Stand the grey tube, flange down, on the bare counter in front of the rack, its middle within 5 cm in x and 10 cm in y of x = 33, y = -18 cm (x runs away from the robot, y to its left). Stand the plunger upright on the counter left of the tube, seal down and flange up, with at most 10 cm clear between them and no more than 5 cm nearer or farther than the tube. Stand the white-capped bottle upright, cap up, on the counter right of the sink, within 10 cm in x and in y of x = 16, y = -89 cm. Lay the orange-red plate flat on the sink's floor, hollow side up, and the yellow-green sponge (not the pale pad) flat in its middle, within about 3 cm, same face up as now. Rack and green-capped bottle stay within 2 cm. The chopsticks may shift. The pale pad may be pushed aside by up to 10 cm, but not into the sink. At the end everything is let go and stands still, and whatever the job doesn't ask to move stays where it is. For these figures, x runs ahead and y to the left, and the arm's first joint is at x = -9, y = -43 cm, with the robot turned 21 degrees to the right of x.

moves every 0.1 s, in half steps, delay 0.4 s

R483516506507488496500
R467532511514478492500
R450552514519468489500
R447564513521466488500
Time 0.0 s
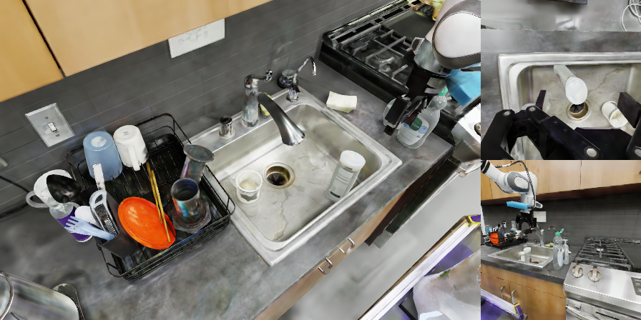C551 R597637384489598484420482442087e643543284

R455558511517470490500
R468552510512476493500
R477544509510480494500
R483538510510484497500
R484532508508486498500
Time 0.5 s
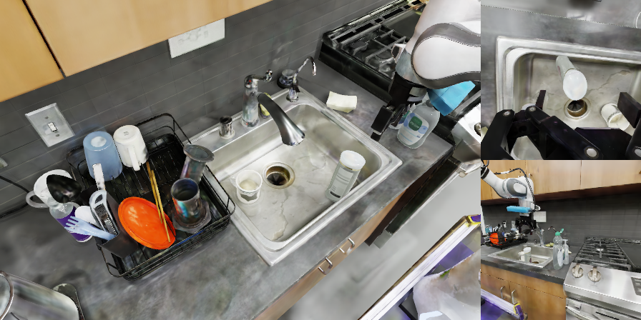C551 R588644386496600493429492430087e641542287

R487528505506488499500
R489524504505488497500
R490520503505490497500
R490520503505490497500
R490520503505490497500
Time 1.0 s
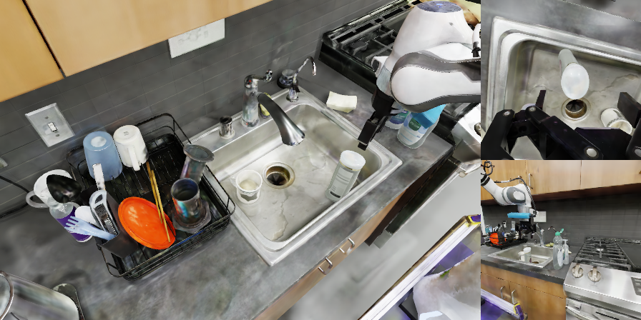C551 R584651387498600497435496424087e639541291

R492518502505492497500
R494512501503494498500
R497508499504494500500
hold
hold
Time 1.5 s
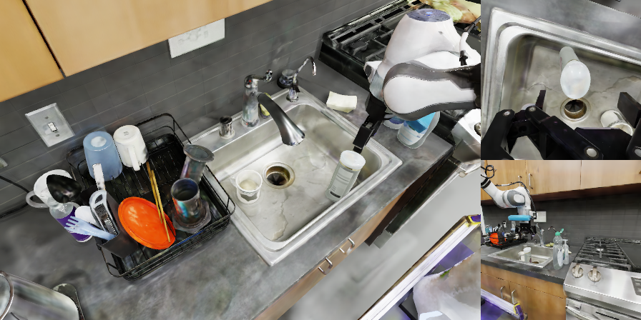C551 R583654388500600498437498422087e637541293

hold
hold
hold
hold
R502496499
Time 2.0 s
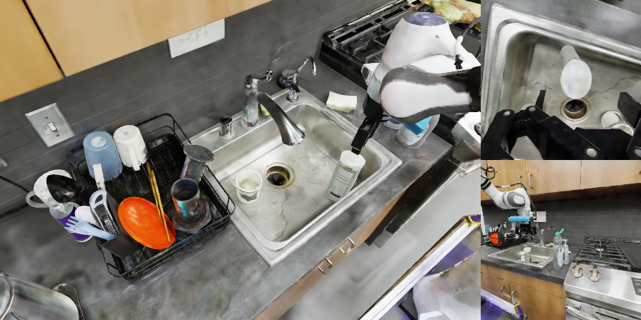C551 R582655388500600499438500421087e636540294

R502496499
R502496499
hold
hold
hold
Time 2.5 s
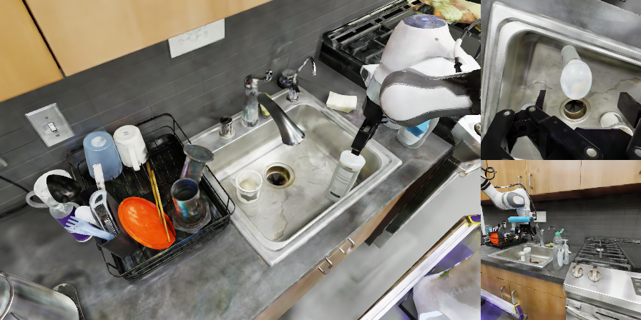C551 R582655388500600500439500420087e637541293

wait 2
R498530504499496498500
R494560506499490498500
R492578507499488498500
R492586507497490499500
R492578507497494499500
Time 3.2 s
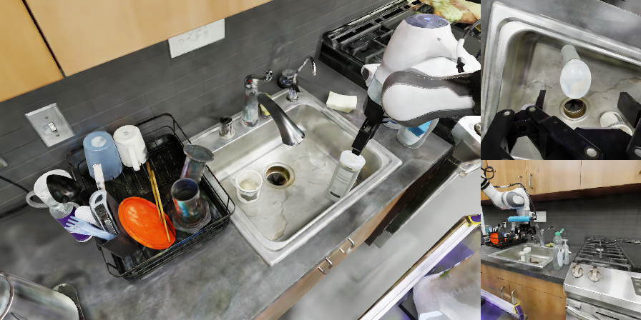C551 R582655388500600501440500420087e636540294

R493566509
R492554510
R491544508
R491534505498500501500
R491528505
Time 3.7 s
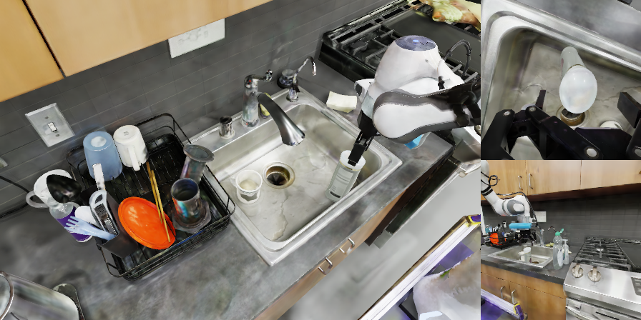C551 R582667388500600501444501417087e633540299

R493526504
R493526504
R492528502
R492526502
R492520502
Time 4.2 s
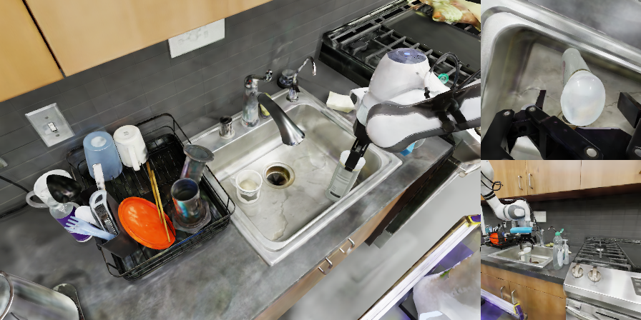C551 R582673389501600501445501416087e629540304

R492516502
R492512502497502502460
R492510502497502502460
R490508503497502502460
R490508503497502502460
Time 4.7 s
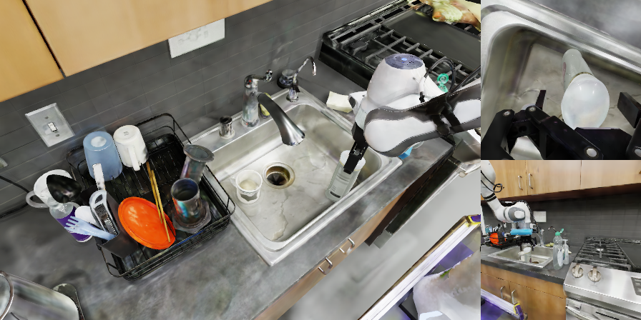C551 R582676389501600501446502416087e628540306

R491506505497502502460
R494504506498500501460
R496504505498500501460
R495504503500500500460
R497504502500500500460
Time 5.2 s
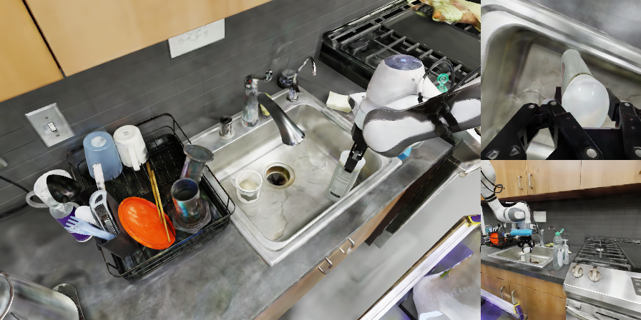C551 R582676388500600500445501416051e627540306

R498504501
R500504500
R501504497
R501504497
R501504497
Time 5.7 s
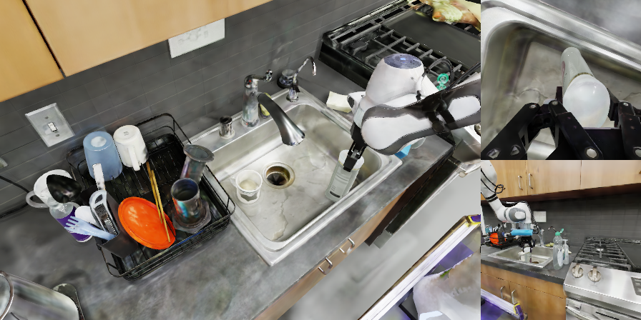C551 R581676389500600500445500416051e627540307

R501504497
R501504497
R501504497
R501504497
R502488499
R500470500
R503436501
R504402502
R504388511
R507384519503504501490
R519370540503508501490
R532360560504514500490
R544348581503518498490
R543378563503514498490
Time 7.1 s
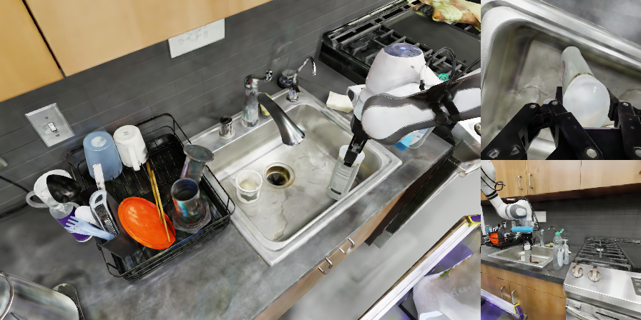C551 R580668391500600498445499416051e629540305

R545376567502516496490
R559384572502516496490
R575382586502516496490
R590404588502516496490
R597428584501512495490
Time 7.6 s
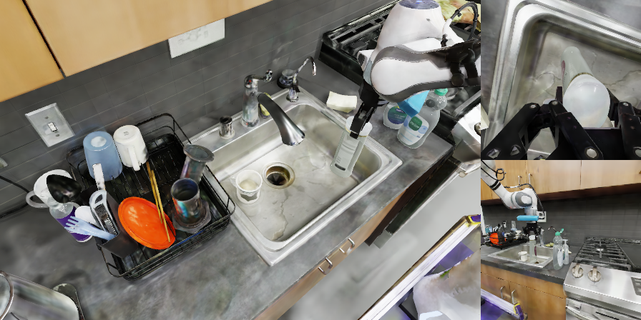C551 R583651402498600499440498420051e631540303

R596450575500510493490
R572462550499506494490
R572470546500506496490
R576472545500504496490
R585474549501506497490
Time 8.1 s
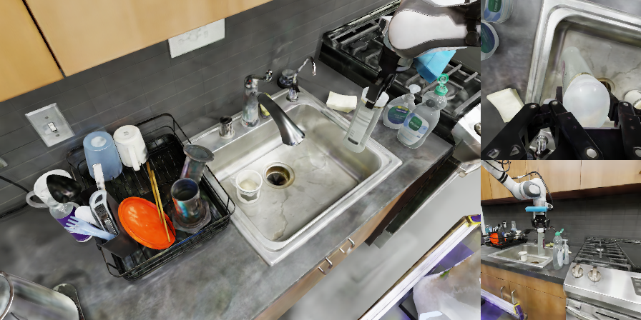C551 R595639416498600500433499426051e631540306

R573470540
R564478536
R551484530
R545486529
R543486528503504501490
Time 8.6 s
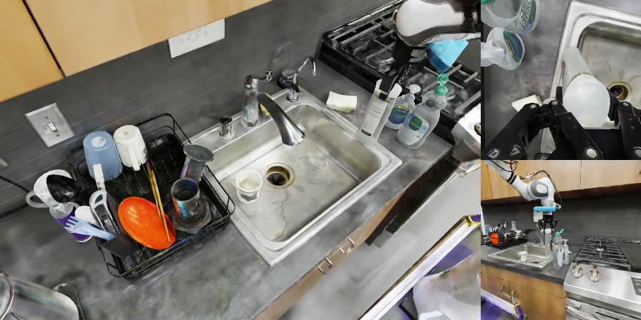C551 R607641425500600499431499428051e629540312

R539482526
R528482520
R520482514
R516490507
R515494505
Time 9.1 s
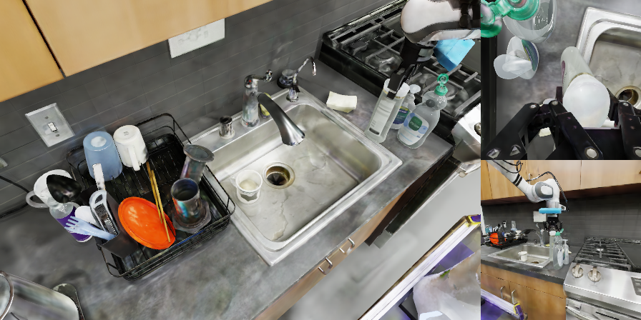C551 R613644429500600498430499428051e627541316

R515500505
R515504505
R515504505
R515504502
R515504502
R515504502
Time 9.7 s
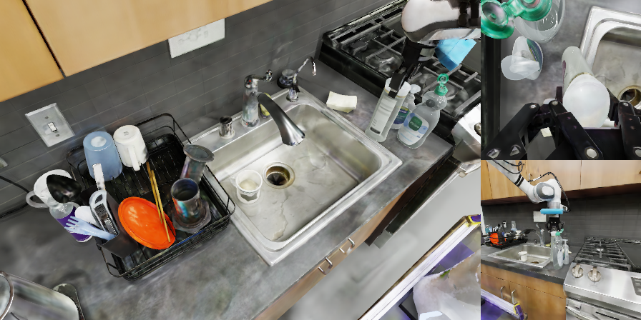C551 R614644430500600499430499428051e627541317

R515504502
R515504502
R513504499
R510504497
R503504493
R499504491
R499504491
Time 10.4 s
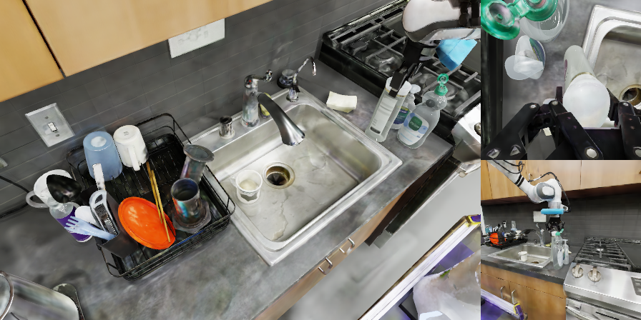C551 R615644431500600500430500429051e627541317

R499504491
R499504491
R499504491
R499504491
R499504491
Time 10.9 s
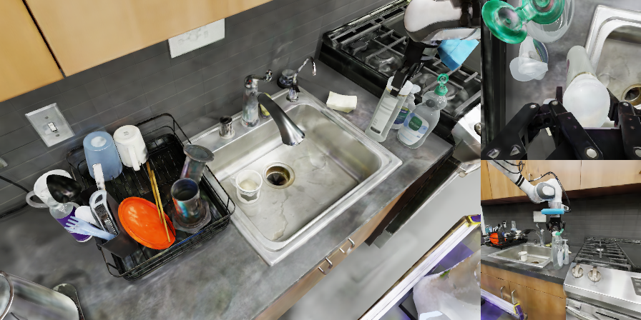C551 R616644432500600501429500429051e626541317

R499504491
R499504494499500498536
R499504498499500498536
R499504498499500498536
R499498498499500498528
R500486500500500500519
R500480500501500502509
R500476500
R499478498
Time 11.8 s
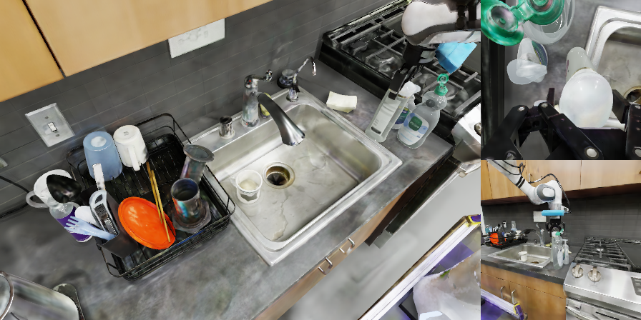C551 R616647431501600499429500429078e626541318

R498482497
R498488497
R499496494
R501500495
R501502497
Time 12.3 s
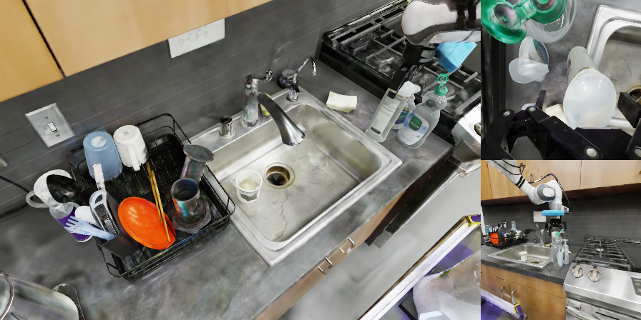C551 R616645432500600501429501429088e626541318

hold
hold
hold
hold
R499458503
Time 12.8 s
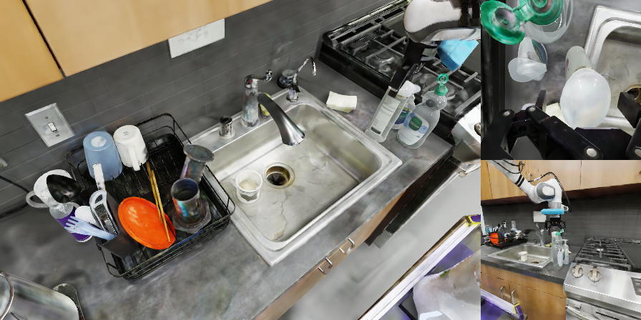C551 R616644431500600500429500429088e627541317

R497414502499502503500
R480386505494506517500
R465378507490510530500
R443404495490510534500
R431436486491508531500
R433468482492506526500
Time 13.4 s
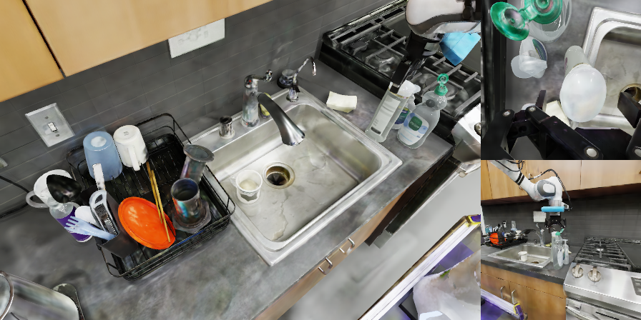C551 R615637432498600498429497430088e627541317

R428490469494504517500
R421500461497504514500
R414506449497506511500
R408508441497506511500
R410510435499508510500
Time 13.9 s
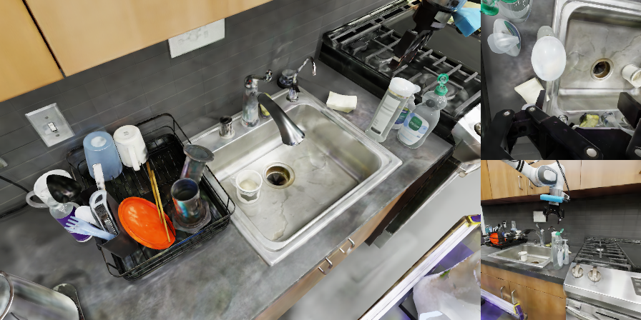C551 R604623429479597493428480434088e628541314

R411510437500508512500
R414512438502510511500
R415514439502510511500
R415514439502510511500
R415514439502510511500
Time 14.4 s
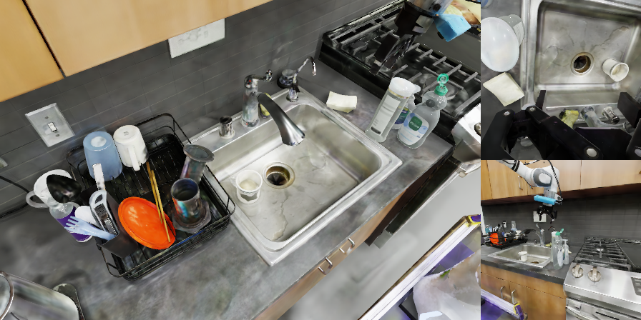C551 R588622421474596490430473434088e628540311

R415514439500510512500
R416514441500512512500
R416514441500512512500
R417514443502512511500
R417514443502510511500
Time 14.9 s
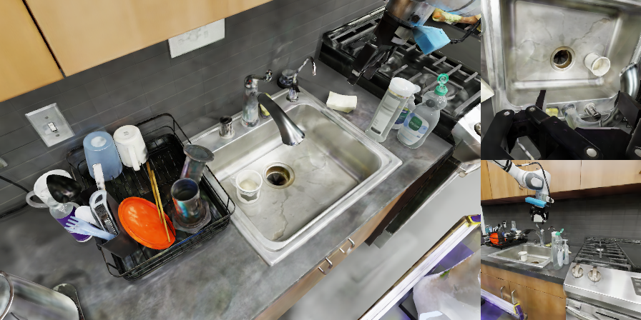C551 R571623411468594489430469435088e630540306

R418514442502510511500
R418512442500510512500
R418512442500510512500
R418512442499510510500
R419512443499512510500
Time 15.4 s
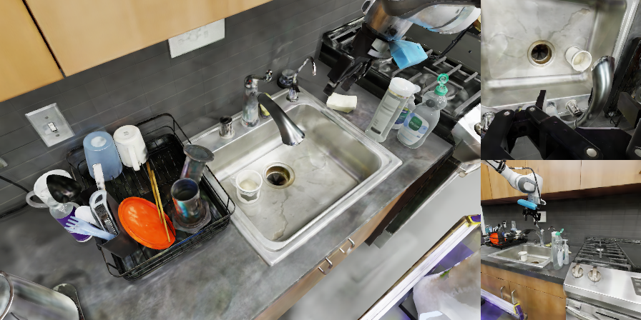C551 R555624401463592489431464437088e631540302

R419514443499512510500
R420514445499512510500
R422514444499510510500
R423512446499510510500
R421516450499510510500
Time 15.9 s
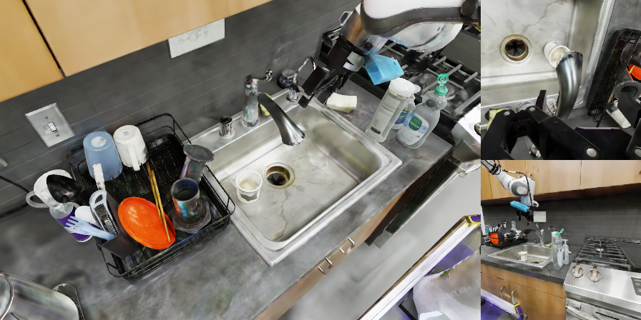C551 R538625391457590488432460439088e630540300

R418520453499512510500
R417524459499512510500
R415532467498510508500
R412538474498510508500
R411542481499510505500
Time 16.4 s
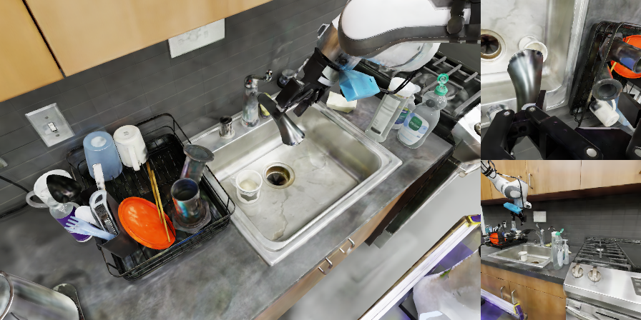C551 R522625381452587488434455440088e628540300

R408544490499510505500
R403544498499510505500
R404542504499510505500
R425536508498508504500
R436532510498508504500
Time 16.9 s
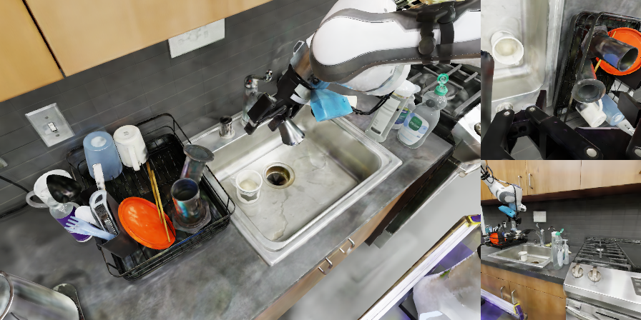C551 R507629373447584488435451441088e623540303

R444528512499508503500
R448524510500508504500
R452522510502508503500
R459520509501506502500
R466520509501506502500
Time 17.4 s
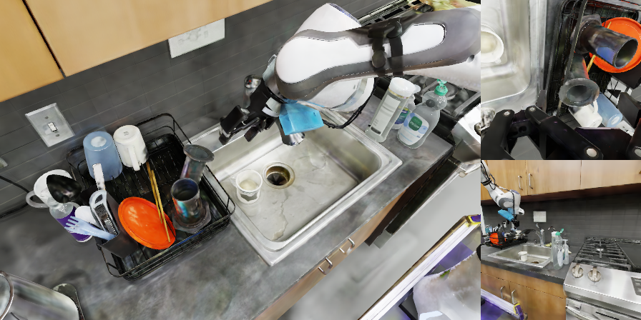C551 R494635372445583487436449443088e614541308

R470518509501506502500
R472518508501508502500
R472518508501508502500
R474516507501506502500
R479514508501506502500
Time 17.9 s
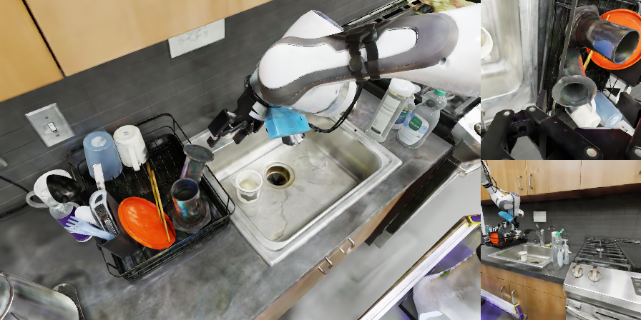C551 R488637372444582487436448443088e610542311

R485512509501506502500
R489512509501506502500
R492510507501506502500
R492510507501506502500
R492510507503506501500
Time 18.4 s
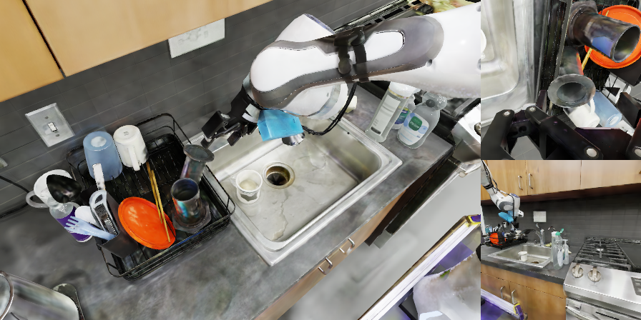C551 R485638372444582487436448443088e608543312

R496510505
R498508504
R502506503
R504502502
R505498501
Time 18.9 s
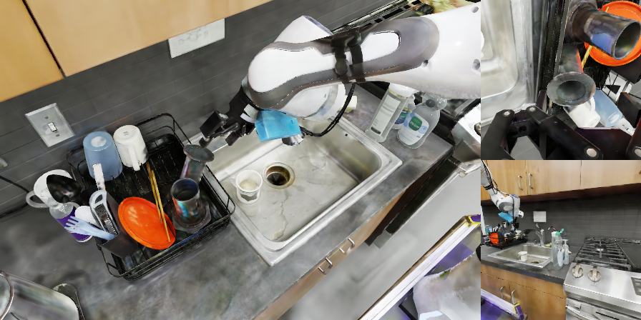C551 R484639373443581489436447444088e607543313

R504498500
R503498498
R502498496
R502498496
R503498498
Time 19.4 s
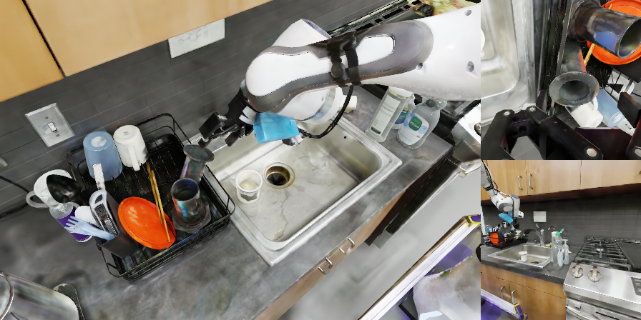C551 R484640374443582490435448445088e606543313

R503498498
R503498498
R489524493498500497500
R478546487498500492500
R470564485497500490500
R460568496499500491500
R457562507500500493500
R459546513
R460532522
R462520523
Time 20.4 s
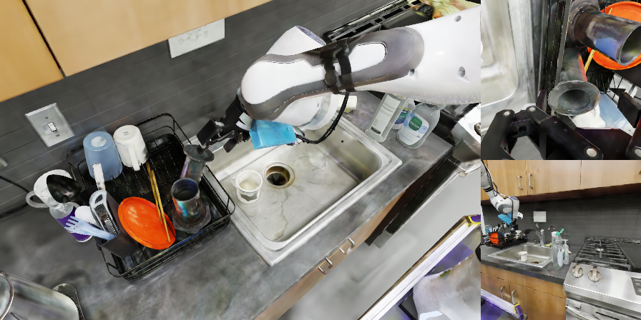C551 R482645370445583488433448446088e603544314

R465514523
R470512520
R475512520
R476514522
R476514522
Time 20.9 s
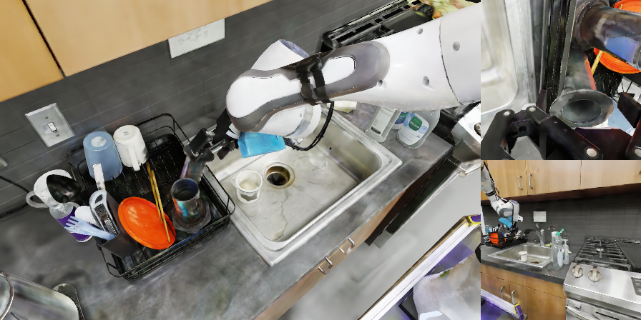C551 R477651372446583488432449447088e597547317

R477516523
R480514521
R485512518
R489512516
R492510514
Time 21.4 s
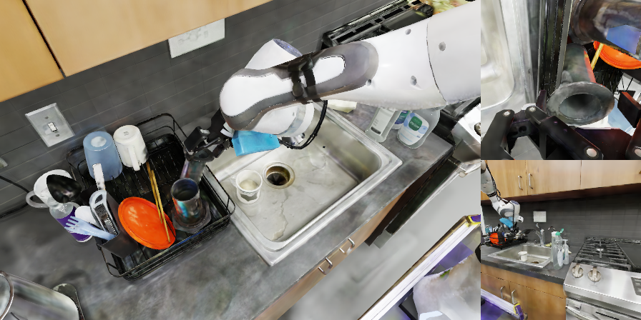C551 R474651374446583489432449447088e595548319

R494510513
R494510513
R493508511
R495506508
R497504502
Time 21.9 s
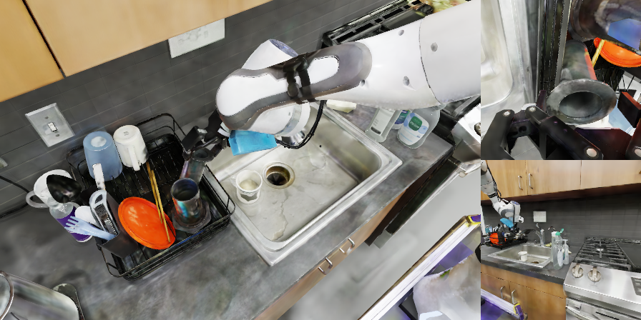C551 R473652374446583489432449447088e594549320

hold
R500498493
R501496495
R502496496
R502498496
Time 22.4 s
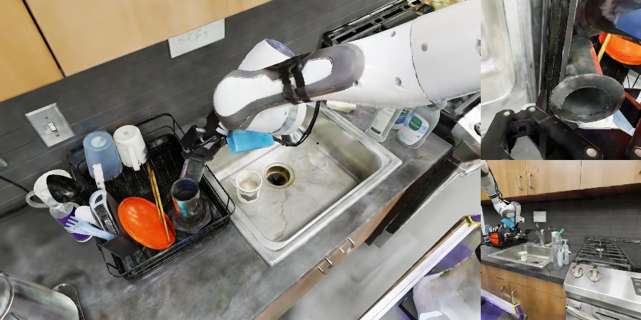C551 R472653377447584489432450446088e592550321

R503498498
R503498498
R503498498
R503498498
R503498498500500500460
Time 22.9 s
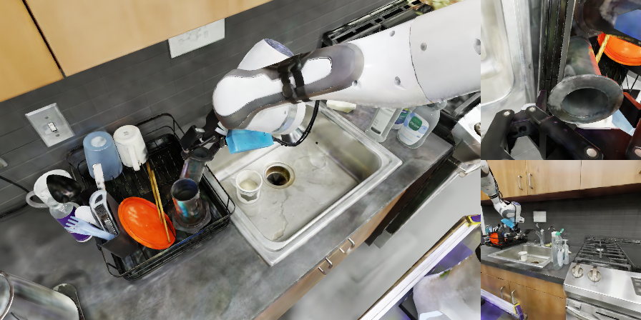C551 R472653376447584489432450446088e592550321

R503498498500500500460
R503498498500500500460
R504500500500500500460
R504500500500500500460
R503500498500500500460
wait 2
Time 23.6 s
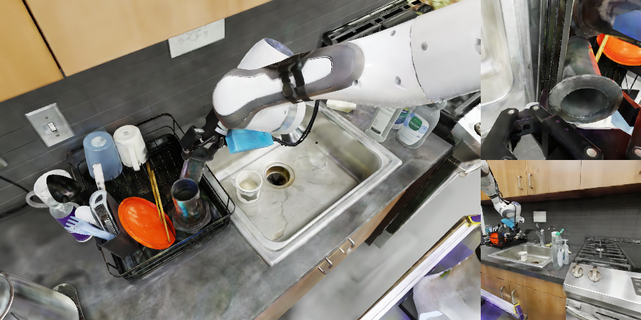C551 R472653376447584488432450446082e592550321

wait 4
R506472506505502504490
R509444515509506507490
R517412513511508507490
R525390511512510509490
R540372492512510509490
R550364479511510507490
R559362462510506505490
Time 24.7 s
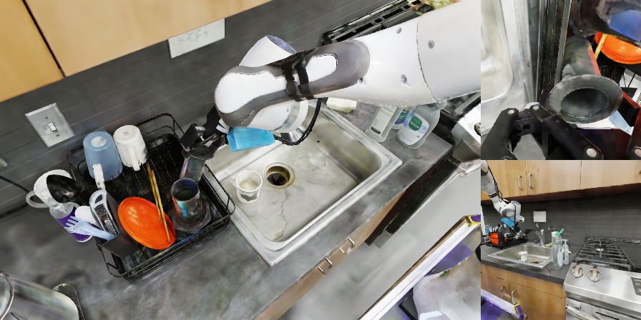C551 R473648377445583490433449446082e596548319

R562362451510502505490
R560396433514486503490
R555428420516472500490
R537466438513476499490
R527494440517468497490
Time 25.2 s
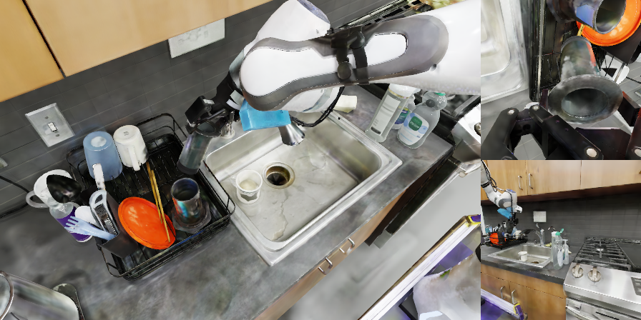C551 R480623374441581498433450445082e610542310

R519514442519460496490
R516522437520452495490
R516522434523448496490
R515518432524446497490
R517514431524446497490
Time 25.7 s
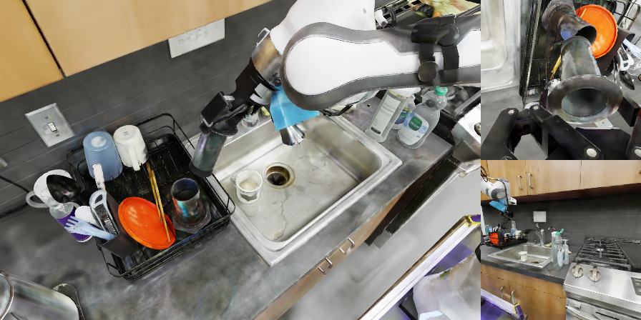C551 R488615361443582496443456431082e623540301

R516512430524446497490
R516512430522446498490
R514516426522446498490
R512518423522446498490
R505524420522448498490
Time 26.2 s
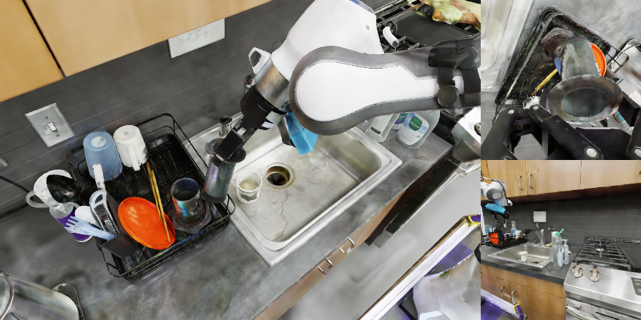C551 R492620348449585489467468411082e627540299

R501526416522448498490
R495518438516460500490
R488520437516464500490
R482524436514466501490
R479528431514464501490
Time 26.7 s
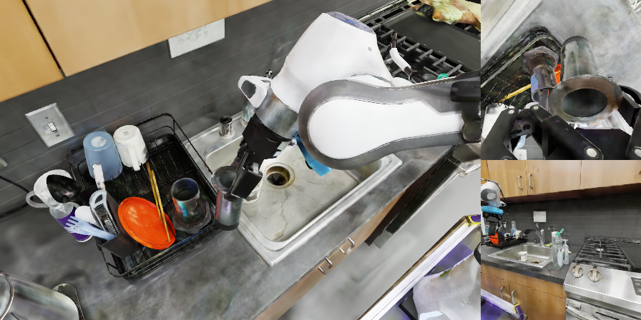C551 R496626332457589484496480402082e630540297

R470534427514468501490
R459538429514470503490
R450542428514472503490
R453532449510478505490
R449534449509480504490
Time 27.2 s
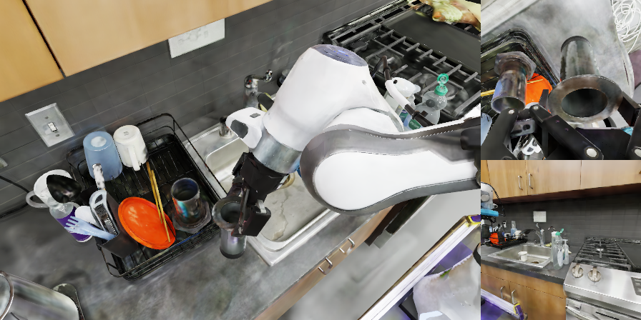C551 R497632318463591482516487402082e629540297

R445536447509482504490
R440542436509480504490
R442530446506484506490
R440532443506484506490
R436532440506484506490
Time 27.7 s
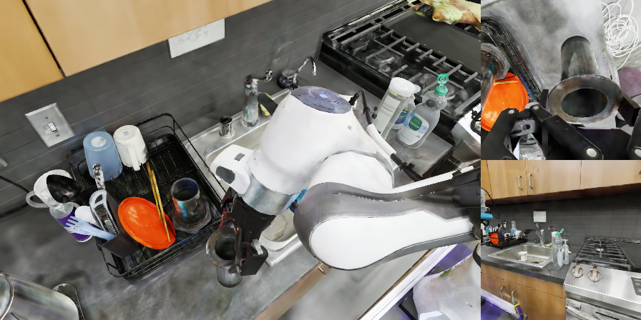C551 R494640306467593483529493404082e624540297

R430536430508480505490
R434526441505484504490
R438536451502490503490
R442540465500494504490
R446544472500496504490
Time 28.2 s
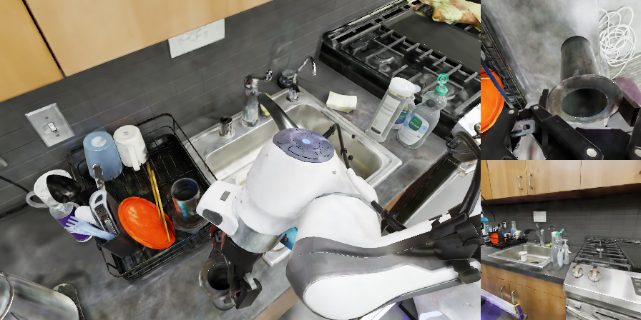C551 R490648295469594484539497408082e617540298

R449542473500496504490
R451534473500496504490
R453522477499498505490
R454516481499498505490
R457512486500500507490
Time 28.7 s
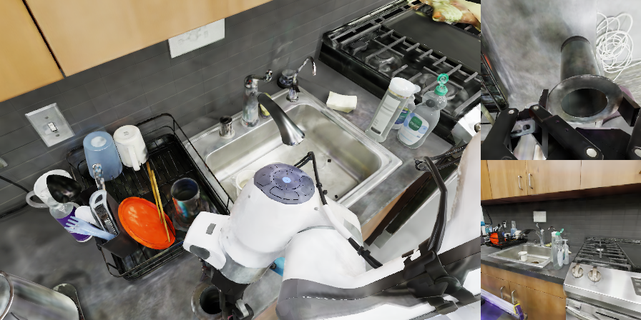C551 R487657289471594484544499410082e610541299

R458512488500500507490
R461514489499500505490
R463514489499500505490
R463514489499500505490
R463508489499500505490
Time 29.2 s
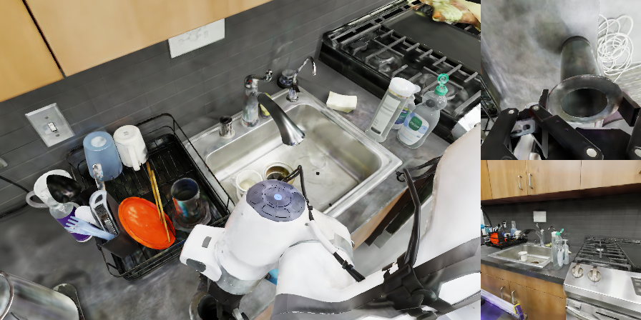C551 R486662288471595484546499411082e605543299

R466506490499500505490
R468506489
R468506489
R468506489
R468506489
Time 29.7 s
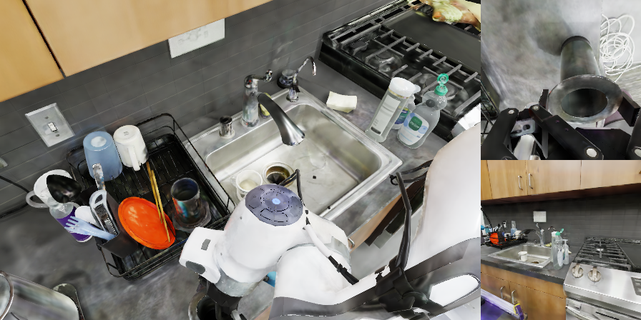C551 R485663288471594485545499411082e603543300

R470506490
R478506495
R487506498
R494506501
R498506501
R501506502
R502506503
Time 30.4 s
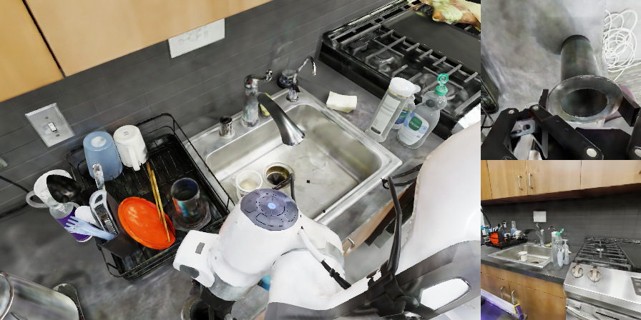C551 R482663286469594484546500411082e601544300

R504506502
R504506502
R504506502
R504506502
R504506502
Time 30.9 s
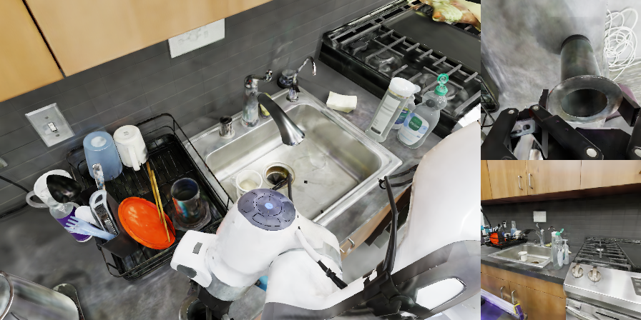C551 R481663286469594484545500411082e600544300

R504506502
R504506502
R504506502500500500514
R504506502500500500505
R504506502500500500505
hold
R501490502
R500482500
R500480500
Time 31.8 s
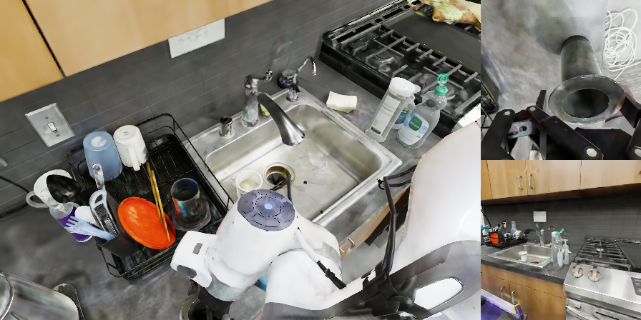C551 R481665286469594484545499411087e600544300

R502482499
R504484500
R504490500
R506496499
R509502499
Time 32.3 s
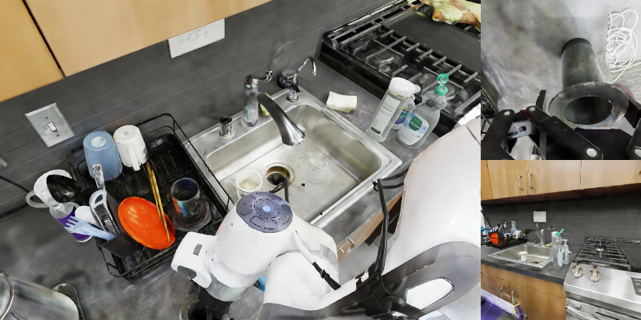C551 R481665286469594484545500411087e599545301

R509506499
R509506499
R507504500
R504502500
hold
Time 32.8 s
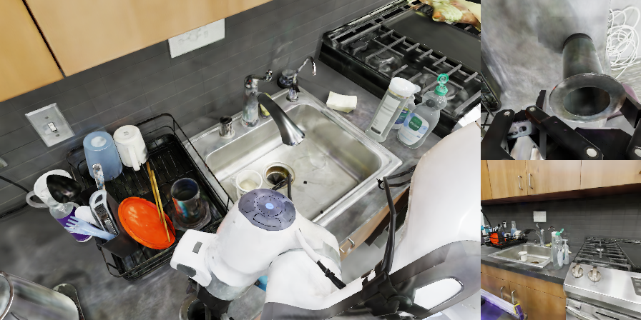C551 R480663286468593484545500411087e600544300

hold
hold
hold
R507480503
R511462507
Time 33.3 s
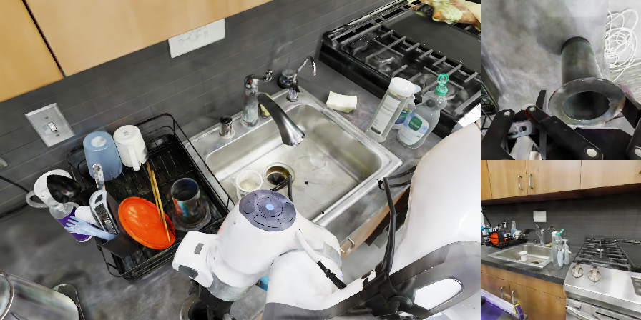C551 R481664286469594484546500411087e600544300

R517444513500502500500
R519432519500506500500
R512436532502522499500
R506444541501538497500
R500456547500548496500
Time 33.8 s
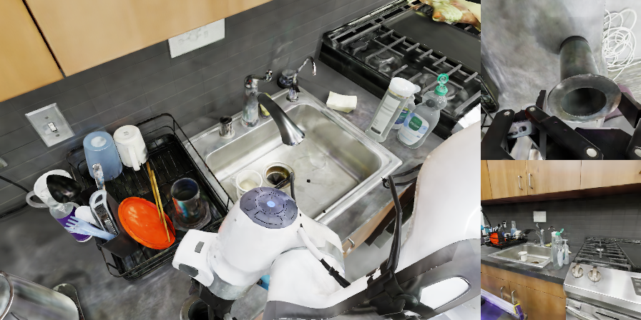C551 R482661286469594483546499411087e603543300

R496462551501554495500
R492466554501556495500
R489464551502556496500
R483462550502556496500
R480460549501558497500
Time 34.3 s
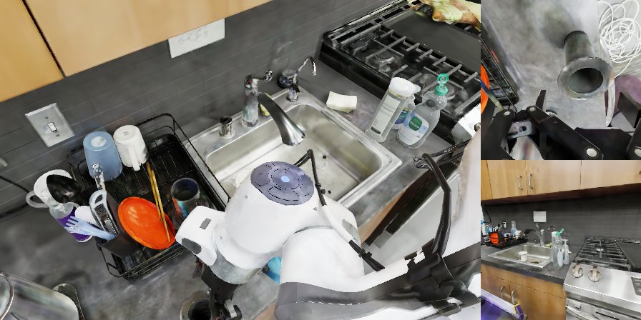C551 R483649291467594488528498404087e611541298

R475462552501558497500
R475466555501558497500
R471472560502558496500
R470476562502556496500
R466482567501556497500
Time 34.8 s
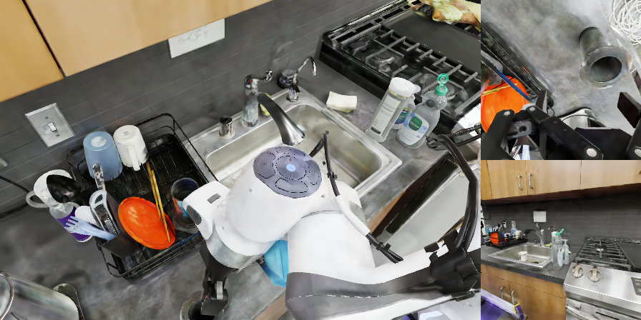C551 R483643300467594499494497400087e614541298

R462490569501556497500
R458498574501558497500
R454504579501558497500
R451508581499556498500
R449510582499556498500
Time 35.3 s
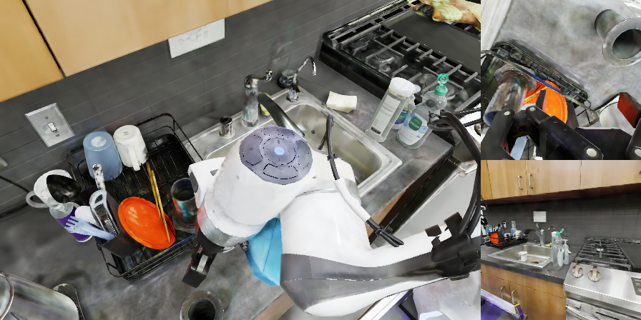C551 R482638311471595510461498408087e613541299

R450512584501556497500
R449512586501558497500
R449510582501554497500
R452510575501548497500
R453510566502542499500
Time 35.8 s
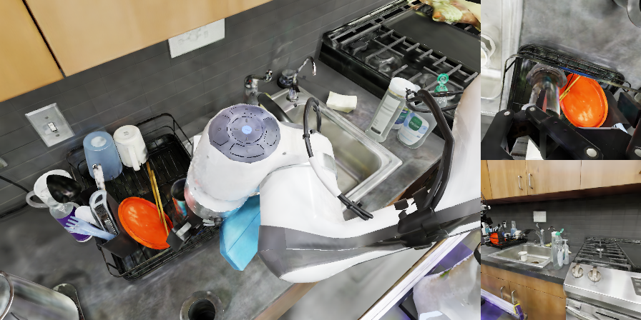C551 R479637325478596518432498427087e608542302

R459512548502530499500
R462512542503526501500
R467512538503522501500
R470510539503522501500
R470510539504520500500
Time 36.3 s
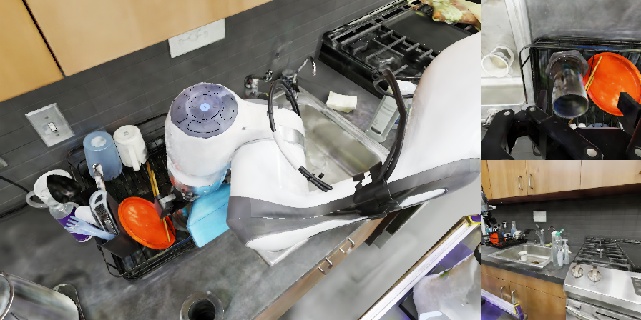C551 R476637336485596522415499447087e601544306

R470510539504520500500
R469512537504518500500
R471512536503518498500
R472514531504514500500
R472512526504512500500
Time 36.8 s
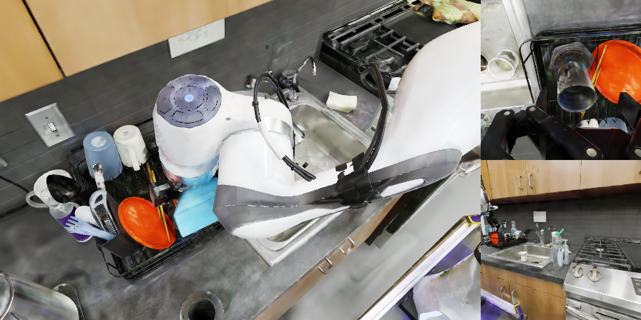C551 R475637340488597523410499457087e598545308

R474512523503508501500
R476512519503506501500
R478512518504506500500
R478512518504506500500
R480512514
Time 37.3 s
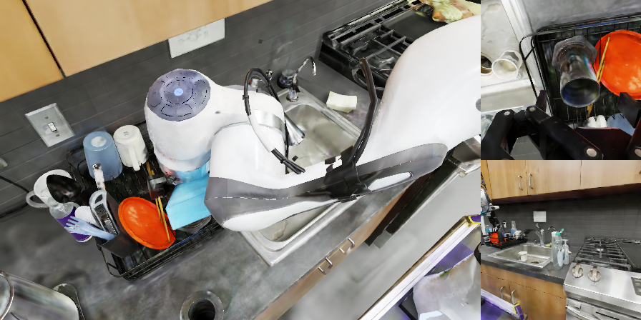C551 R474638342490597524408500462087e596546309

R484510508
R490506503
R496500500
R501496497
R502494496
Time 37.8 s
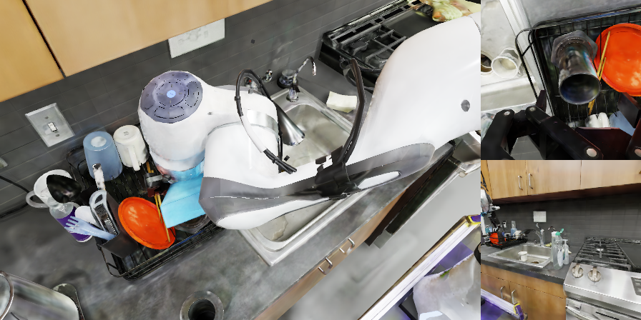C551 R471639344491596525407500464087e594547310

R504496495
R504498495
R505498497
R505498497
R506498499
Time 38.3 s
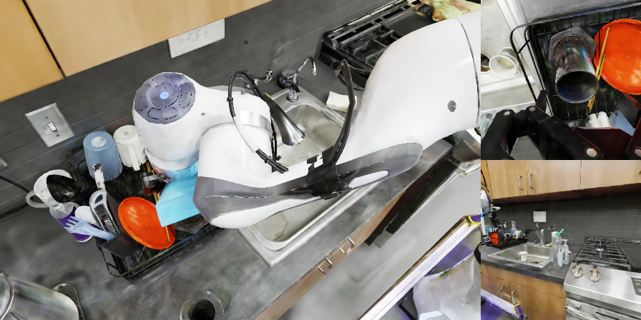C551 R470639345491596526407500464087e592548311

R506498499
R506498499
R503522505
R502542511
R498558513
R493562516
R487560517
R484552516
R484542516
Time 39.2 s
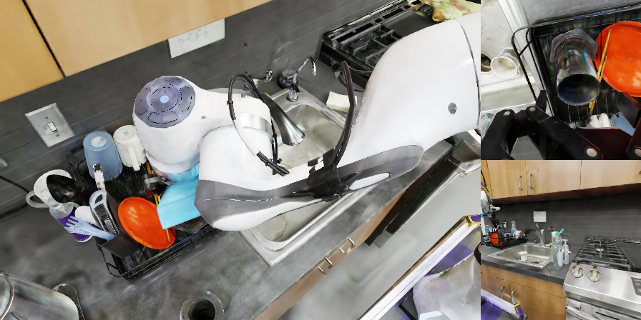C551 R471642345492596526407502464087e592548311

R485534514
R487532513
R487530513
R488532512
R488528512
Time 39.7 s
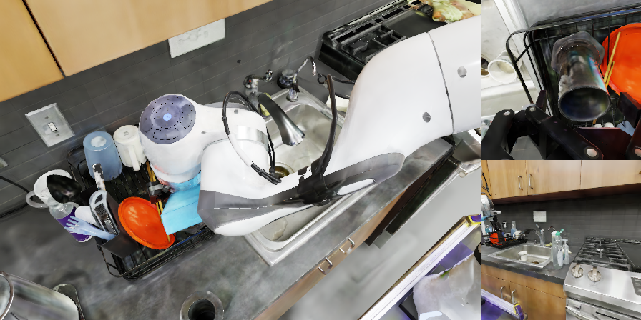C551 R471649346493596526407503464087e589550313

R489522509
R489518509
R490514506499498505460
R490514506499498505460
R492514507498500504460
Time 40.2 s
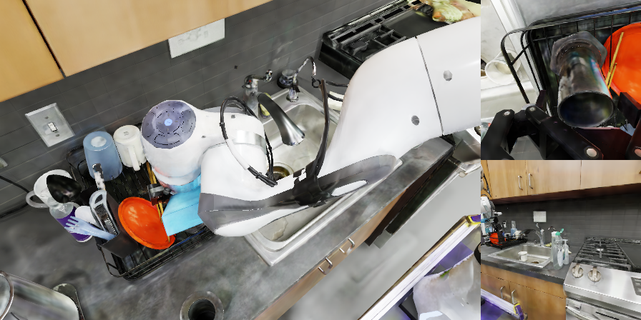C551 R471652347493596526407503464087e588551314

R496510505499500503460
R498504504498500501460
R498502501498500501460
R498502501498500501460
hold
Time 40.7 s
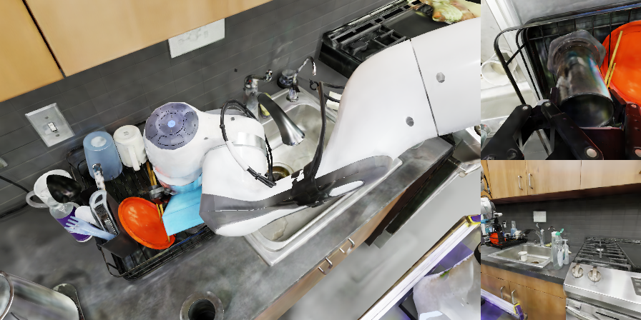C551 R470653348491596526407501464063e587551314

R500478500
R500454500
R500410500
R502370499
R509342492
R514330485
R534370459495496496490
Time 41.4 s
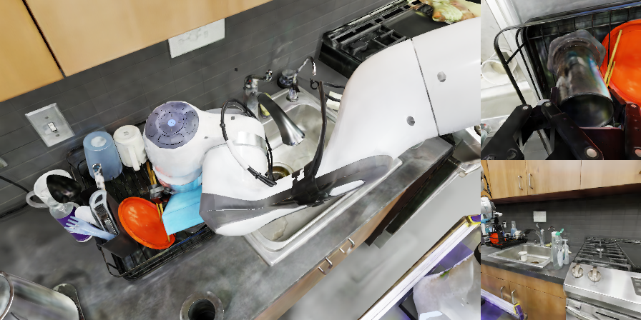C551 R469651348490596526407500464063e589550313

R551412437495496496490
R561452423495496496490
R573478416496496493490
R584490415496496493490
R590494413495498496490
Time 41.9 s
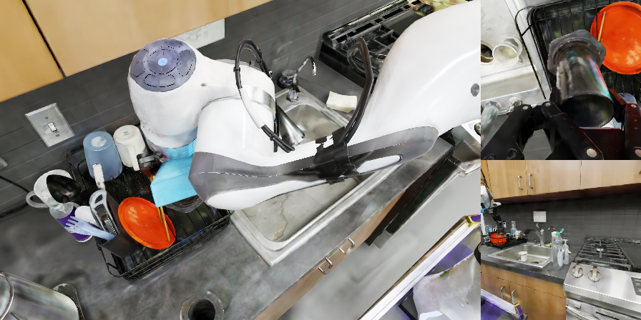C551 R471626347489595528406499466063e596546309

R592494412
R595492413
R593492414
R588506417
R584520419
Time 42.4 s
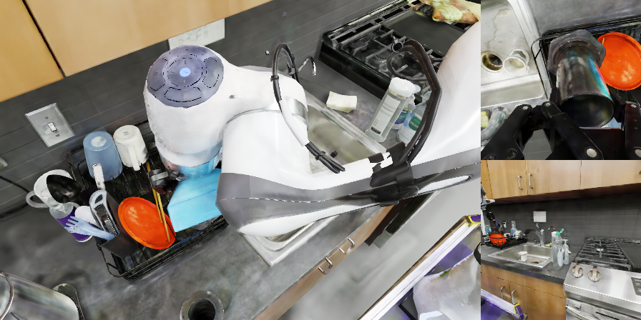C551 R481625334490596526407500463063e606543303

R577530426
R563548439
R551564449
R543574455
R536582462
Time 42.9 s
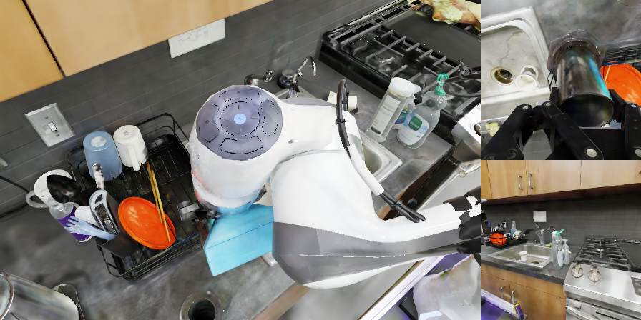C551 R494628320491596526407501463063e617540297

R532582464
R527580467
R518576475
R507568484
R501558490
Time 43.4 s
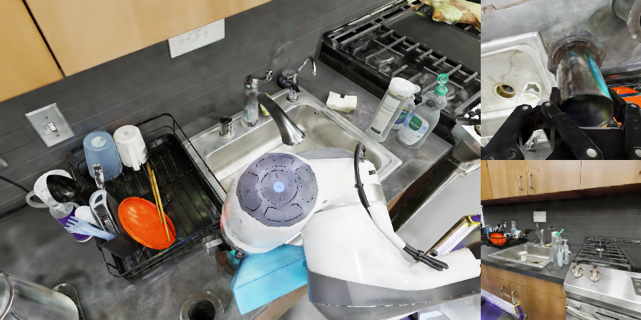C551 R501643313491596525407501464063e620540295

R497546495
R495536496
R493524497
R493518497
R493514500
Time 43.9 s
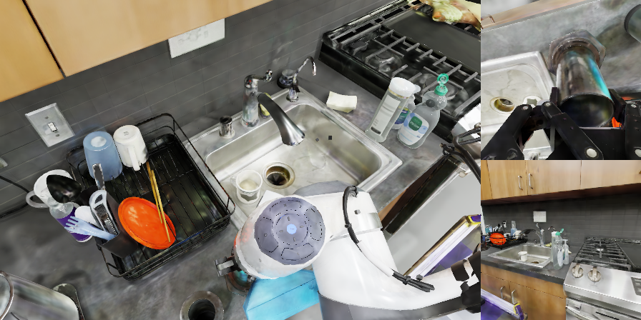C551 R504657311491596525407500464063e617540296

R495512499
R495512499
R495514499
R495510499
R493506500
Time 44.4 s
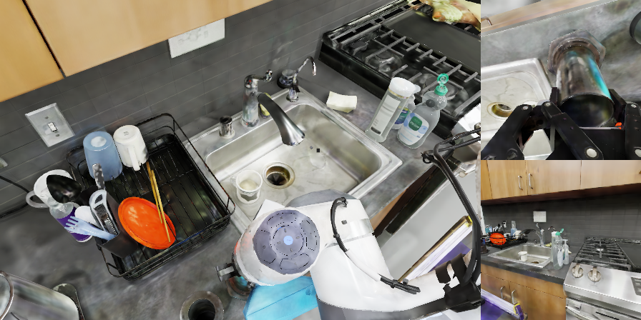C551 R504662310491596525407500464063e614541297

R493500500
R495500499
R495500499
R495500499
R495500499
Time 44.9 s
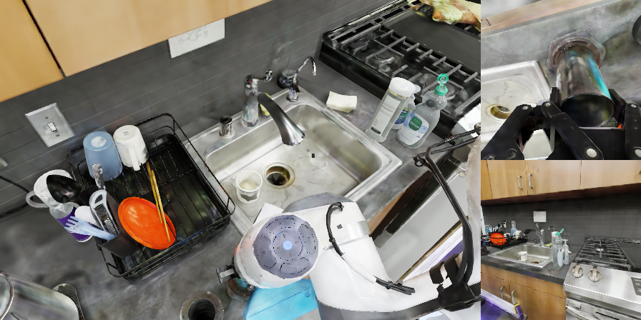C551 R504664310490596525407500464063e612541298

R496500500
R496500500
hold
hold
hold
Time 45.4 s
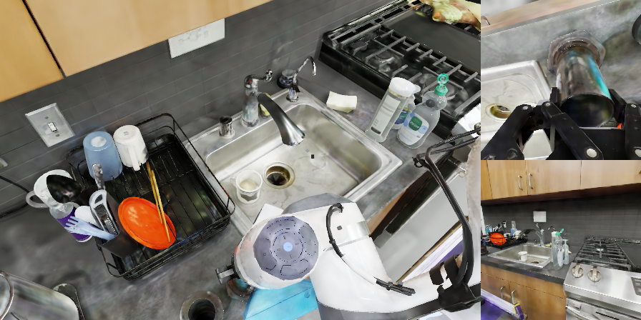C551 R504664310490596525407500464063e612541298

hold
R497498499500500500525
R497498499500500500525
R499498498502500499525
R500498500502500499517
R500496500502500499508
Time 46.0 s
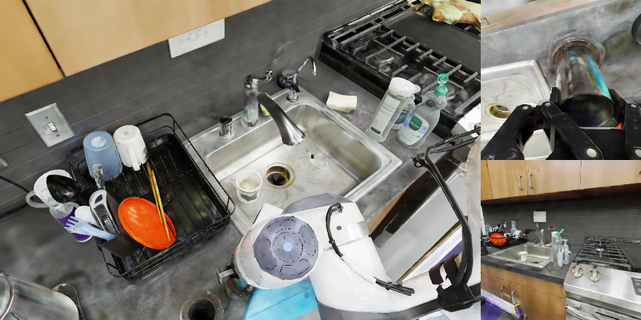C551 R504664310490596525407500464063e612541298

R503496501
R503496501
R504496500
R505496501
R505498501
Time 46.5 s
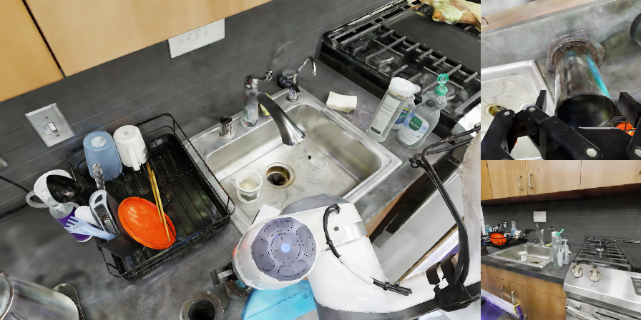C551 R503664310490596525407500463088e611541298

R505498501
R503496501
R503496501
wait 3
R499452498499498503500
R497408495500496504500
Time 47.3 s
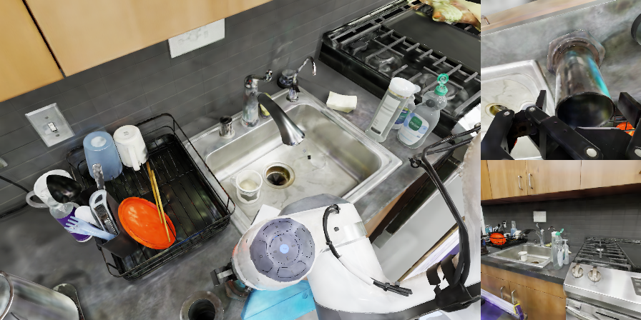C551 R503664310491596526407501464088e612541298

R471400501497482511490
R448412506496468516490
R455446506497470514494
R442474512495466515493
R427488514492460519493
R437496512492466514495
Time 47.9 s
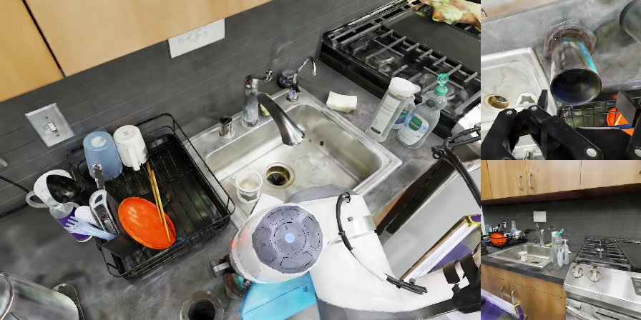C551 R500654311486595527408498461081e616540296

R428500515491464517493
R417500517492460519492
R430504512493468516495
R421508517494464517492
R413508518493460520492
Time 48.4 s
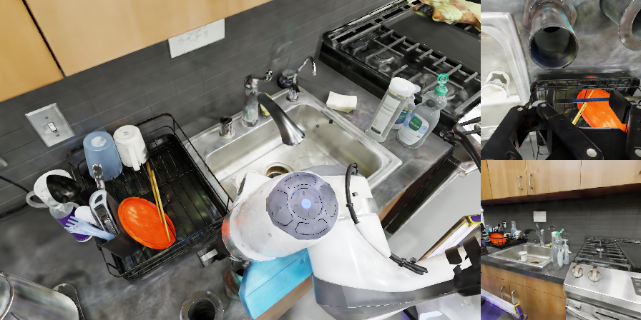C551 R490646314470593523419488442068e617540297

R400510523494454525486
R391516528495452526492
R394522529497452525486
R401524529499458522492
R413524526501464521494
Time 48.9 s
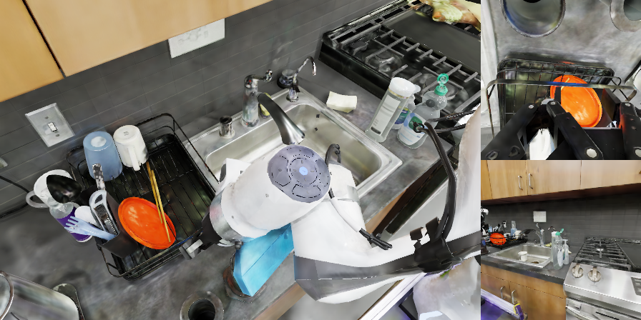C551 R477644317455589512437478426052e611541301

R433518521502476515500
R444516524502482515492
R453514526503484512492
R458514527503486512493
R461514528502488511500
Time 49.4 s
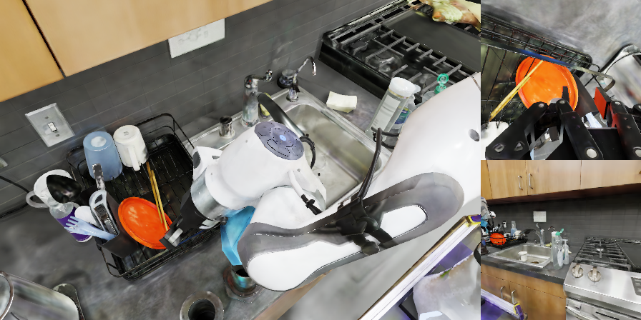C551 R463646320444583496461469413038e600544305

R465516528502490511500
R468516528501492509500
R470516527501492509500
R470516527501492509500
R476516526502496508500
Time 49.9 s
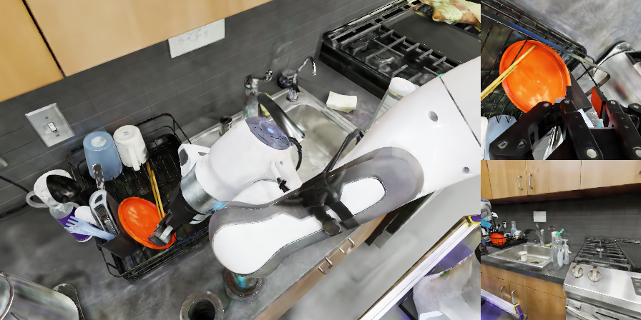C551 R457646321440580490471468410030e595547309

R482516525
R488514523
R492512521
R493512523
R496512521
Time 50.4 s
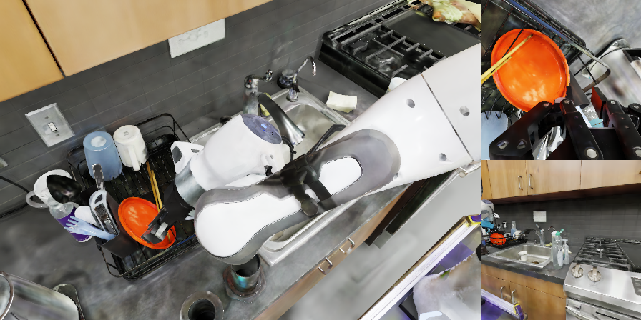C551 R453647322438578487477467409030e592548312

R497510514
R497506507
hold
hold
R501496497
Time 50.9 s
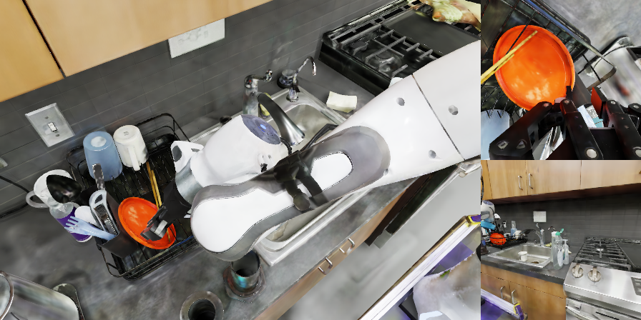C551 R453648324437577488477467408030e591549313

hold
hold
hold
hold
hold
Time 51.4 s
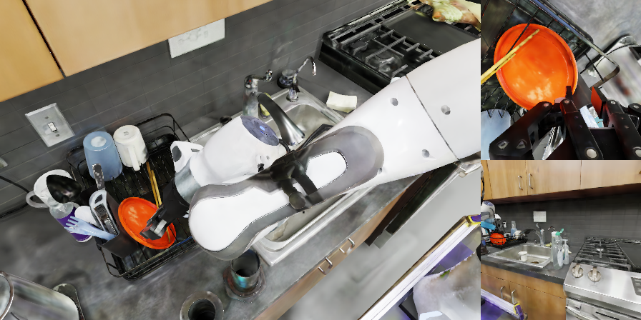C551 R452648324437576488477467408030e590550314

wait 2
R492514498
R482528497499498498500
R474536495
R468542494
R465540496
R467534499
R472528500
R475522501
R475522501
R475522501
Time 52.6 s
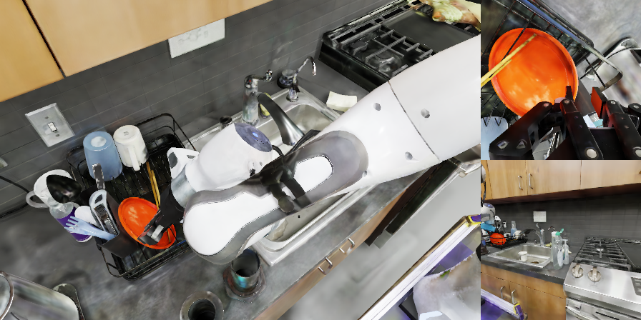C551 R449653323437577487477466409030e586552316

R477522500
R480518502
R485514502
R488510503
R489508502
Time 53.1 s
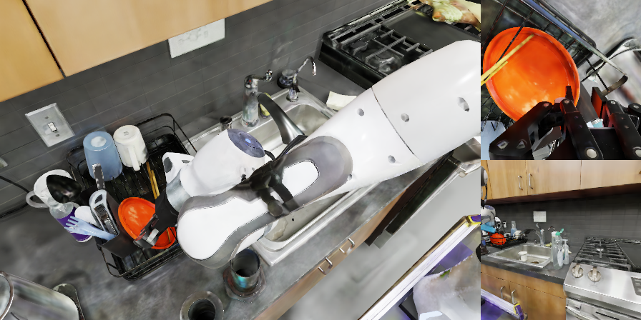C551 R447656323437577487477466409030e583554317

R489508502
R491508501
R494508501500500500470
R496504500500500500470
R498502501500500500474
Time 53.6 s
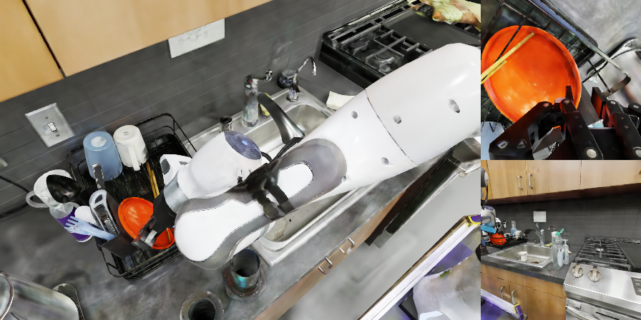C551 R446657323437577487478467408030e582555317

R500498500500500500484
R502498499500500500493
R502498499500500500493
R502498499500500500493
hold
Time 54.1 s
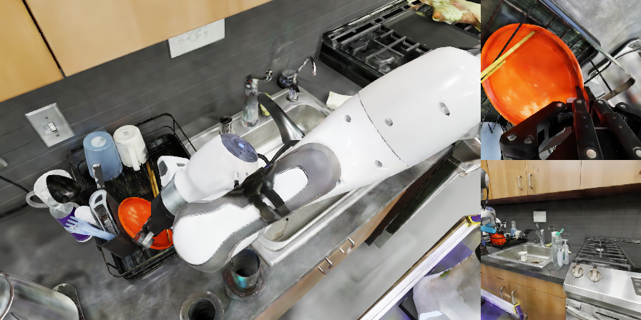C551 R445658323437577487478467408007e581556319

R503484501495500510493
R505470501486500520493
R505460501486500523493
R506460506489498521493
R506462506493498516493
R506464499494498513493
R507456496496498512493
R510448497496498512493
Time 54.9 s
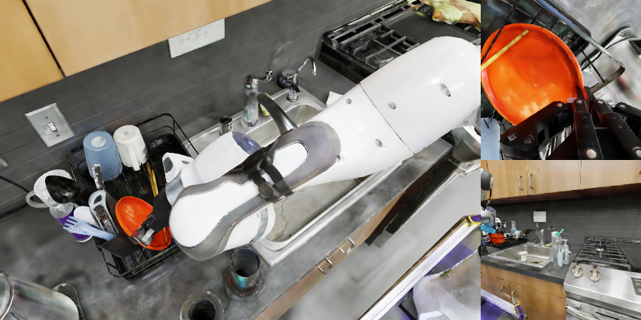C551 R444653323430569483480459411006e583557325

R516424504498498508493
R525406511
R526426508
R527444502
R526468496
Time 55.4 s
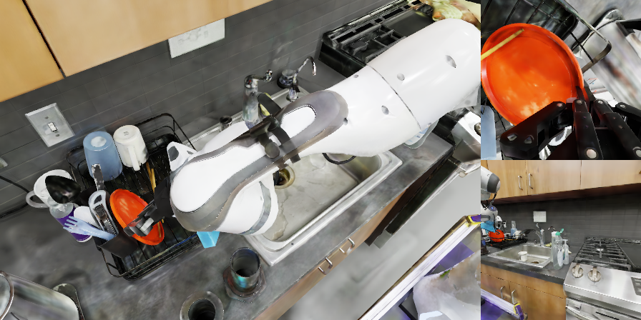C551 R443644323425563480483453413006e587556331

R524488493
R525498494
R523500496
R521498497
R515494498
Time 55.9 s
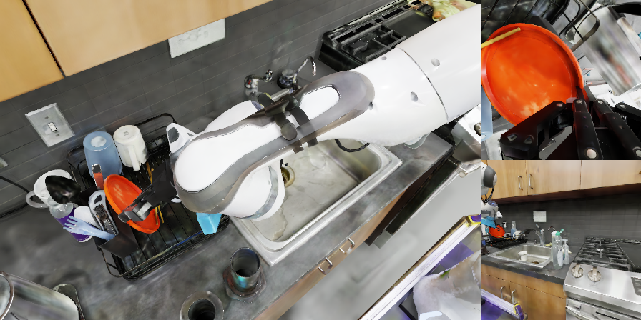C551 R443634325423561481485454413006e592553328

R509494499
R504496500
hold
hold
R496502500
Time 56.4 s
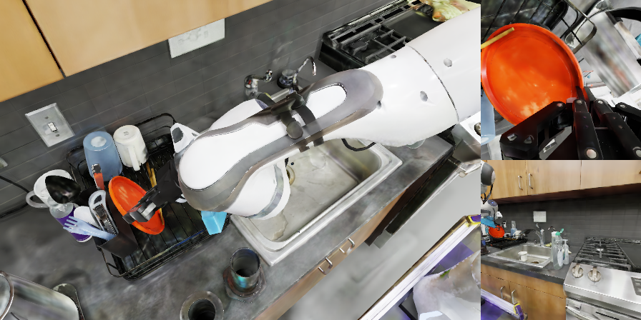C551 R446635324425563480484453413006e593551326

R496502500
R496502500
R496502500
R496502500
R496500500
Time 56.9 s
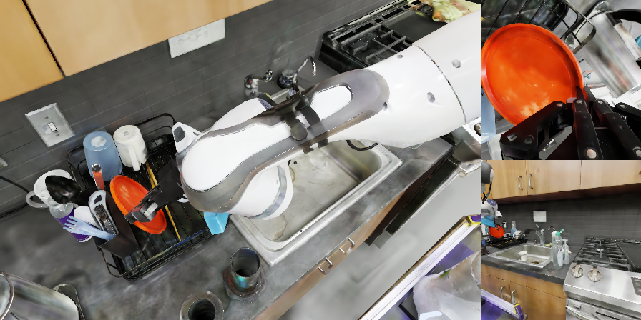C551 R447634324425563481484454413006e594550325

R496500500
R518488515509490495493
R543476528518480487493
R547472535521482488493
R565462545527482484493
R581460545533480480493
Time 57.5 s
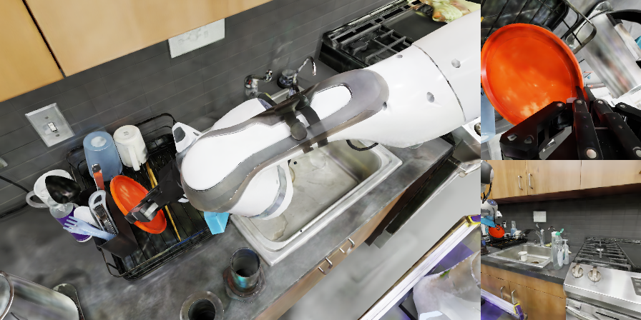C551 R447635324425563479486454412006e595550324

R575468536530482480493
R583468541533482478493
R590468544535480477493
R578474540530484480493
R582470547533482480493
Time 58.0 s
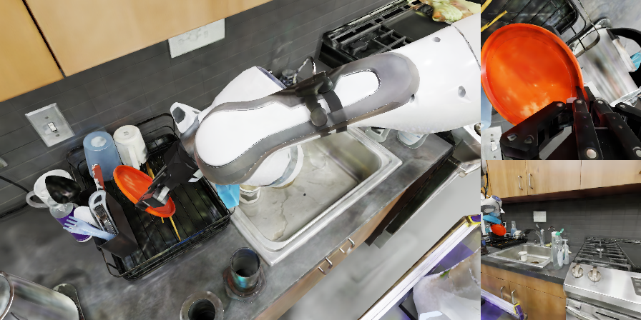C551 R454629330433570476498465406006e601546316

R586470551534480479493
R578474544531482481493
R581472549534482482493
R585472552534482482493
R585474552532482483493
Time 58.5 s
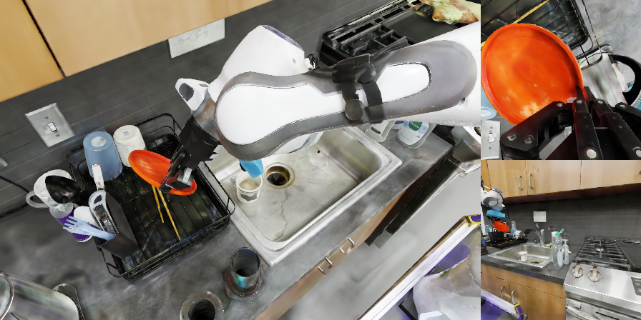C551 R466623336444580478509480402006e607542305

R590476556532482483493
R595480557531482481493
R600484561531482481493
R578488549525488487493
R579492550522490489493
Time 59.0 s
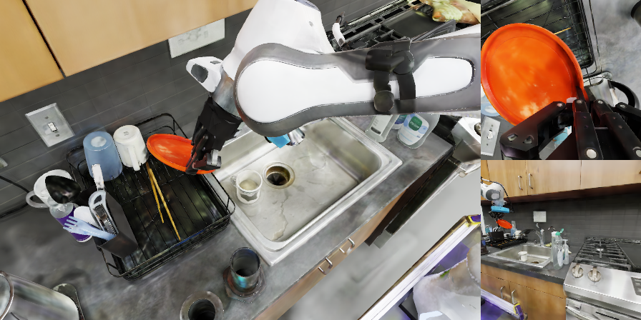C551 R479619343454588484521494402006e611541296

R585496552522490489493
R595500557522490487493
R578498549520492490493
R580500548518494491493
R583504548518494491493
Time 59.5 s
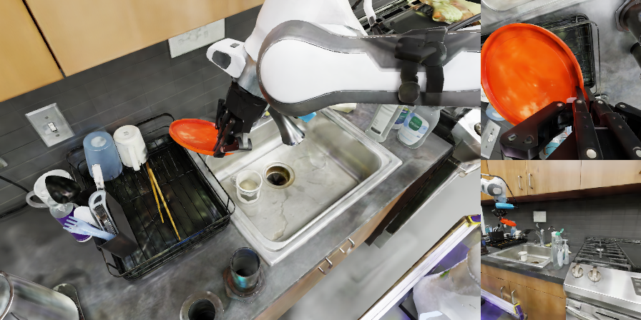C551 R492617352462592490531503405006e614541290

R594508556519492489493
R578506544515494491493
R579506546515494491493
R583506548515494491493
R591506555515494491493
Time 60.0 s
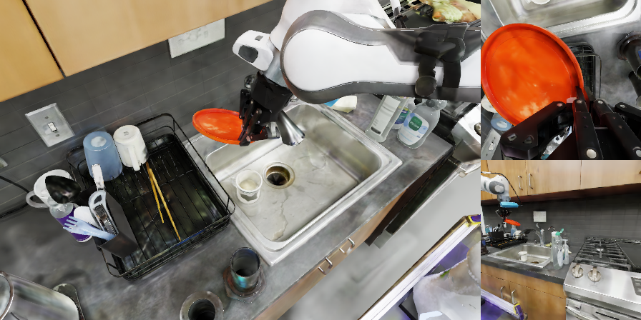C551 R505618360466594495538508408006e617542286

R575504544515496493493
R578504544515496493493
R583506546515494491493
R593508554517492490493
R578506544514494492493
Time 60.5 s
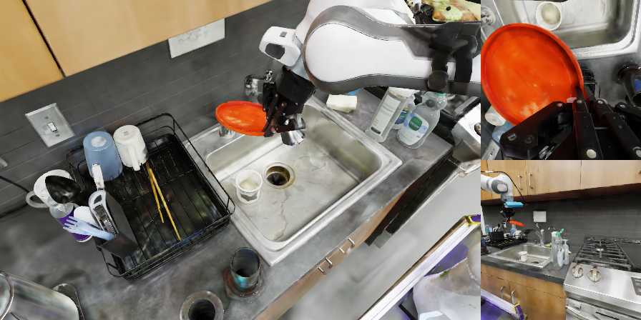C551 R518620369470595498542512410006e619542283

R578506544514494492493
R582506547515494491493
R590506553515492491493
R575504544514494492493
R576504545515494493493
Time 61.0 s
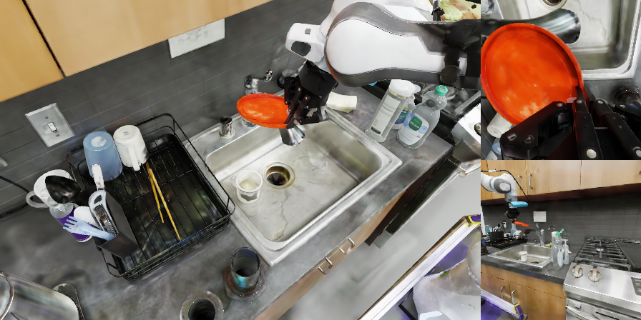C551 R530622376472596502547515413006e621542281

R580506548515494491493
R589508554518494491493
R572506546516496492493
R573506547516494492493
R575506551516494492493
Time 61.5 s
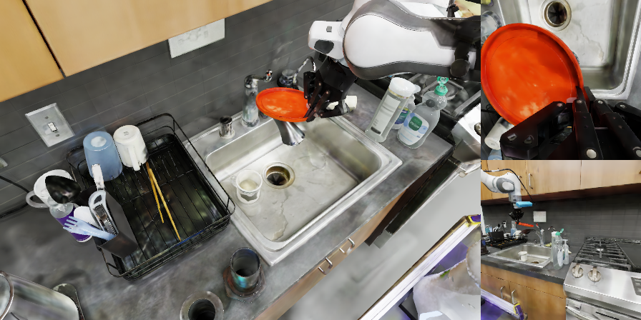C551 R543624383476597505552517416006e623542281

R584508559518492491493
R569506549515494493493
R569514549515494493493
R570524551516494492493
R578532556518492491493
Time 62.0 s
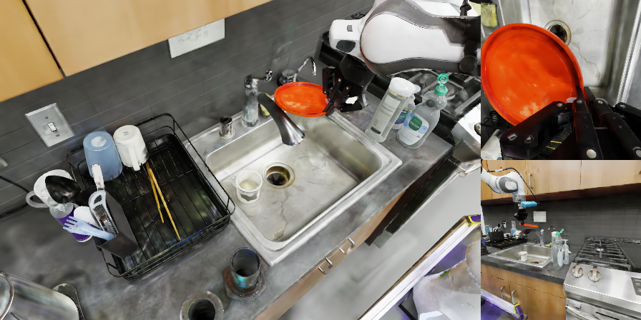C551 R556626391479597509556520420006e624542280

R563528546515494493493
R551544542513496495493
R544558541513496495493
R545576543512496493493
R535562535510496494493
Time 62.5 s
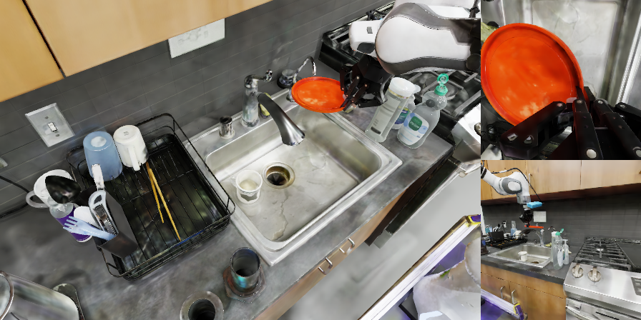C551 R568630399481597514560523423006e624542282

R525570529509496495493
R515576526507498496493
R511588522507498496493
R507572519505498497493
R500576516505498497493
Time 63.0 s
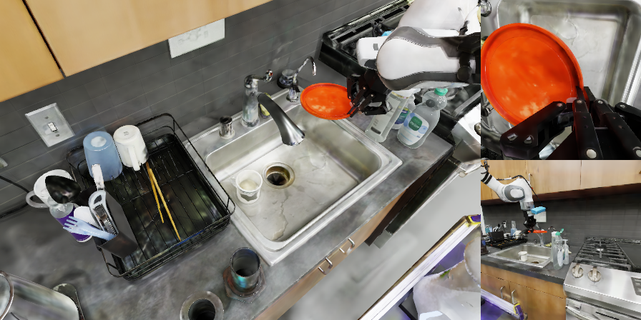C551 R575641403482597516562524425006e624541286

R493578516506498499493
R490588515506498499493
R490572511
R487576510
R487580513
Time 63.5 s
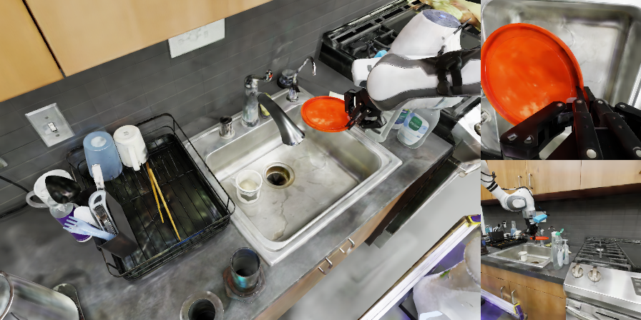C551 R577655405484597517563523426006e622540295

R486590511505498501493
R487574510
R487578510
R488580512
R488590512
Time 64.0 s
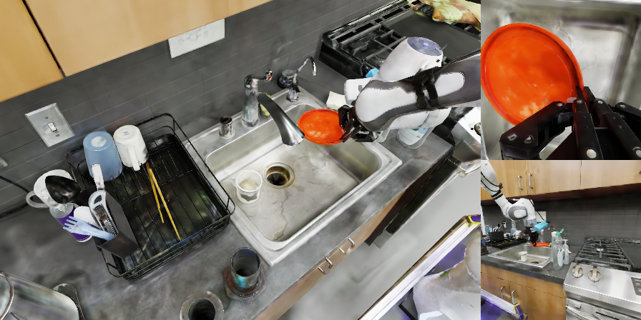C551 R577670406485597517563523426006e620540306

R489574509
R489580509
R488582512
R487590513
R483574515
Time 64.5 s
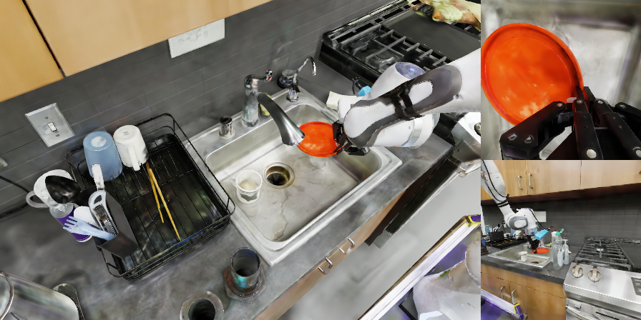C551 R577685406484597517563523426006e616543320

R483574518
R485570521
R487566522
R489562521
R488554519
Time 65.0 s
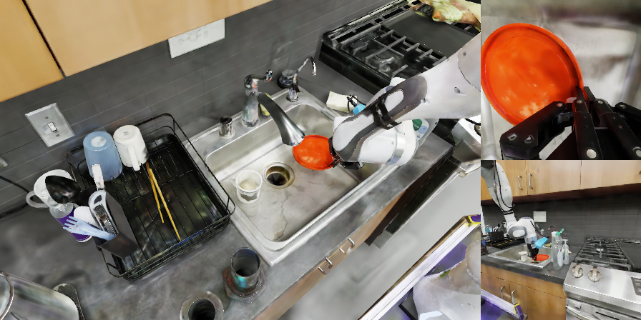C551 R577700404484597517563523426006e613548334

R488542519
R485532518
R485524518
R486522515
R488520514
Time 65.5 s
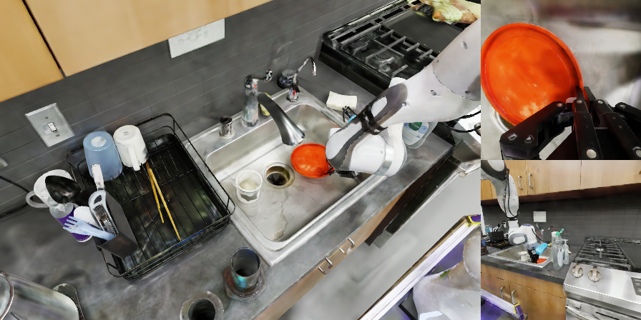C551 R577710405485597517563523426006e612554345

R488522514
R488520514
R488514514
R488508514
R488504514
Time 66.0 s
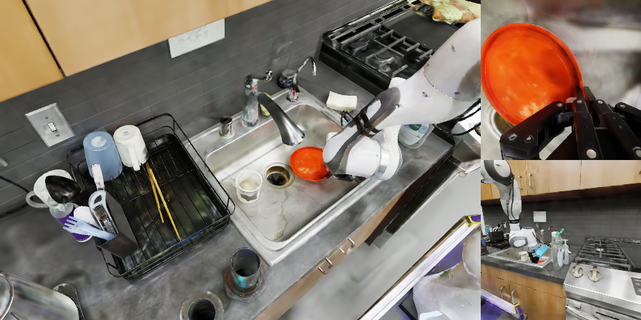C551 R577714405484597517563523426006e612558350

R488500514505498501493
R490500511
R494502506
R498502504
hold
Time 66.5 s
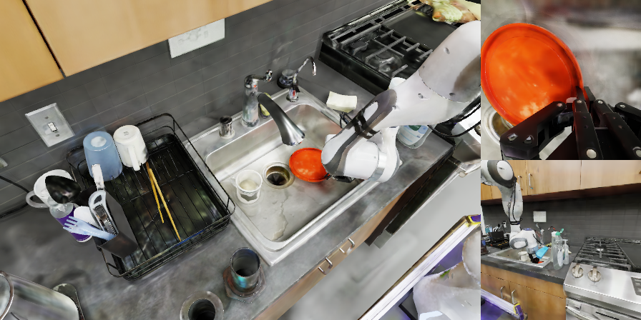C551 R576716406484597518563524426006e611559352

hold
hold
hold
hold
R501498497500502500515
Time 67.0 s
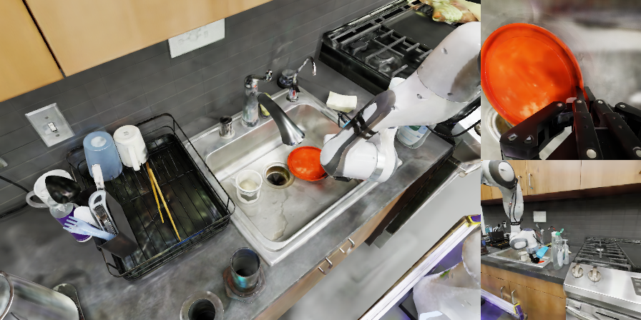C551 R575716407484597519564525427006e612560353

R501498497500502500515
R501498497500502500515
R501498497500502500505
hold
hold
hold
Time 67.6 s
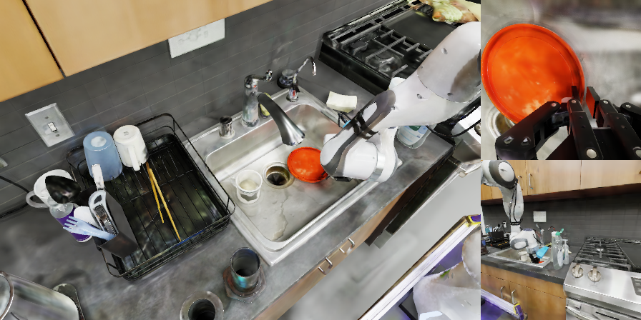C551 R575716407484597519563525427021e612560353

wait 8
R501470497
R502442496
R493412500498504501500
R485390502494510501500
R470376509492520502500
R458368516490526503500
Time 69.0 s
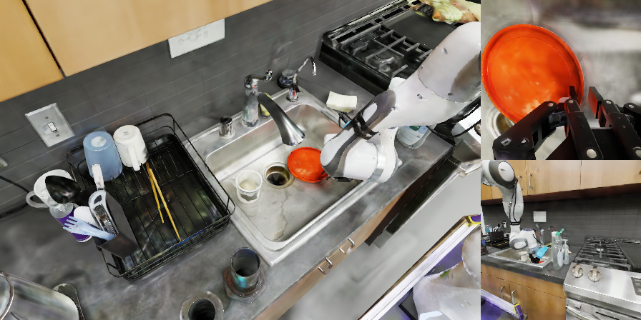C551 R575715408484597520563526426022e611558350

R465402507492520502500
R480440502492512502500
R496476500494506501500
R507500500495504499500
R507506500
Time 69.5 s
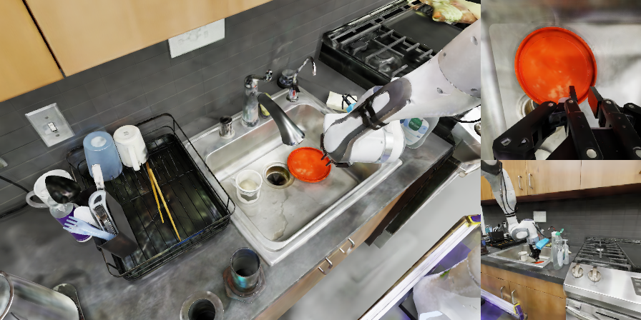C551 R570695410484597520554525420022e610549336

R503506498
R500504500
R497502502
R496502505
R496500505
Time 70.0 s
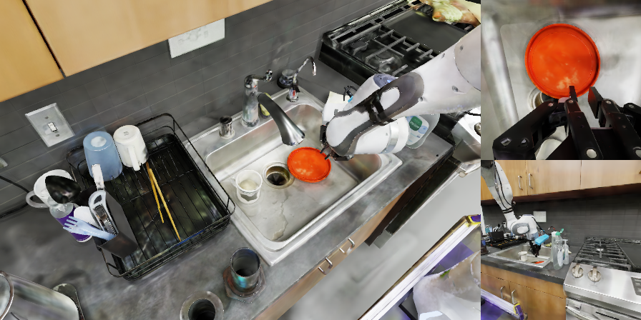C551 R570692410485597518551524417022e610547330

R497500507
R497500507
R499502505
R498502504
hold
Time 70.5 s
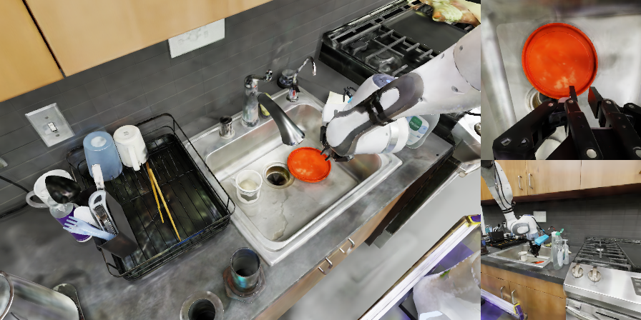C551 R570692410485597518551523417022e610547330

hold
hold
hold
Re502500499
R497498502499504503500e501500502
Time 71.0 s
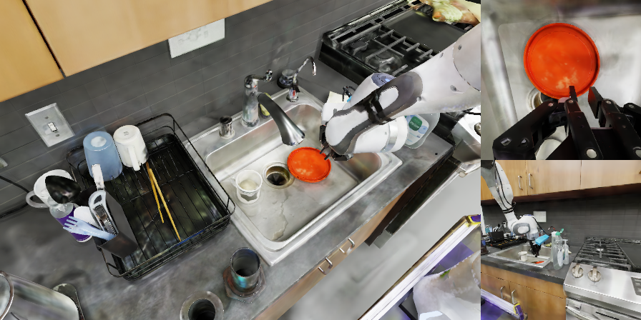C551 R569692410485597518551523417022e610547330

R491498505499508503500e502502503
R485498507498514504500e502502508
R478498511496520505500e504504511
R475498513494524506500e505506516
R470496516493530509500e507506519
R466496518493534509500e508508521
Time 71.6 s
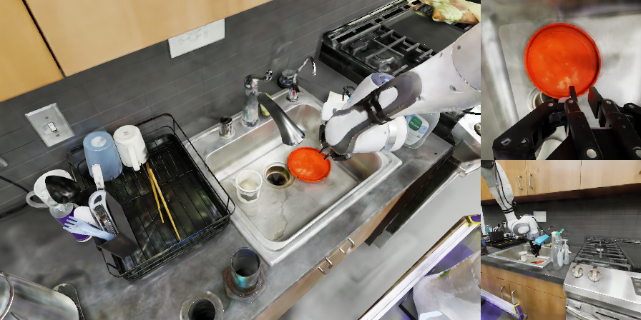C551 R568692411485597518549523416022e610547331

R463494520492538510500e509508523
R461492521492540510500e510508524
R458490523491542512500e514510527
R456488524492544514500e515510528
R455486527492546514500e516510527
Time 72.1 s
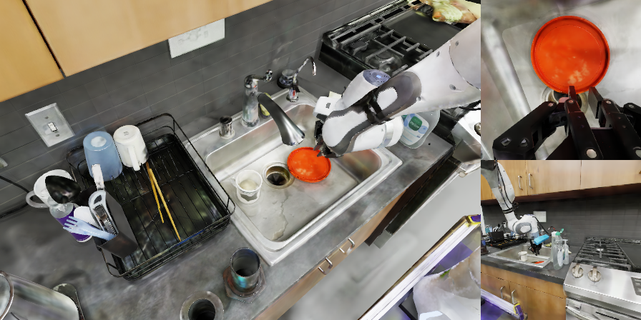C551 R563691413484597517531522407022e611548333

R454482528490548515500e519510528
R454480528490548515500e519510528
R454476528490546515500e521510527
R456474528493546516500e523510526
R458472527493544516500e523510523
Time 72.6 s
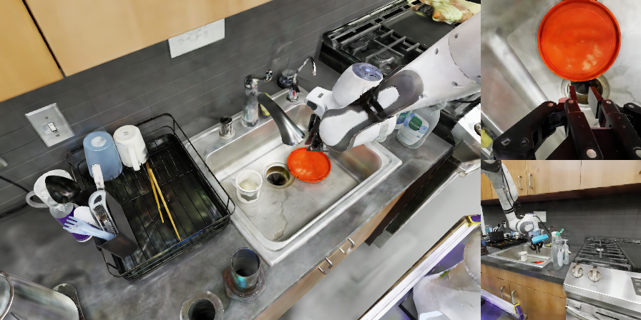C551 R556689417482597518505519402022e612549336

R461472528493542516500e522508522
R464472526493538516500e523508519
R468472524495534515500e522508517
R470474520495530515500e521506515
R475476517496526512500e519506512
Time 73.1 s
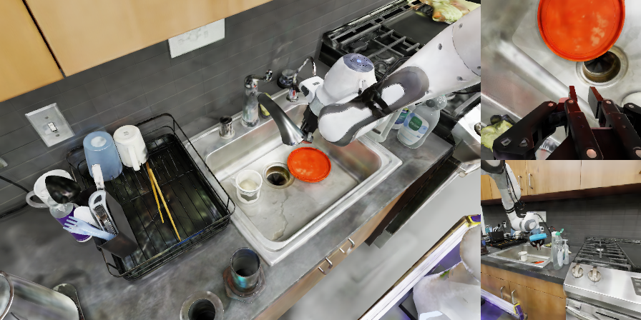C551 R548684423479596520472514405022e616551340

R479480512496520509500e515504510
R485484509497512507500e511504507
R489490504499506505500e510502505
R491492501
R493494500
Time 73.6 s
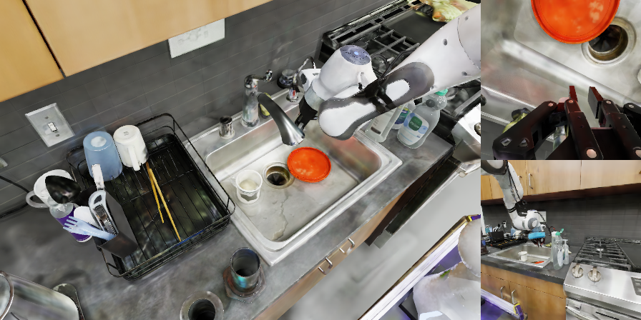C551 R543679427476595522453509412022e618552343

R493494497
R495494499
R495496499
hold
hold
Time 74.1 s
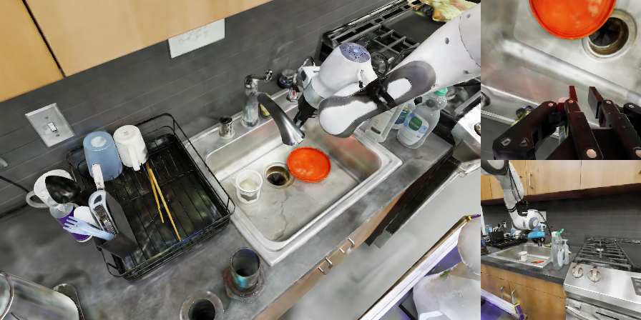C551 R543679427476594522450507414022e619552343

hold
hold
hold
R489498521504504500500
R480498540507508500500
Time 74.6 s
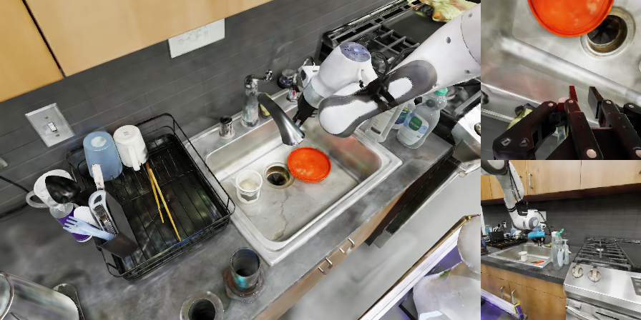C551 R542678427475594522450507413022e620552344

R470498558512512500500
R461500568514514501500
R456502571516514504500
R457502572518514503500
R461502575521514504500
R464502575523512503500
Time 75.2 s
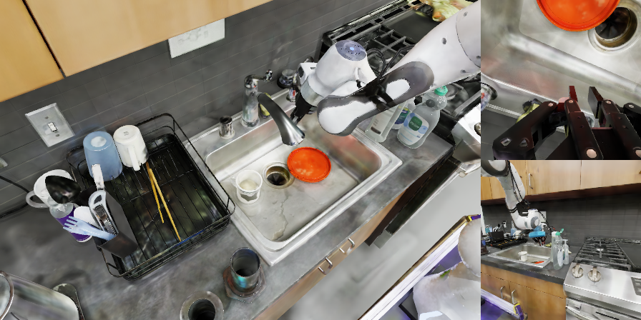C551 R540677433477593527446511417022e617554345

R467500573524510504500
R472500566523508503500
R476500557520506502500
R482502539515502502500
R482500532513500502500
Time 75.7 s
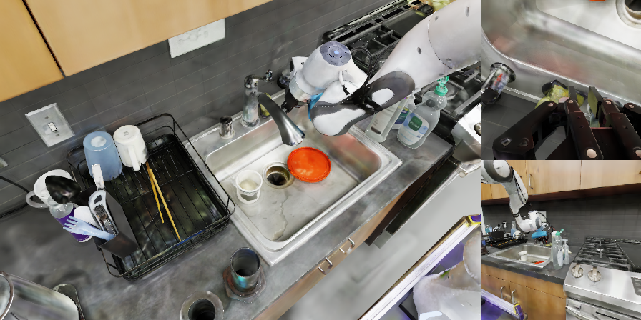C551 R534677446478589541439520424022e609558349

R485500530511500503500
R487498529511500503500
R488498526508500502500
R487500524508500502500
R487500524508500502500
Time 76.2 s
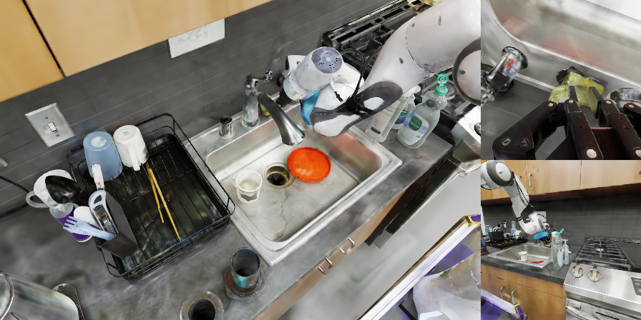C551 R532677453479585549436526428022e602561350

R487500522508500502500
R489500516508498502500
R487500510505498501500
R490498506
R490498503
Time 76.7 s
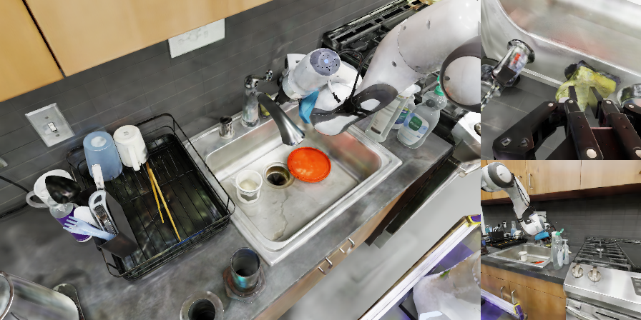C551 R532677458479582553435528430022e599563351

R492496502
R492498502
R494498501
R496500500
hold
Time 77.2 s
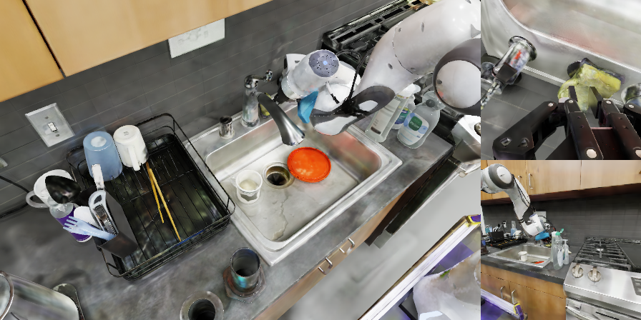C551 R531677459479582554435529430022e598564351

hold
hold
hold
hold
hold
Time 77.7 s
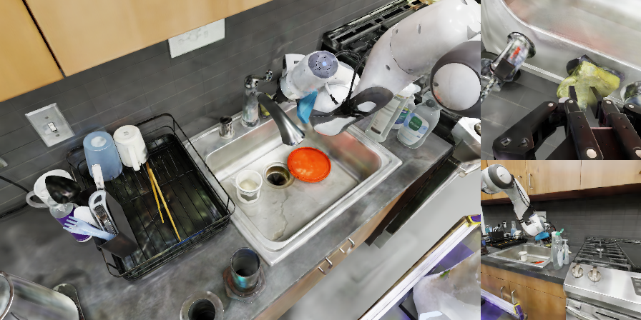C551 R530677459478581554435530430022e597564351

R493502511500504504500
R486504523499508510500
R482504532497510511500
R479506536494510513500
R480506537489510513500
R485506537488508512500
R489504537485508509500
R490500534482510509500
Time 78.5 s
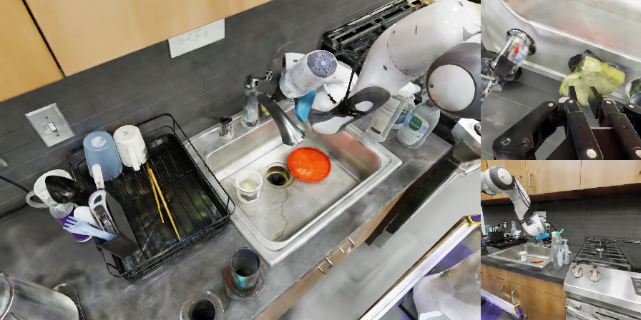C551 R529677461477580555432527432022e597566352

R489494528479512508500
R488490523476512507500
R488488519476512507500
R487488517475512506500
R485490514477514504500
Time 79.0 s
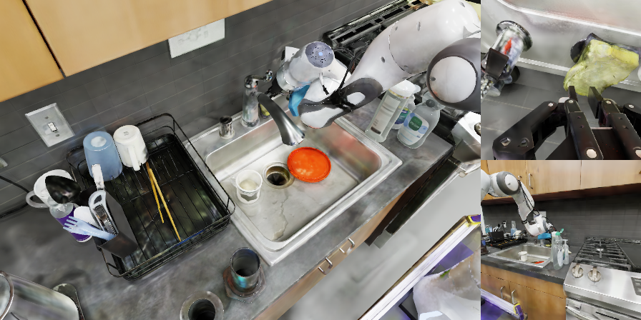C551 R526677468474582550424515436022e601570359

R481492511477514504500
R477494509477516504500
R475496506475516506500
R475496501472518508508
R472498496469520511508
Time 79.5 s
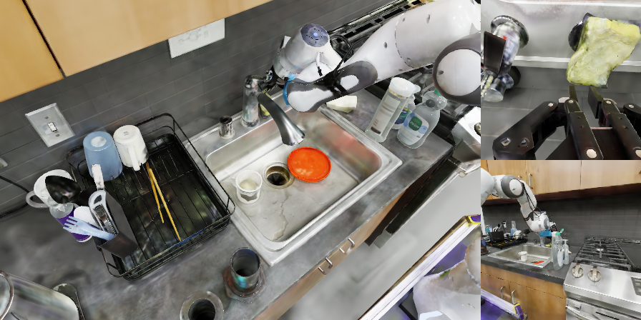C551 R524675471476587543417505444022e604572362

R474500488466518513517
R475502482463518515511
R484506477459514513524
R489510474457512510515
R494512475459510506527
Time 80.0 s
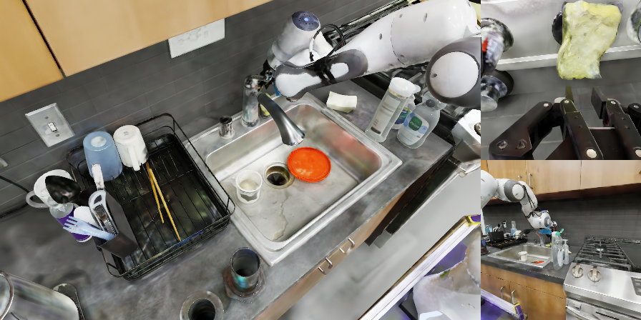C551 R519674472476591533412494454033e603576364

R496512477464508503517
R497510479471506501510
R499510482475506501511
R500508481477506500511
R503506482477506497507
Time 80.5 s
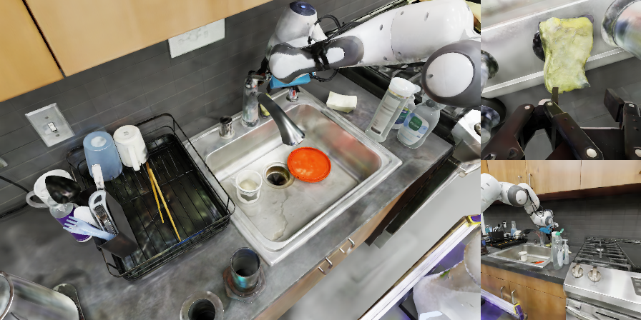C551 R519677468476596515408482465069e603580367

R499502482480504498500
R493496485487502501500
R490494487489502502500
R490492487490500503500
R492492486492500502500
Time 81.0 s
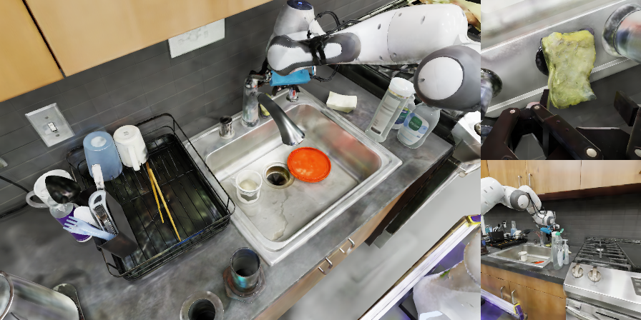C551 R521680467479598506406482470081e602584369

R492492486492500502500
R493492488495500503500
R495494491
R498498497
R501498497
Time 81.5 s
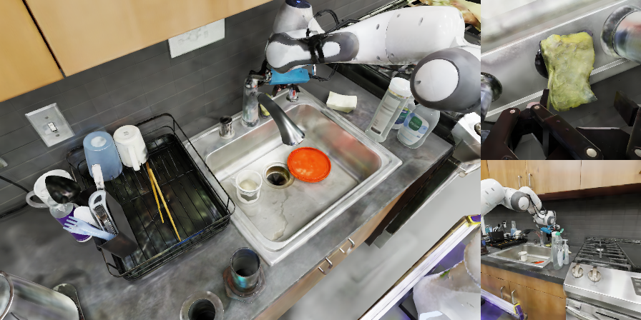C551 R520680466479598503406481472081e602585370

R503500498
R503500501
R503500501
R503500501
R503500501
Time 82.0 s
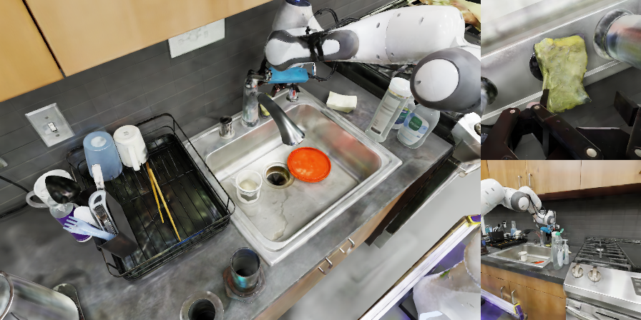C551 R519679465478598502406480473081e602585370

R503500501
R503500501
R509506495492502495500
R514514492488504491500
R515520491482506490500
R512524497482508490500
R504522502488508491500
R499524505490508492500
R496524505492508491500
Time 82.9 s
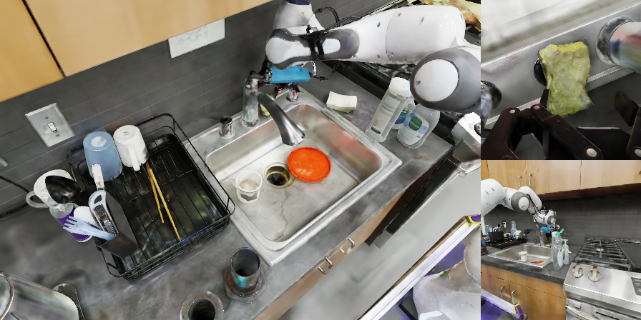C551 R522680463481598496405481473081e601587370

R497522507495506491500
R498522508497506490500
R500522507497504490500
R501522509497504490500
R499518510500504493500
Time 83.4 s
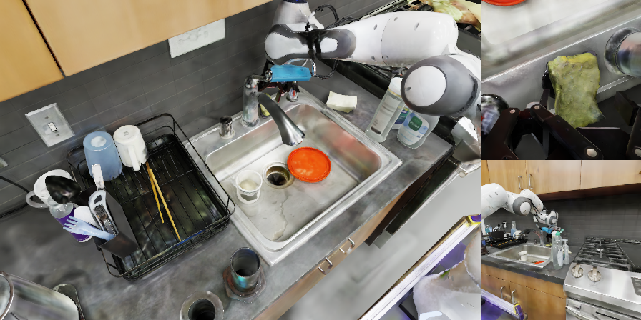C551 R524684462485598488405482476081e600592372

R497514511501504495500
R499510510503504493460
R499506510503504493460
R501504509503504493460
R501504509503504493460
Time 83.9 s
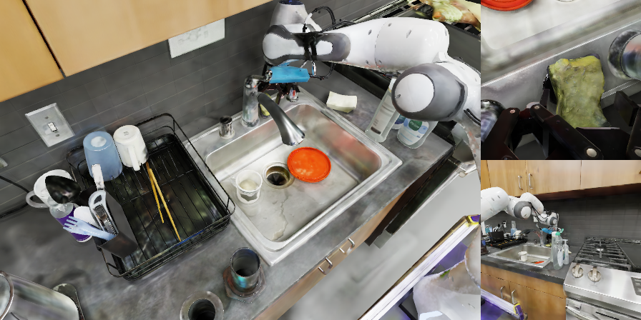C551 R524686462487598485404483476081e598596373

R500506507504504495460
R500508504502504496460
R500506504502502496460
R502504503502502499460
R502504503
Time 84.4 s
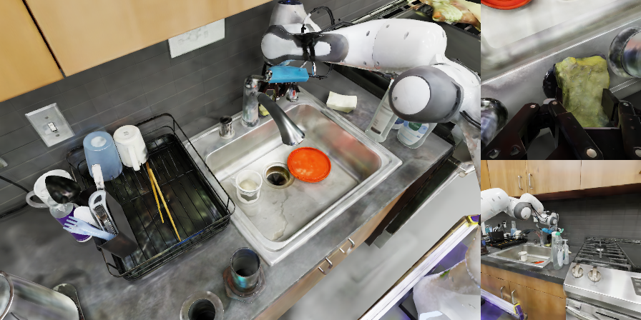C551 R523686462488598485404485477052e597597373

R504502502
R502502503
R502502503
hold
hold
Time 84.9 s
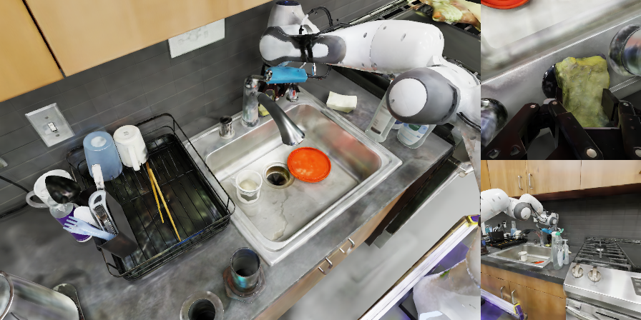C551 R523687462489598486404486478052e596597373

hold
R499492503504502502490
R498482504507504503490
R494474506511504507490
R495468503514502508490
R495466499515500510490
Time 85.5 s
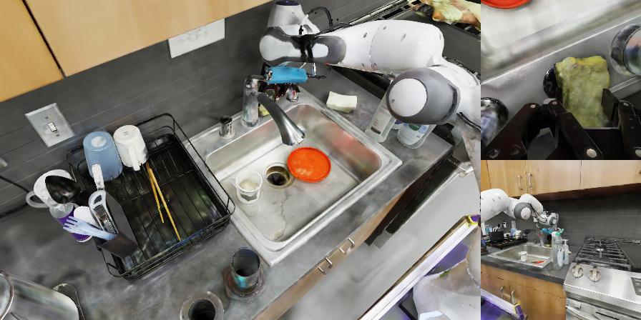C551 R523687463489599487403486478051e596597373

R496462493515498510490
R497460488515496510490
R498458485517494509490
R500458484519490508490
R500458484521488508490
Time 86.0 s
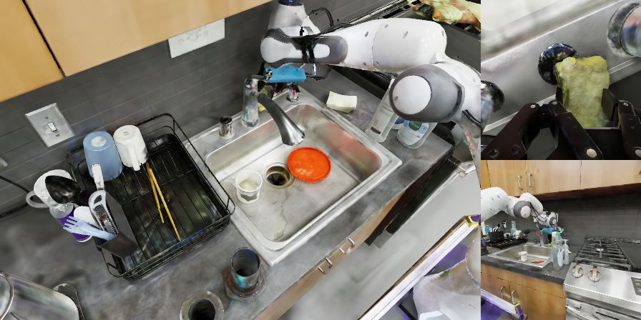C551 R520684468483599497404483478051e598594372

R502460485525484506490
R505460485526484505490
R511464487529480499490
R512468486535480496490
R521472488536478490490
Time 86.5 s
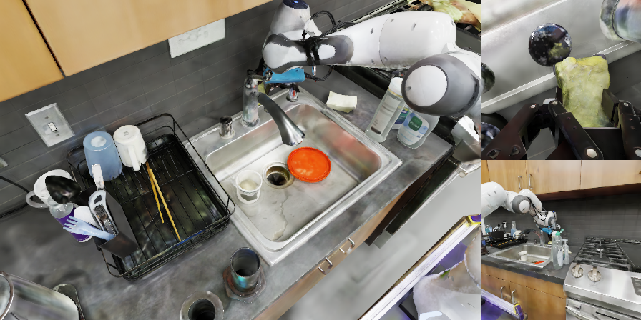C551 R517679472476597511406480473051e600588370

R527476491538478486490
R534478491537474485490
R539478491537474485490
R543476486535472484490
R546478479533470485490
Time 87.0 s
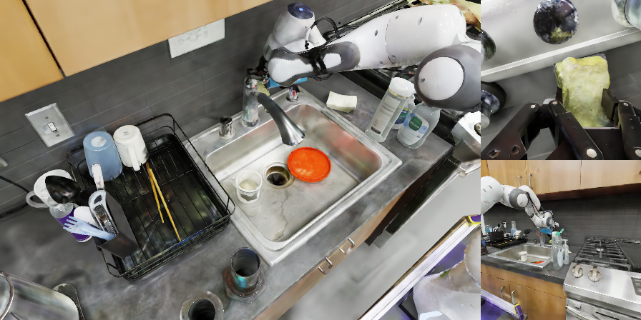C551 R517676475475592529409489460051e602581368

R545482470535472484490
R544488464535474484490
R540492457532480483490
R535492453528486485490
R533488450524490486490
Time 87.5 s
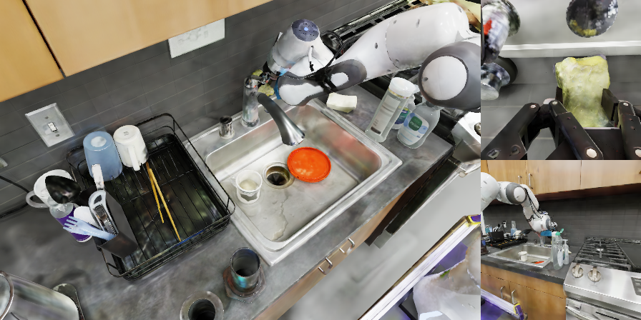C551 R521676478476585547417507444051e601577364

R534484447521492488490
R537484441512496488490
R539484437507498489490
R539486432499500491490
R538488428495500491490
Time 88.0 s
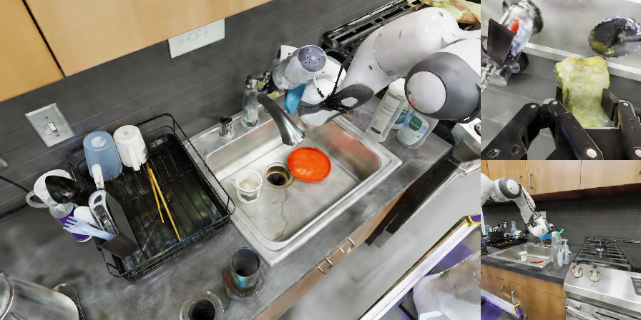C551 R525678474476576561427527438051e593574358

R539490421487498494490
R540490415483496494490
R542492407475494494490
R544492399473490493490
R549494391470488492490
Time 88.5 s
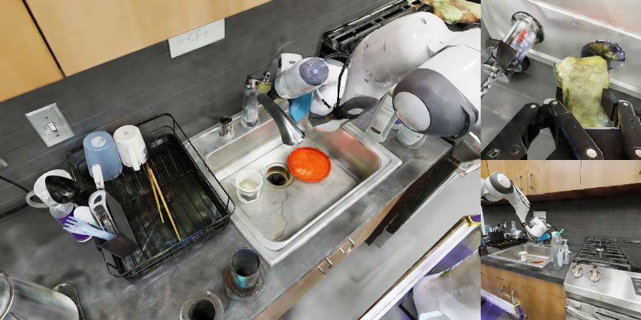C551 R527677466479575563430533437051e588570351

R551496387467488492490
R554498384466486490490
R554494384469486491490
R554492388472486491490
R555492397476488491490
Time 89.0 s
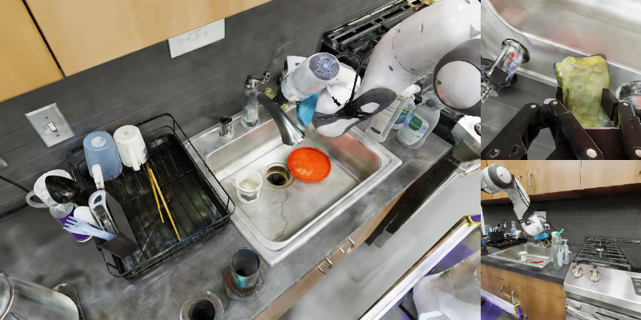C551 R531679453477584550434524429051e601562351

R552492408480490491490
R549490422484492493490
R543490432487494494490
R539490441491494493490
R537490450493496492490
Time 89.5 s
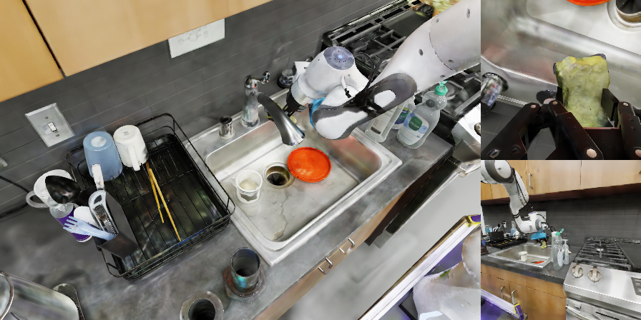C551 R537680439476591533439512422051e613557349

R535488453493496492490
R534488456494496494490
R534486459494496494490
R535488461494498494490
R531488465496498493490
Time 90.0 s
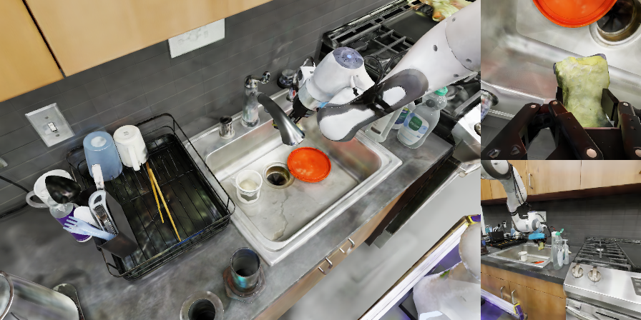C551 R540681432475593527441508419051e617555347

R527486472498498492490
R525486476499498494490
R523486477499498494490
R524486478499498494490
R523486479499498494490
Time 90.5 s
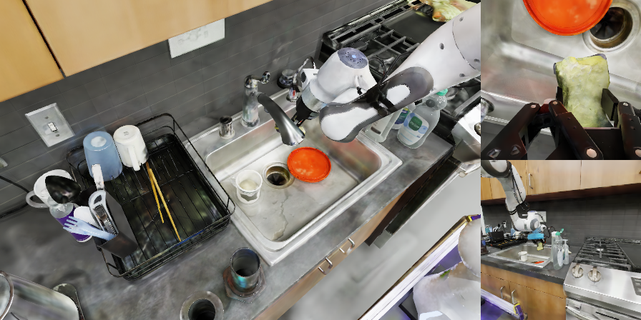C551 R541681429475594525442506419051e619553346

R520486483
R514486489
R509492495
R503496498
hold
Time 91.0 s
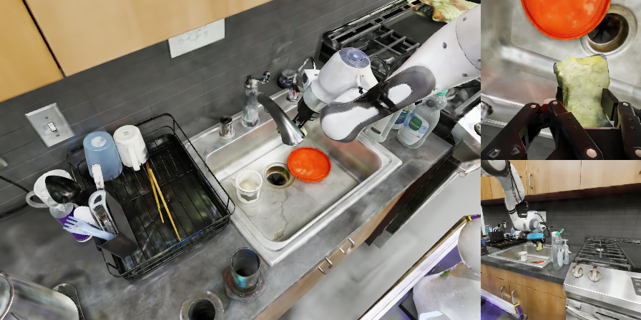C551 R543680427476594523443506418051e619552344

R497502502
R496504505
R495504503
R495504503
R495504503
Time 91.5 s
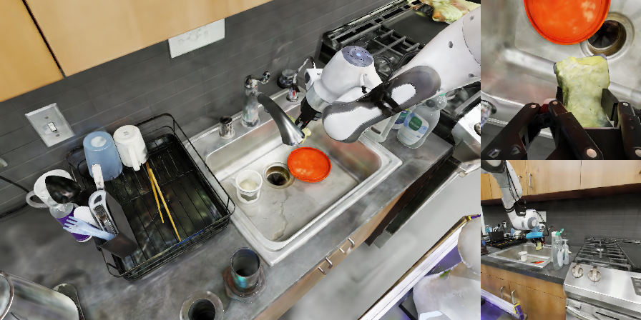C551 R545679425478595524443507418051e619550341

R493504504
R493504504
R493502504
R493502504
R494500506
R494498506
R496498505
R497498502
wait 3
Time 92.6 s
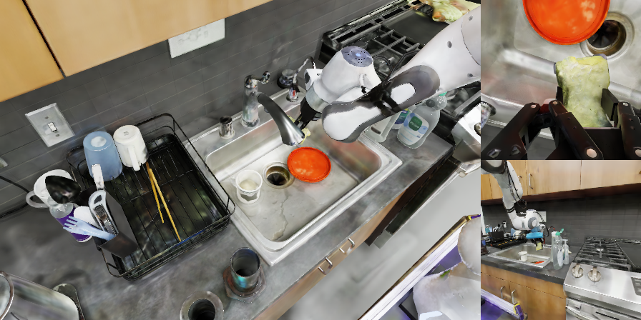C551 R545679426477594524443506418051e619551342

hold
R515522486499510498490
R529544471498520497490
R538556463497524495490
R544570457494526494490
R549574457490528495490
R547568465488528496490
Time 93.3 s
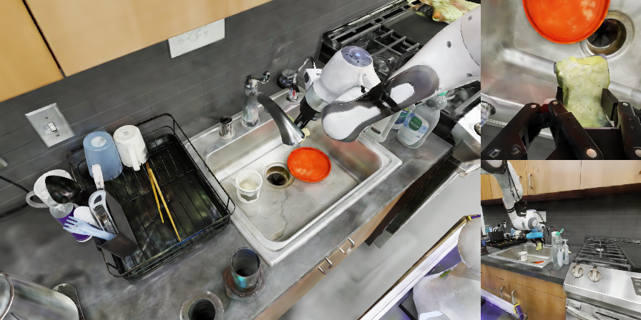C551 R545680426478595523442506419050e619551342

R548574478481522495490
R547578493474518495490
R544574499473516493490
R537568511471512494490
R525560515472508496490
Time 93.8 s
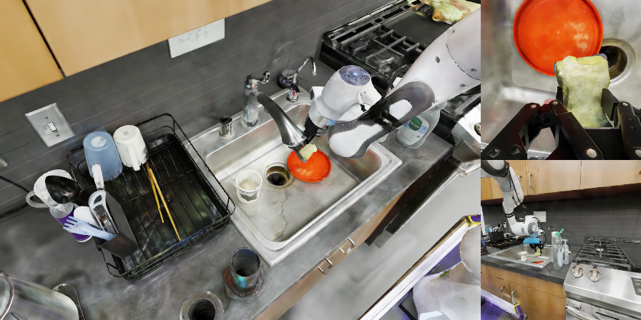C551 R553694419485597519431503428050e616554346

R518552515473504498490
R514544512476504498490
R510536508481502500490
R505530504487502501490
R502524499491502501490
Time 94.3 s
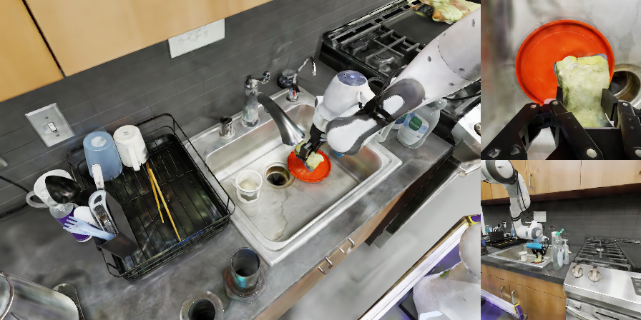C551 R561706420490599504426495433050e619560354

R501522497493502500490
R501520495
R502520496
R505518497
R506514499
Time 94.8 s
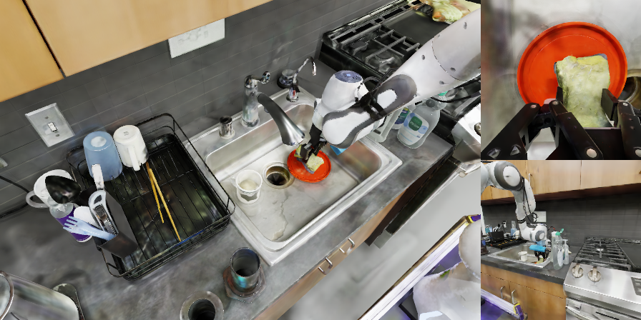C551 R562712421489599497425490434050e621565360

R507510500
R507506500
R507504500
R507502500
R504502500
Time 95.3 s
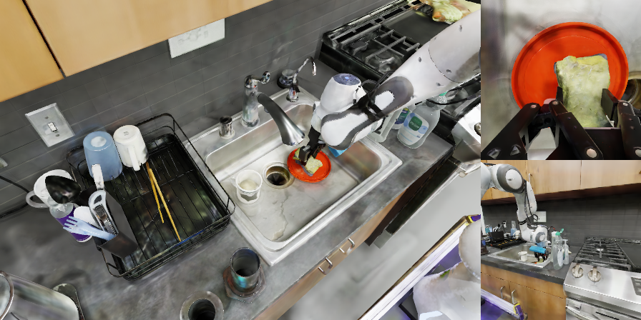C551 R561714421488599496425488435050e621567362

hold
hold
hold
hold
hold
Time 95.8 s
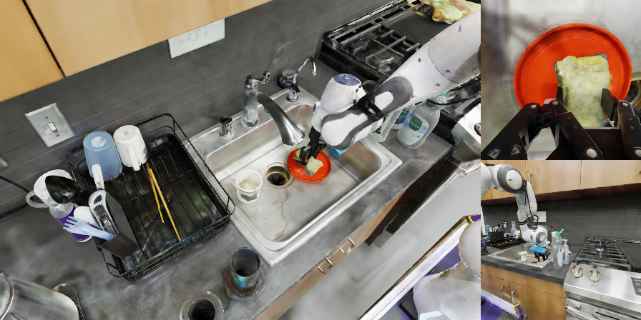C551 R562715421489599495425489435050e621567362

hold
R502498499500500500524
R502498499500500500524
R502498499500500500524
R502498499500500500516
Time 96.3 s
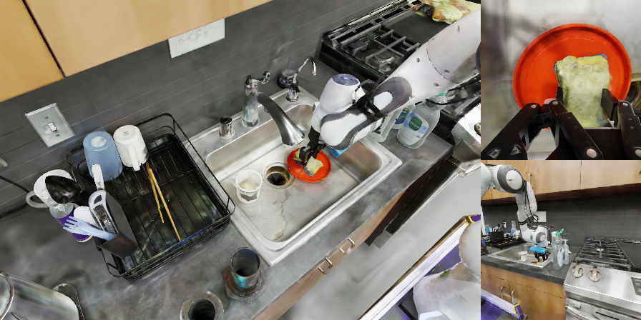C551 R562715421490599495425489435050e620567362

R502498499500500500506
hold
hold
hold
R499466491
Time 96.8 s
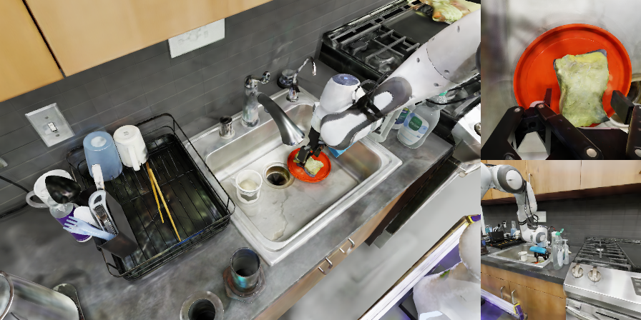C551 R562715421490599495425489435074e620567362

R498434480
R497398467503500501500
R501372451
R511356433507502500500
R519352423509500499500
R528350418510500497500
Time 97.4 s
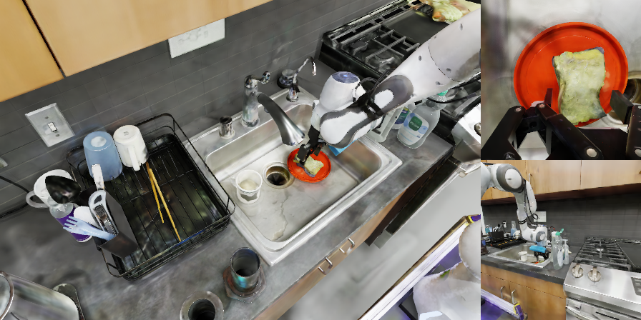C551 R560709421489599496425489434073e621563358

R534352417511500496500
R535396437509500495500
R537440457509500492500
R534478475506500494500
R525498487
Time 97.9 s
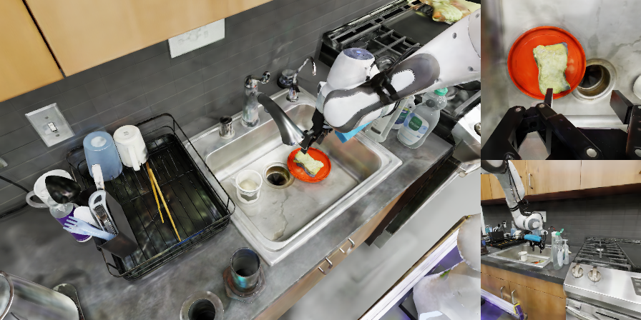C551 R557683411486599498425488435073e621550339

R517504494
R511504498
R504500500
hold
R496496500
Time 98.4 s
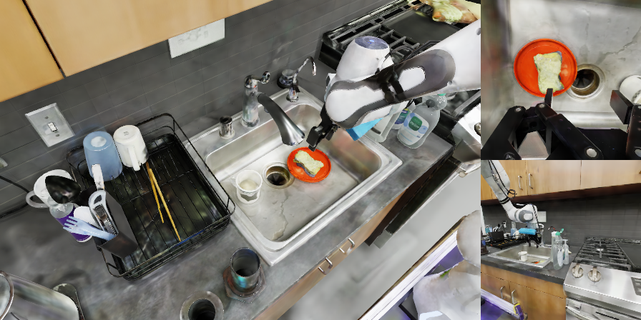C551 R561676406490599501425493434073e617543323

R497496502
hold
hold
hold
hold
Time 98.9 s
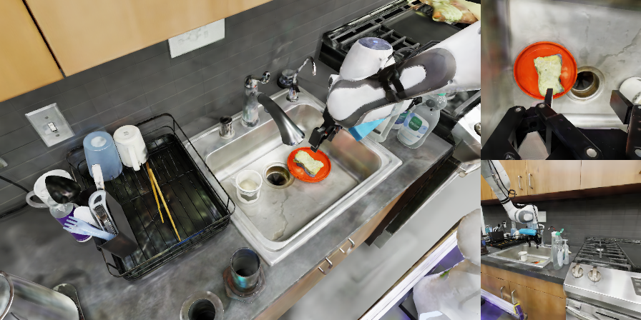C551 R562676406489599501425492434073e617543322

hold
hold
hold
hold
hold
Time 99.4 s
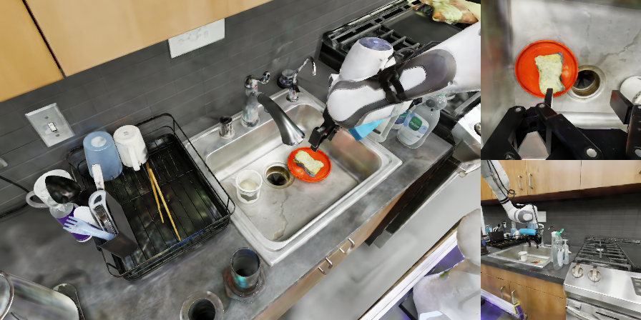C551 R562676406489599502425493434073e617543322

hold
hold
hold
hold
hold
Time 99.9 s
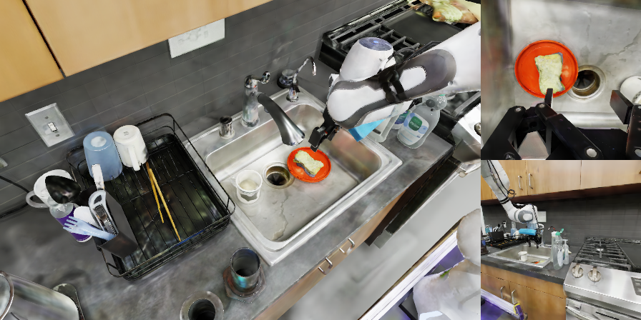C551 R562676406489599502425493434073e617543322

hold
hold
hold
hold
hold
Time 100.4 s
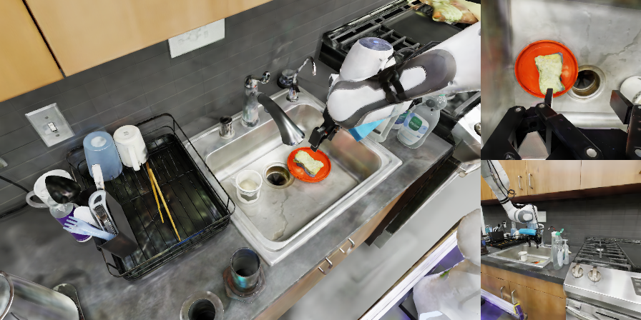C551 R562676406489599502425493434073e617543322

done
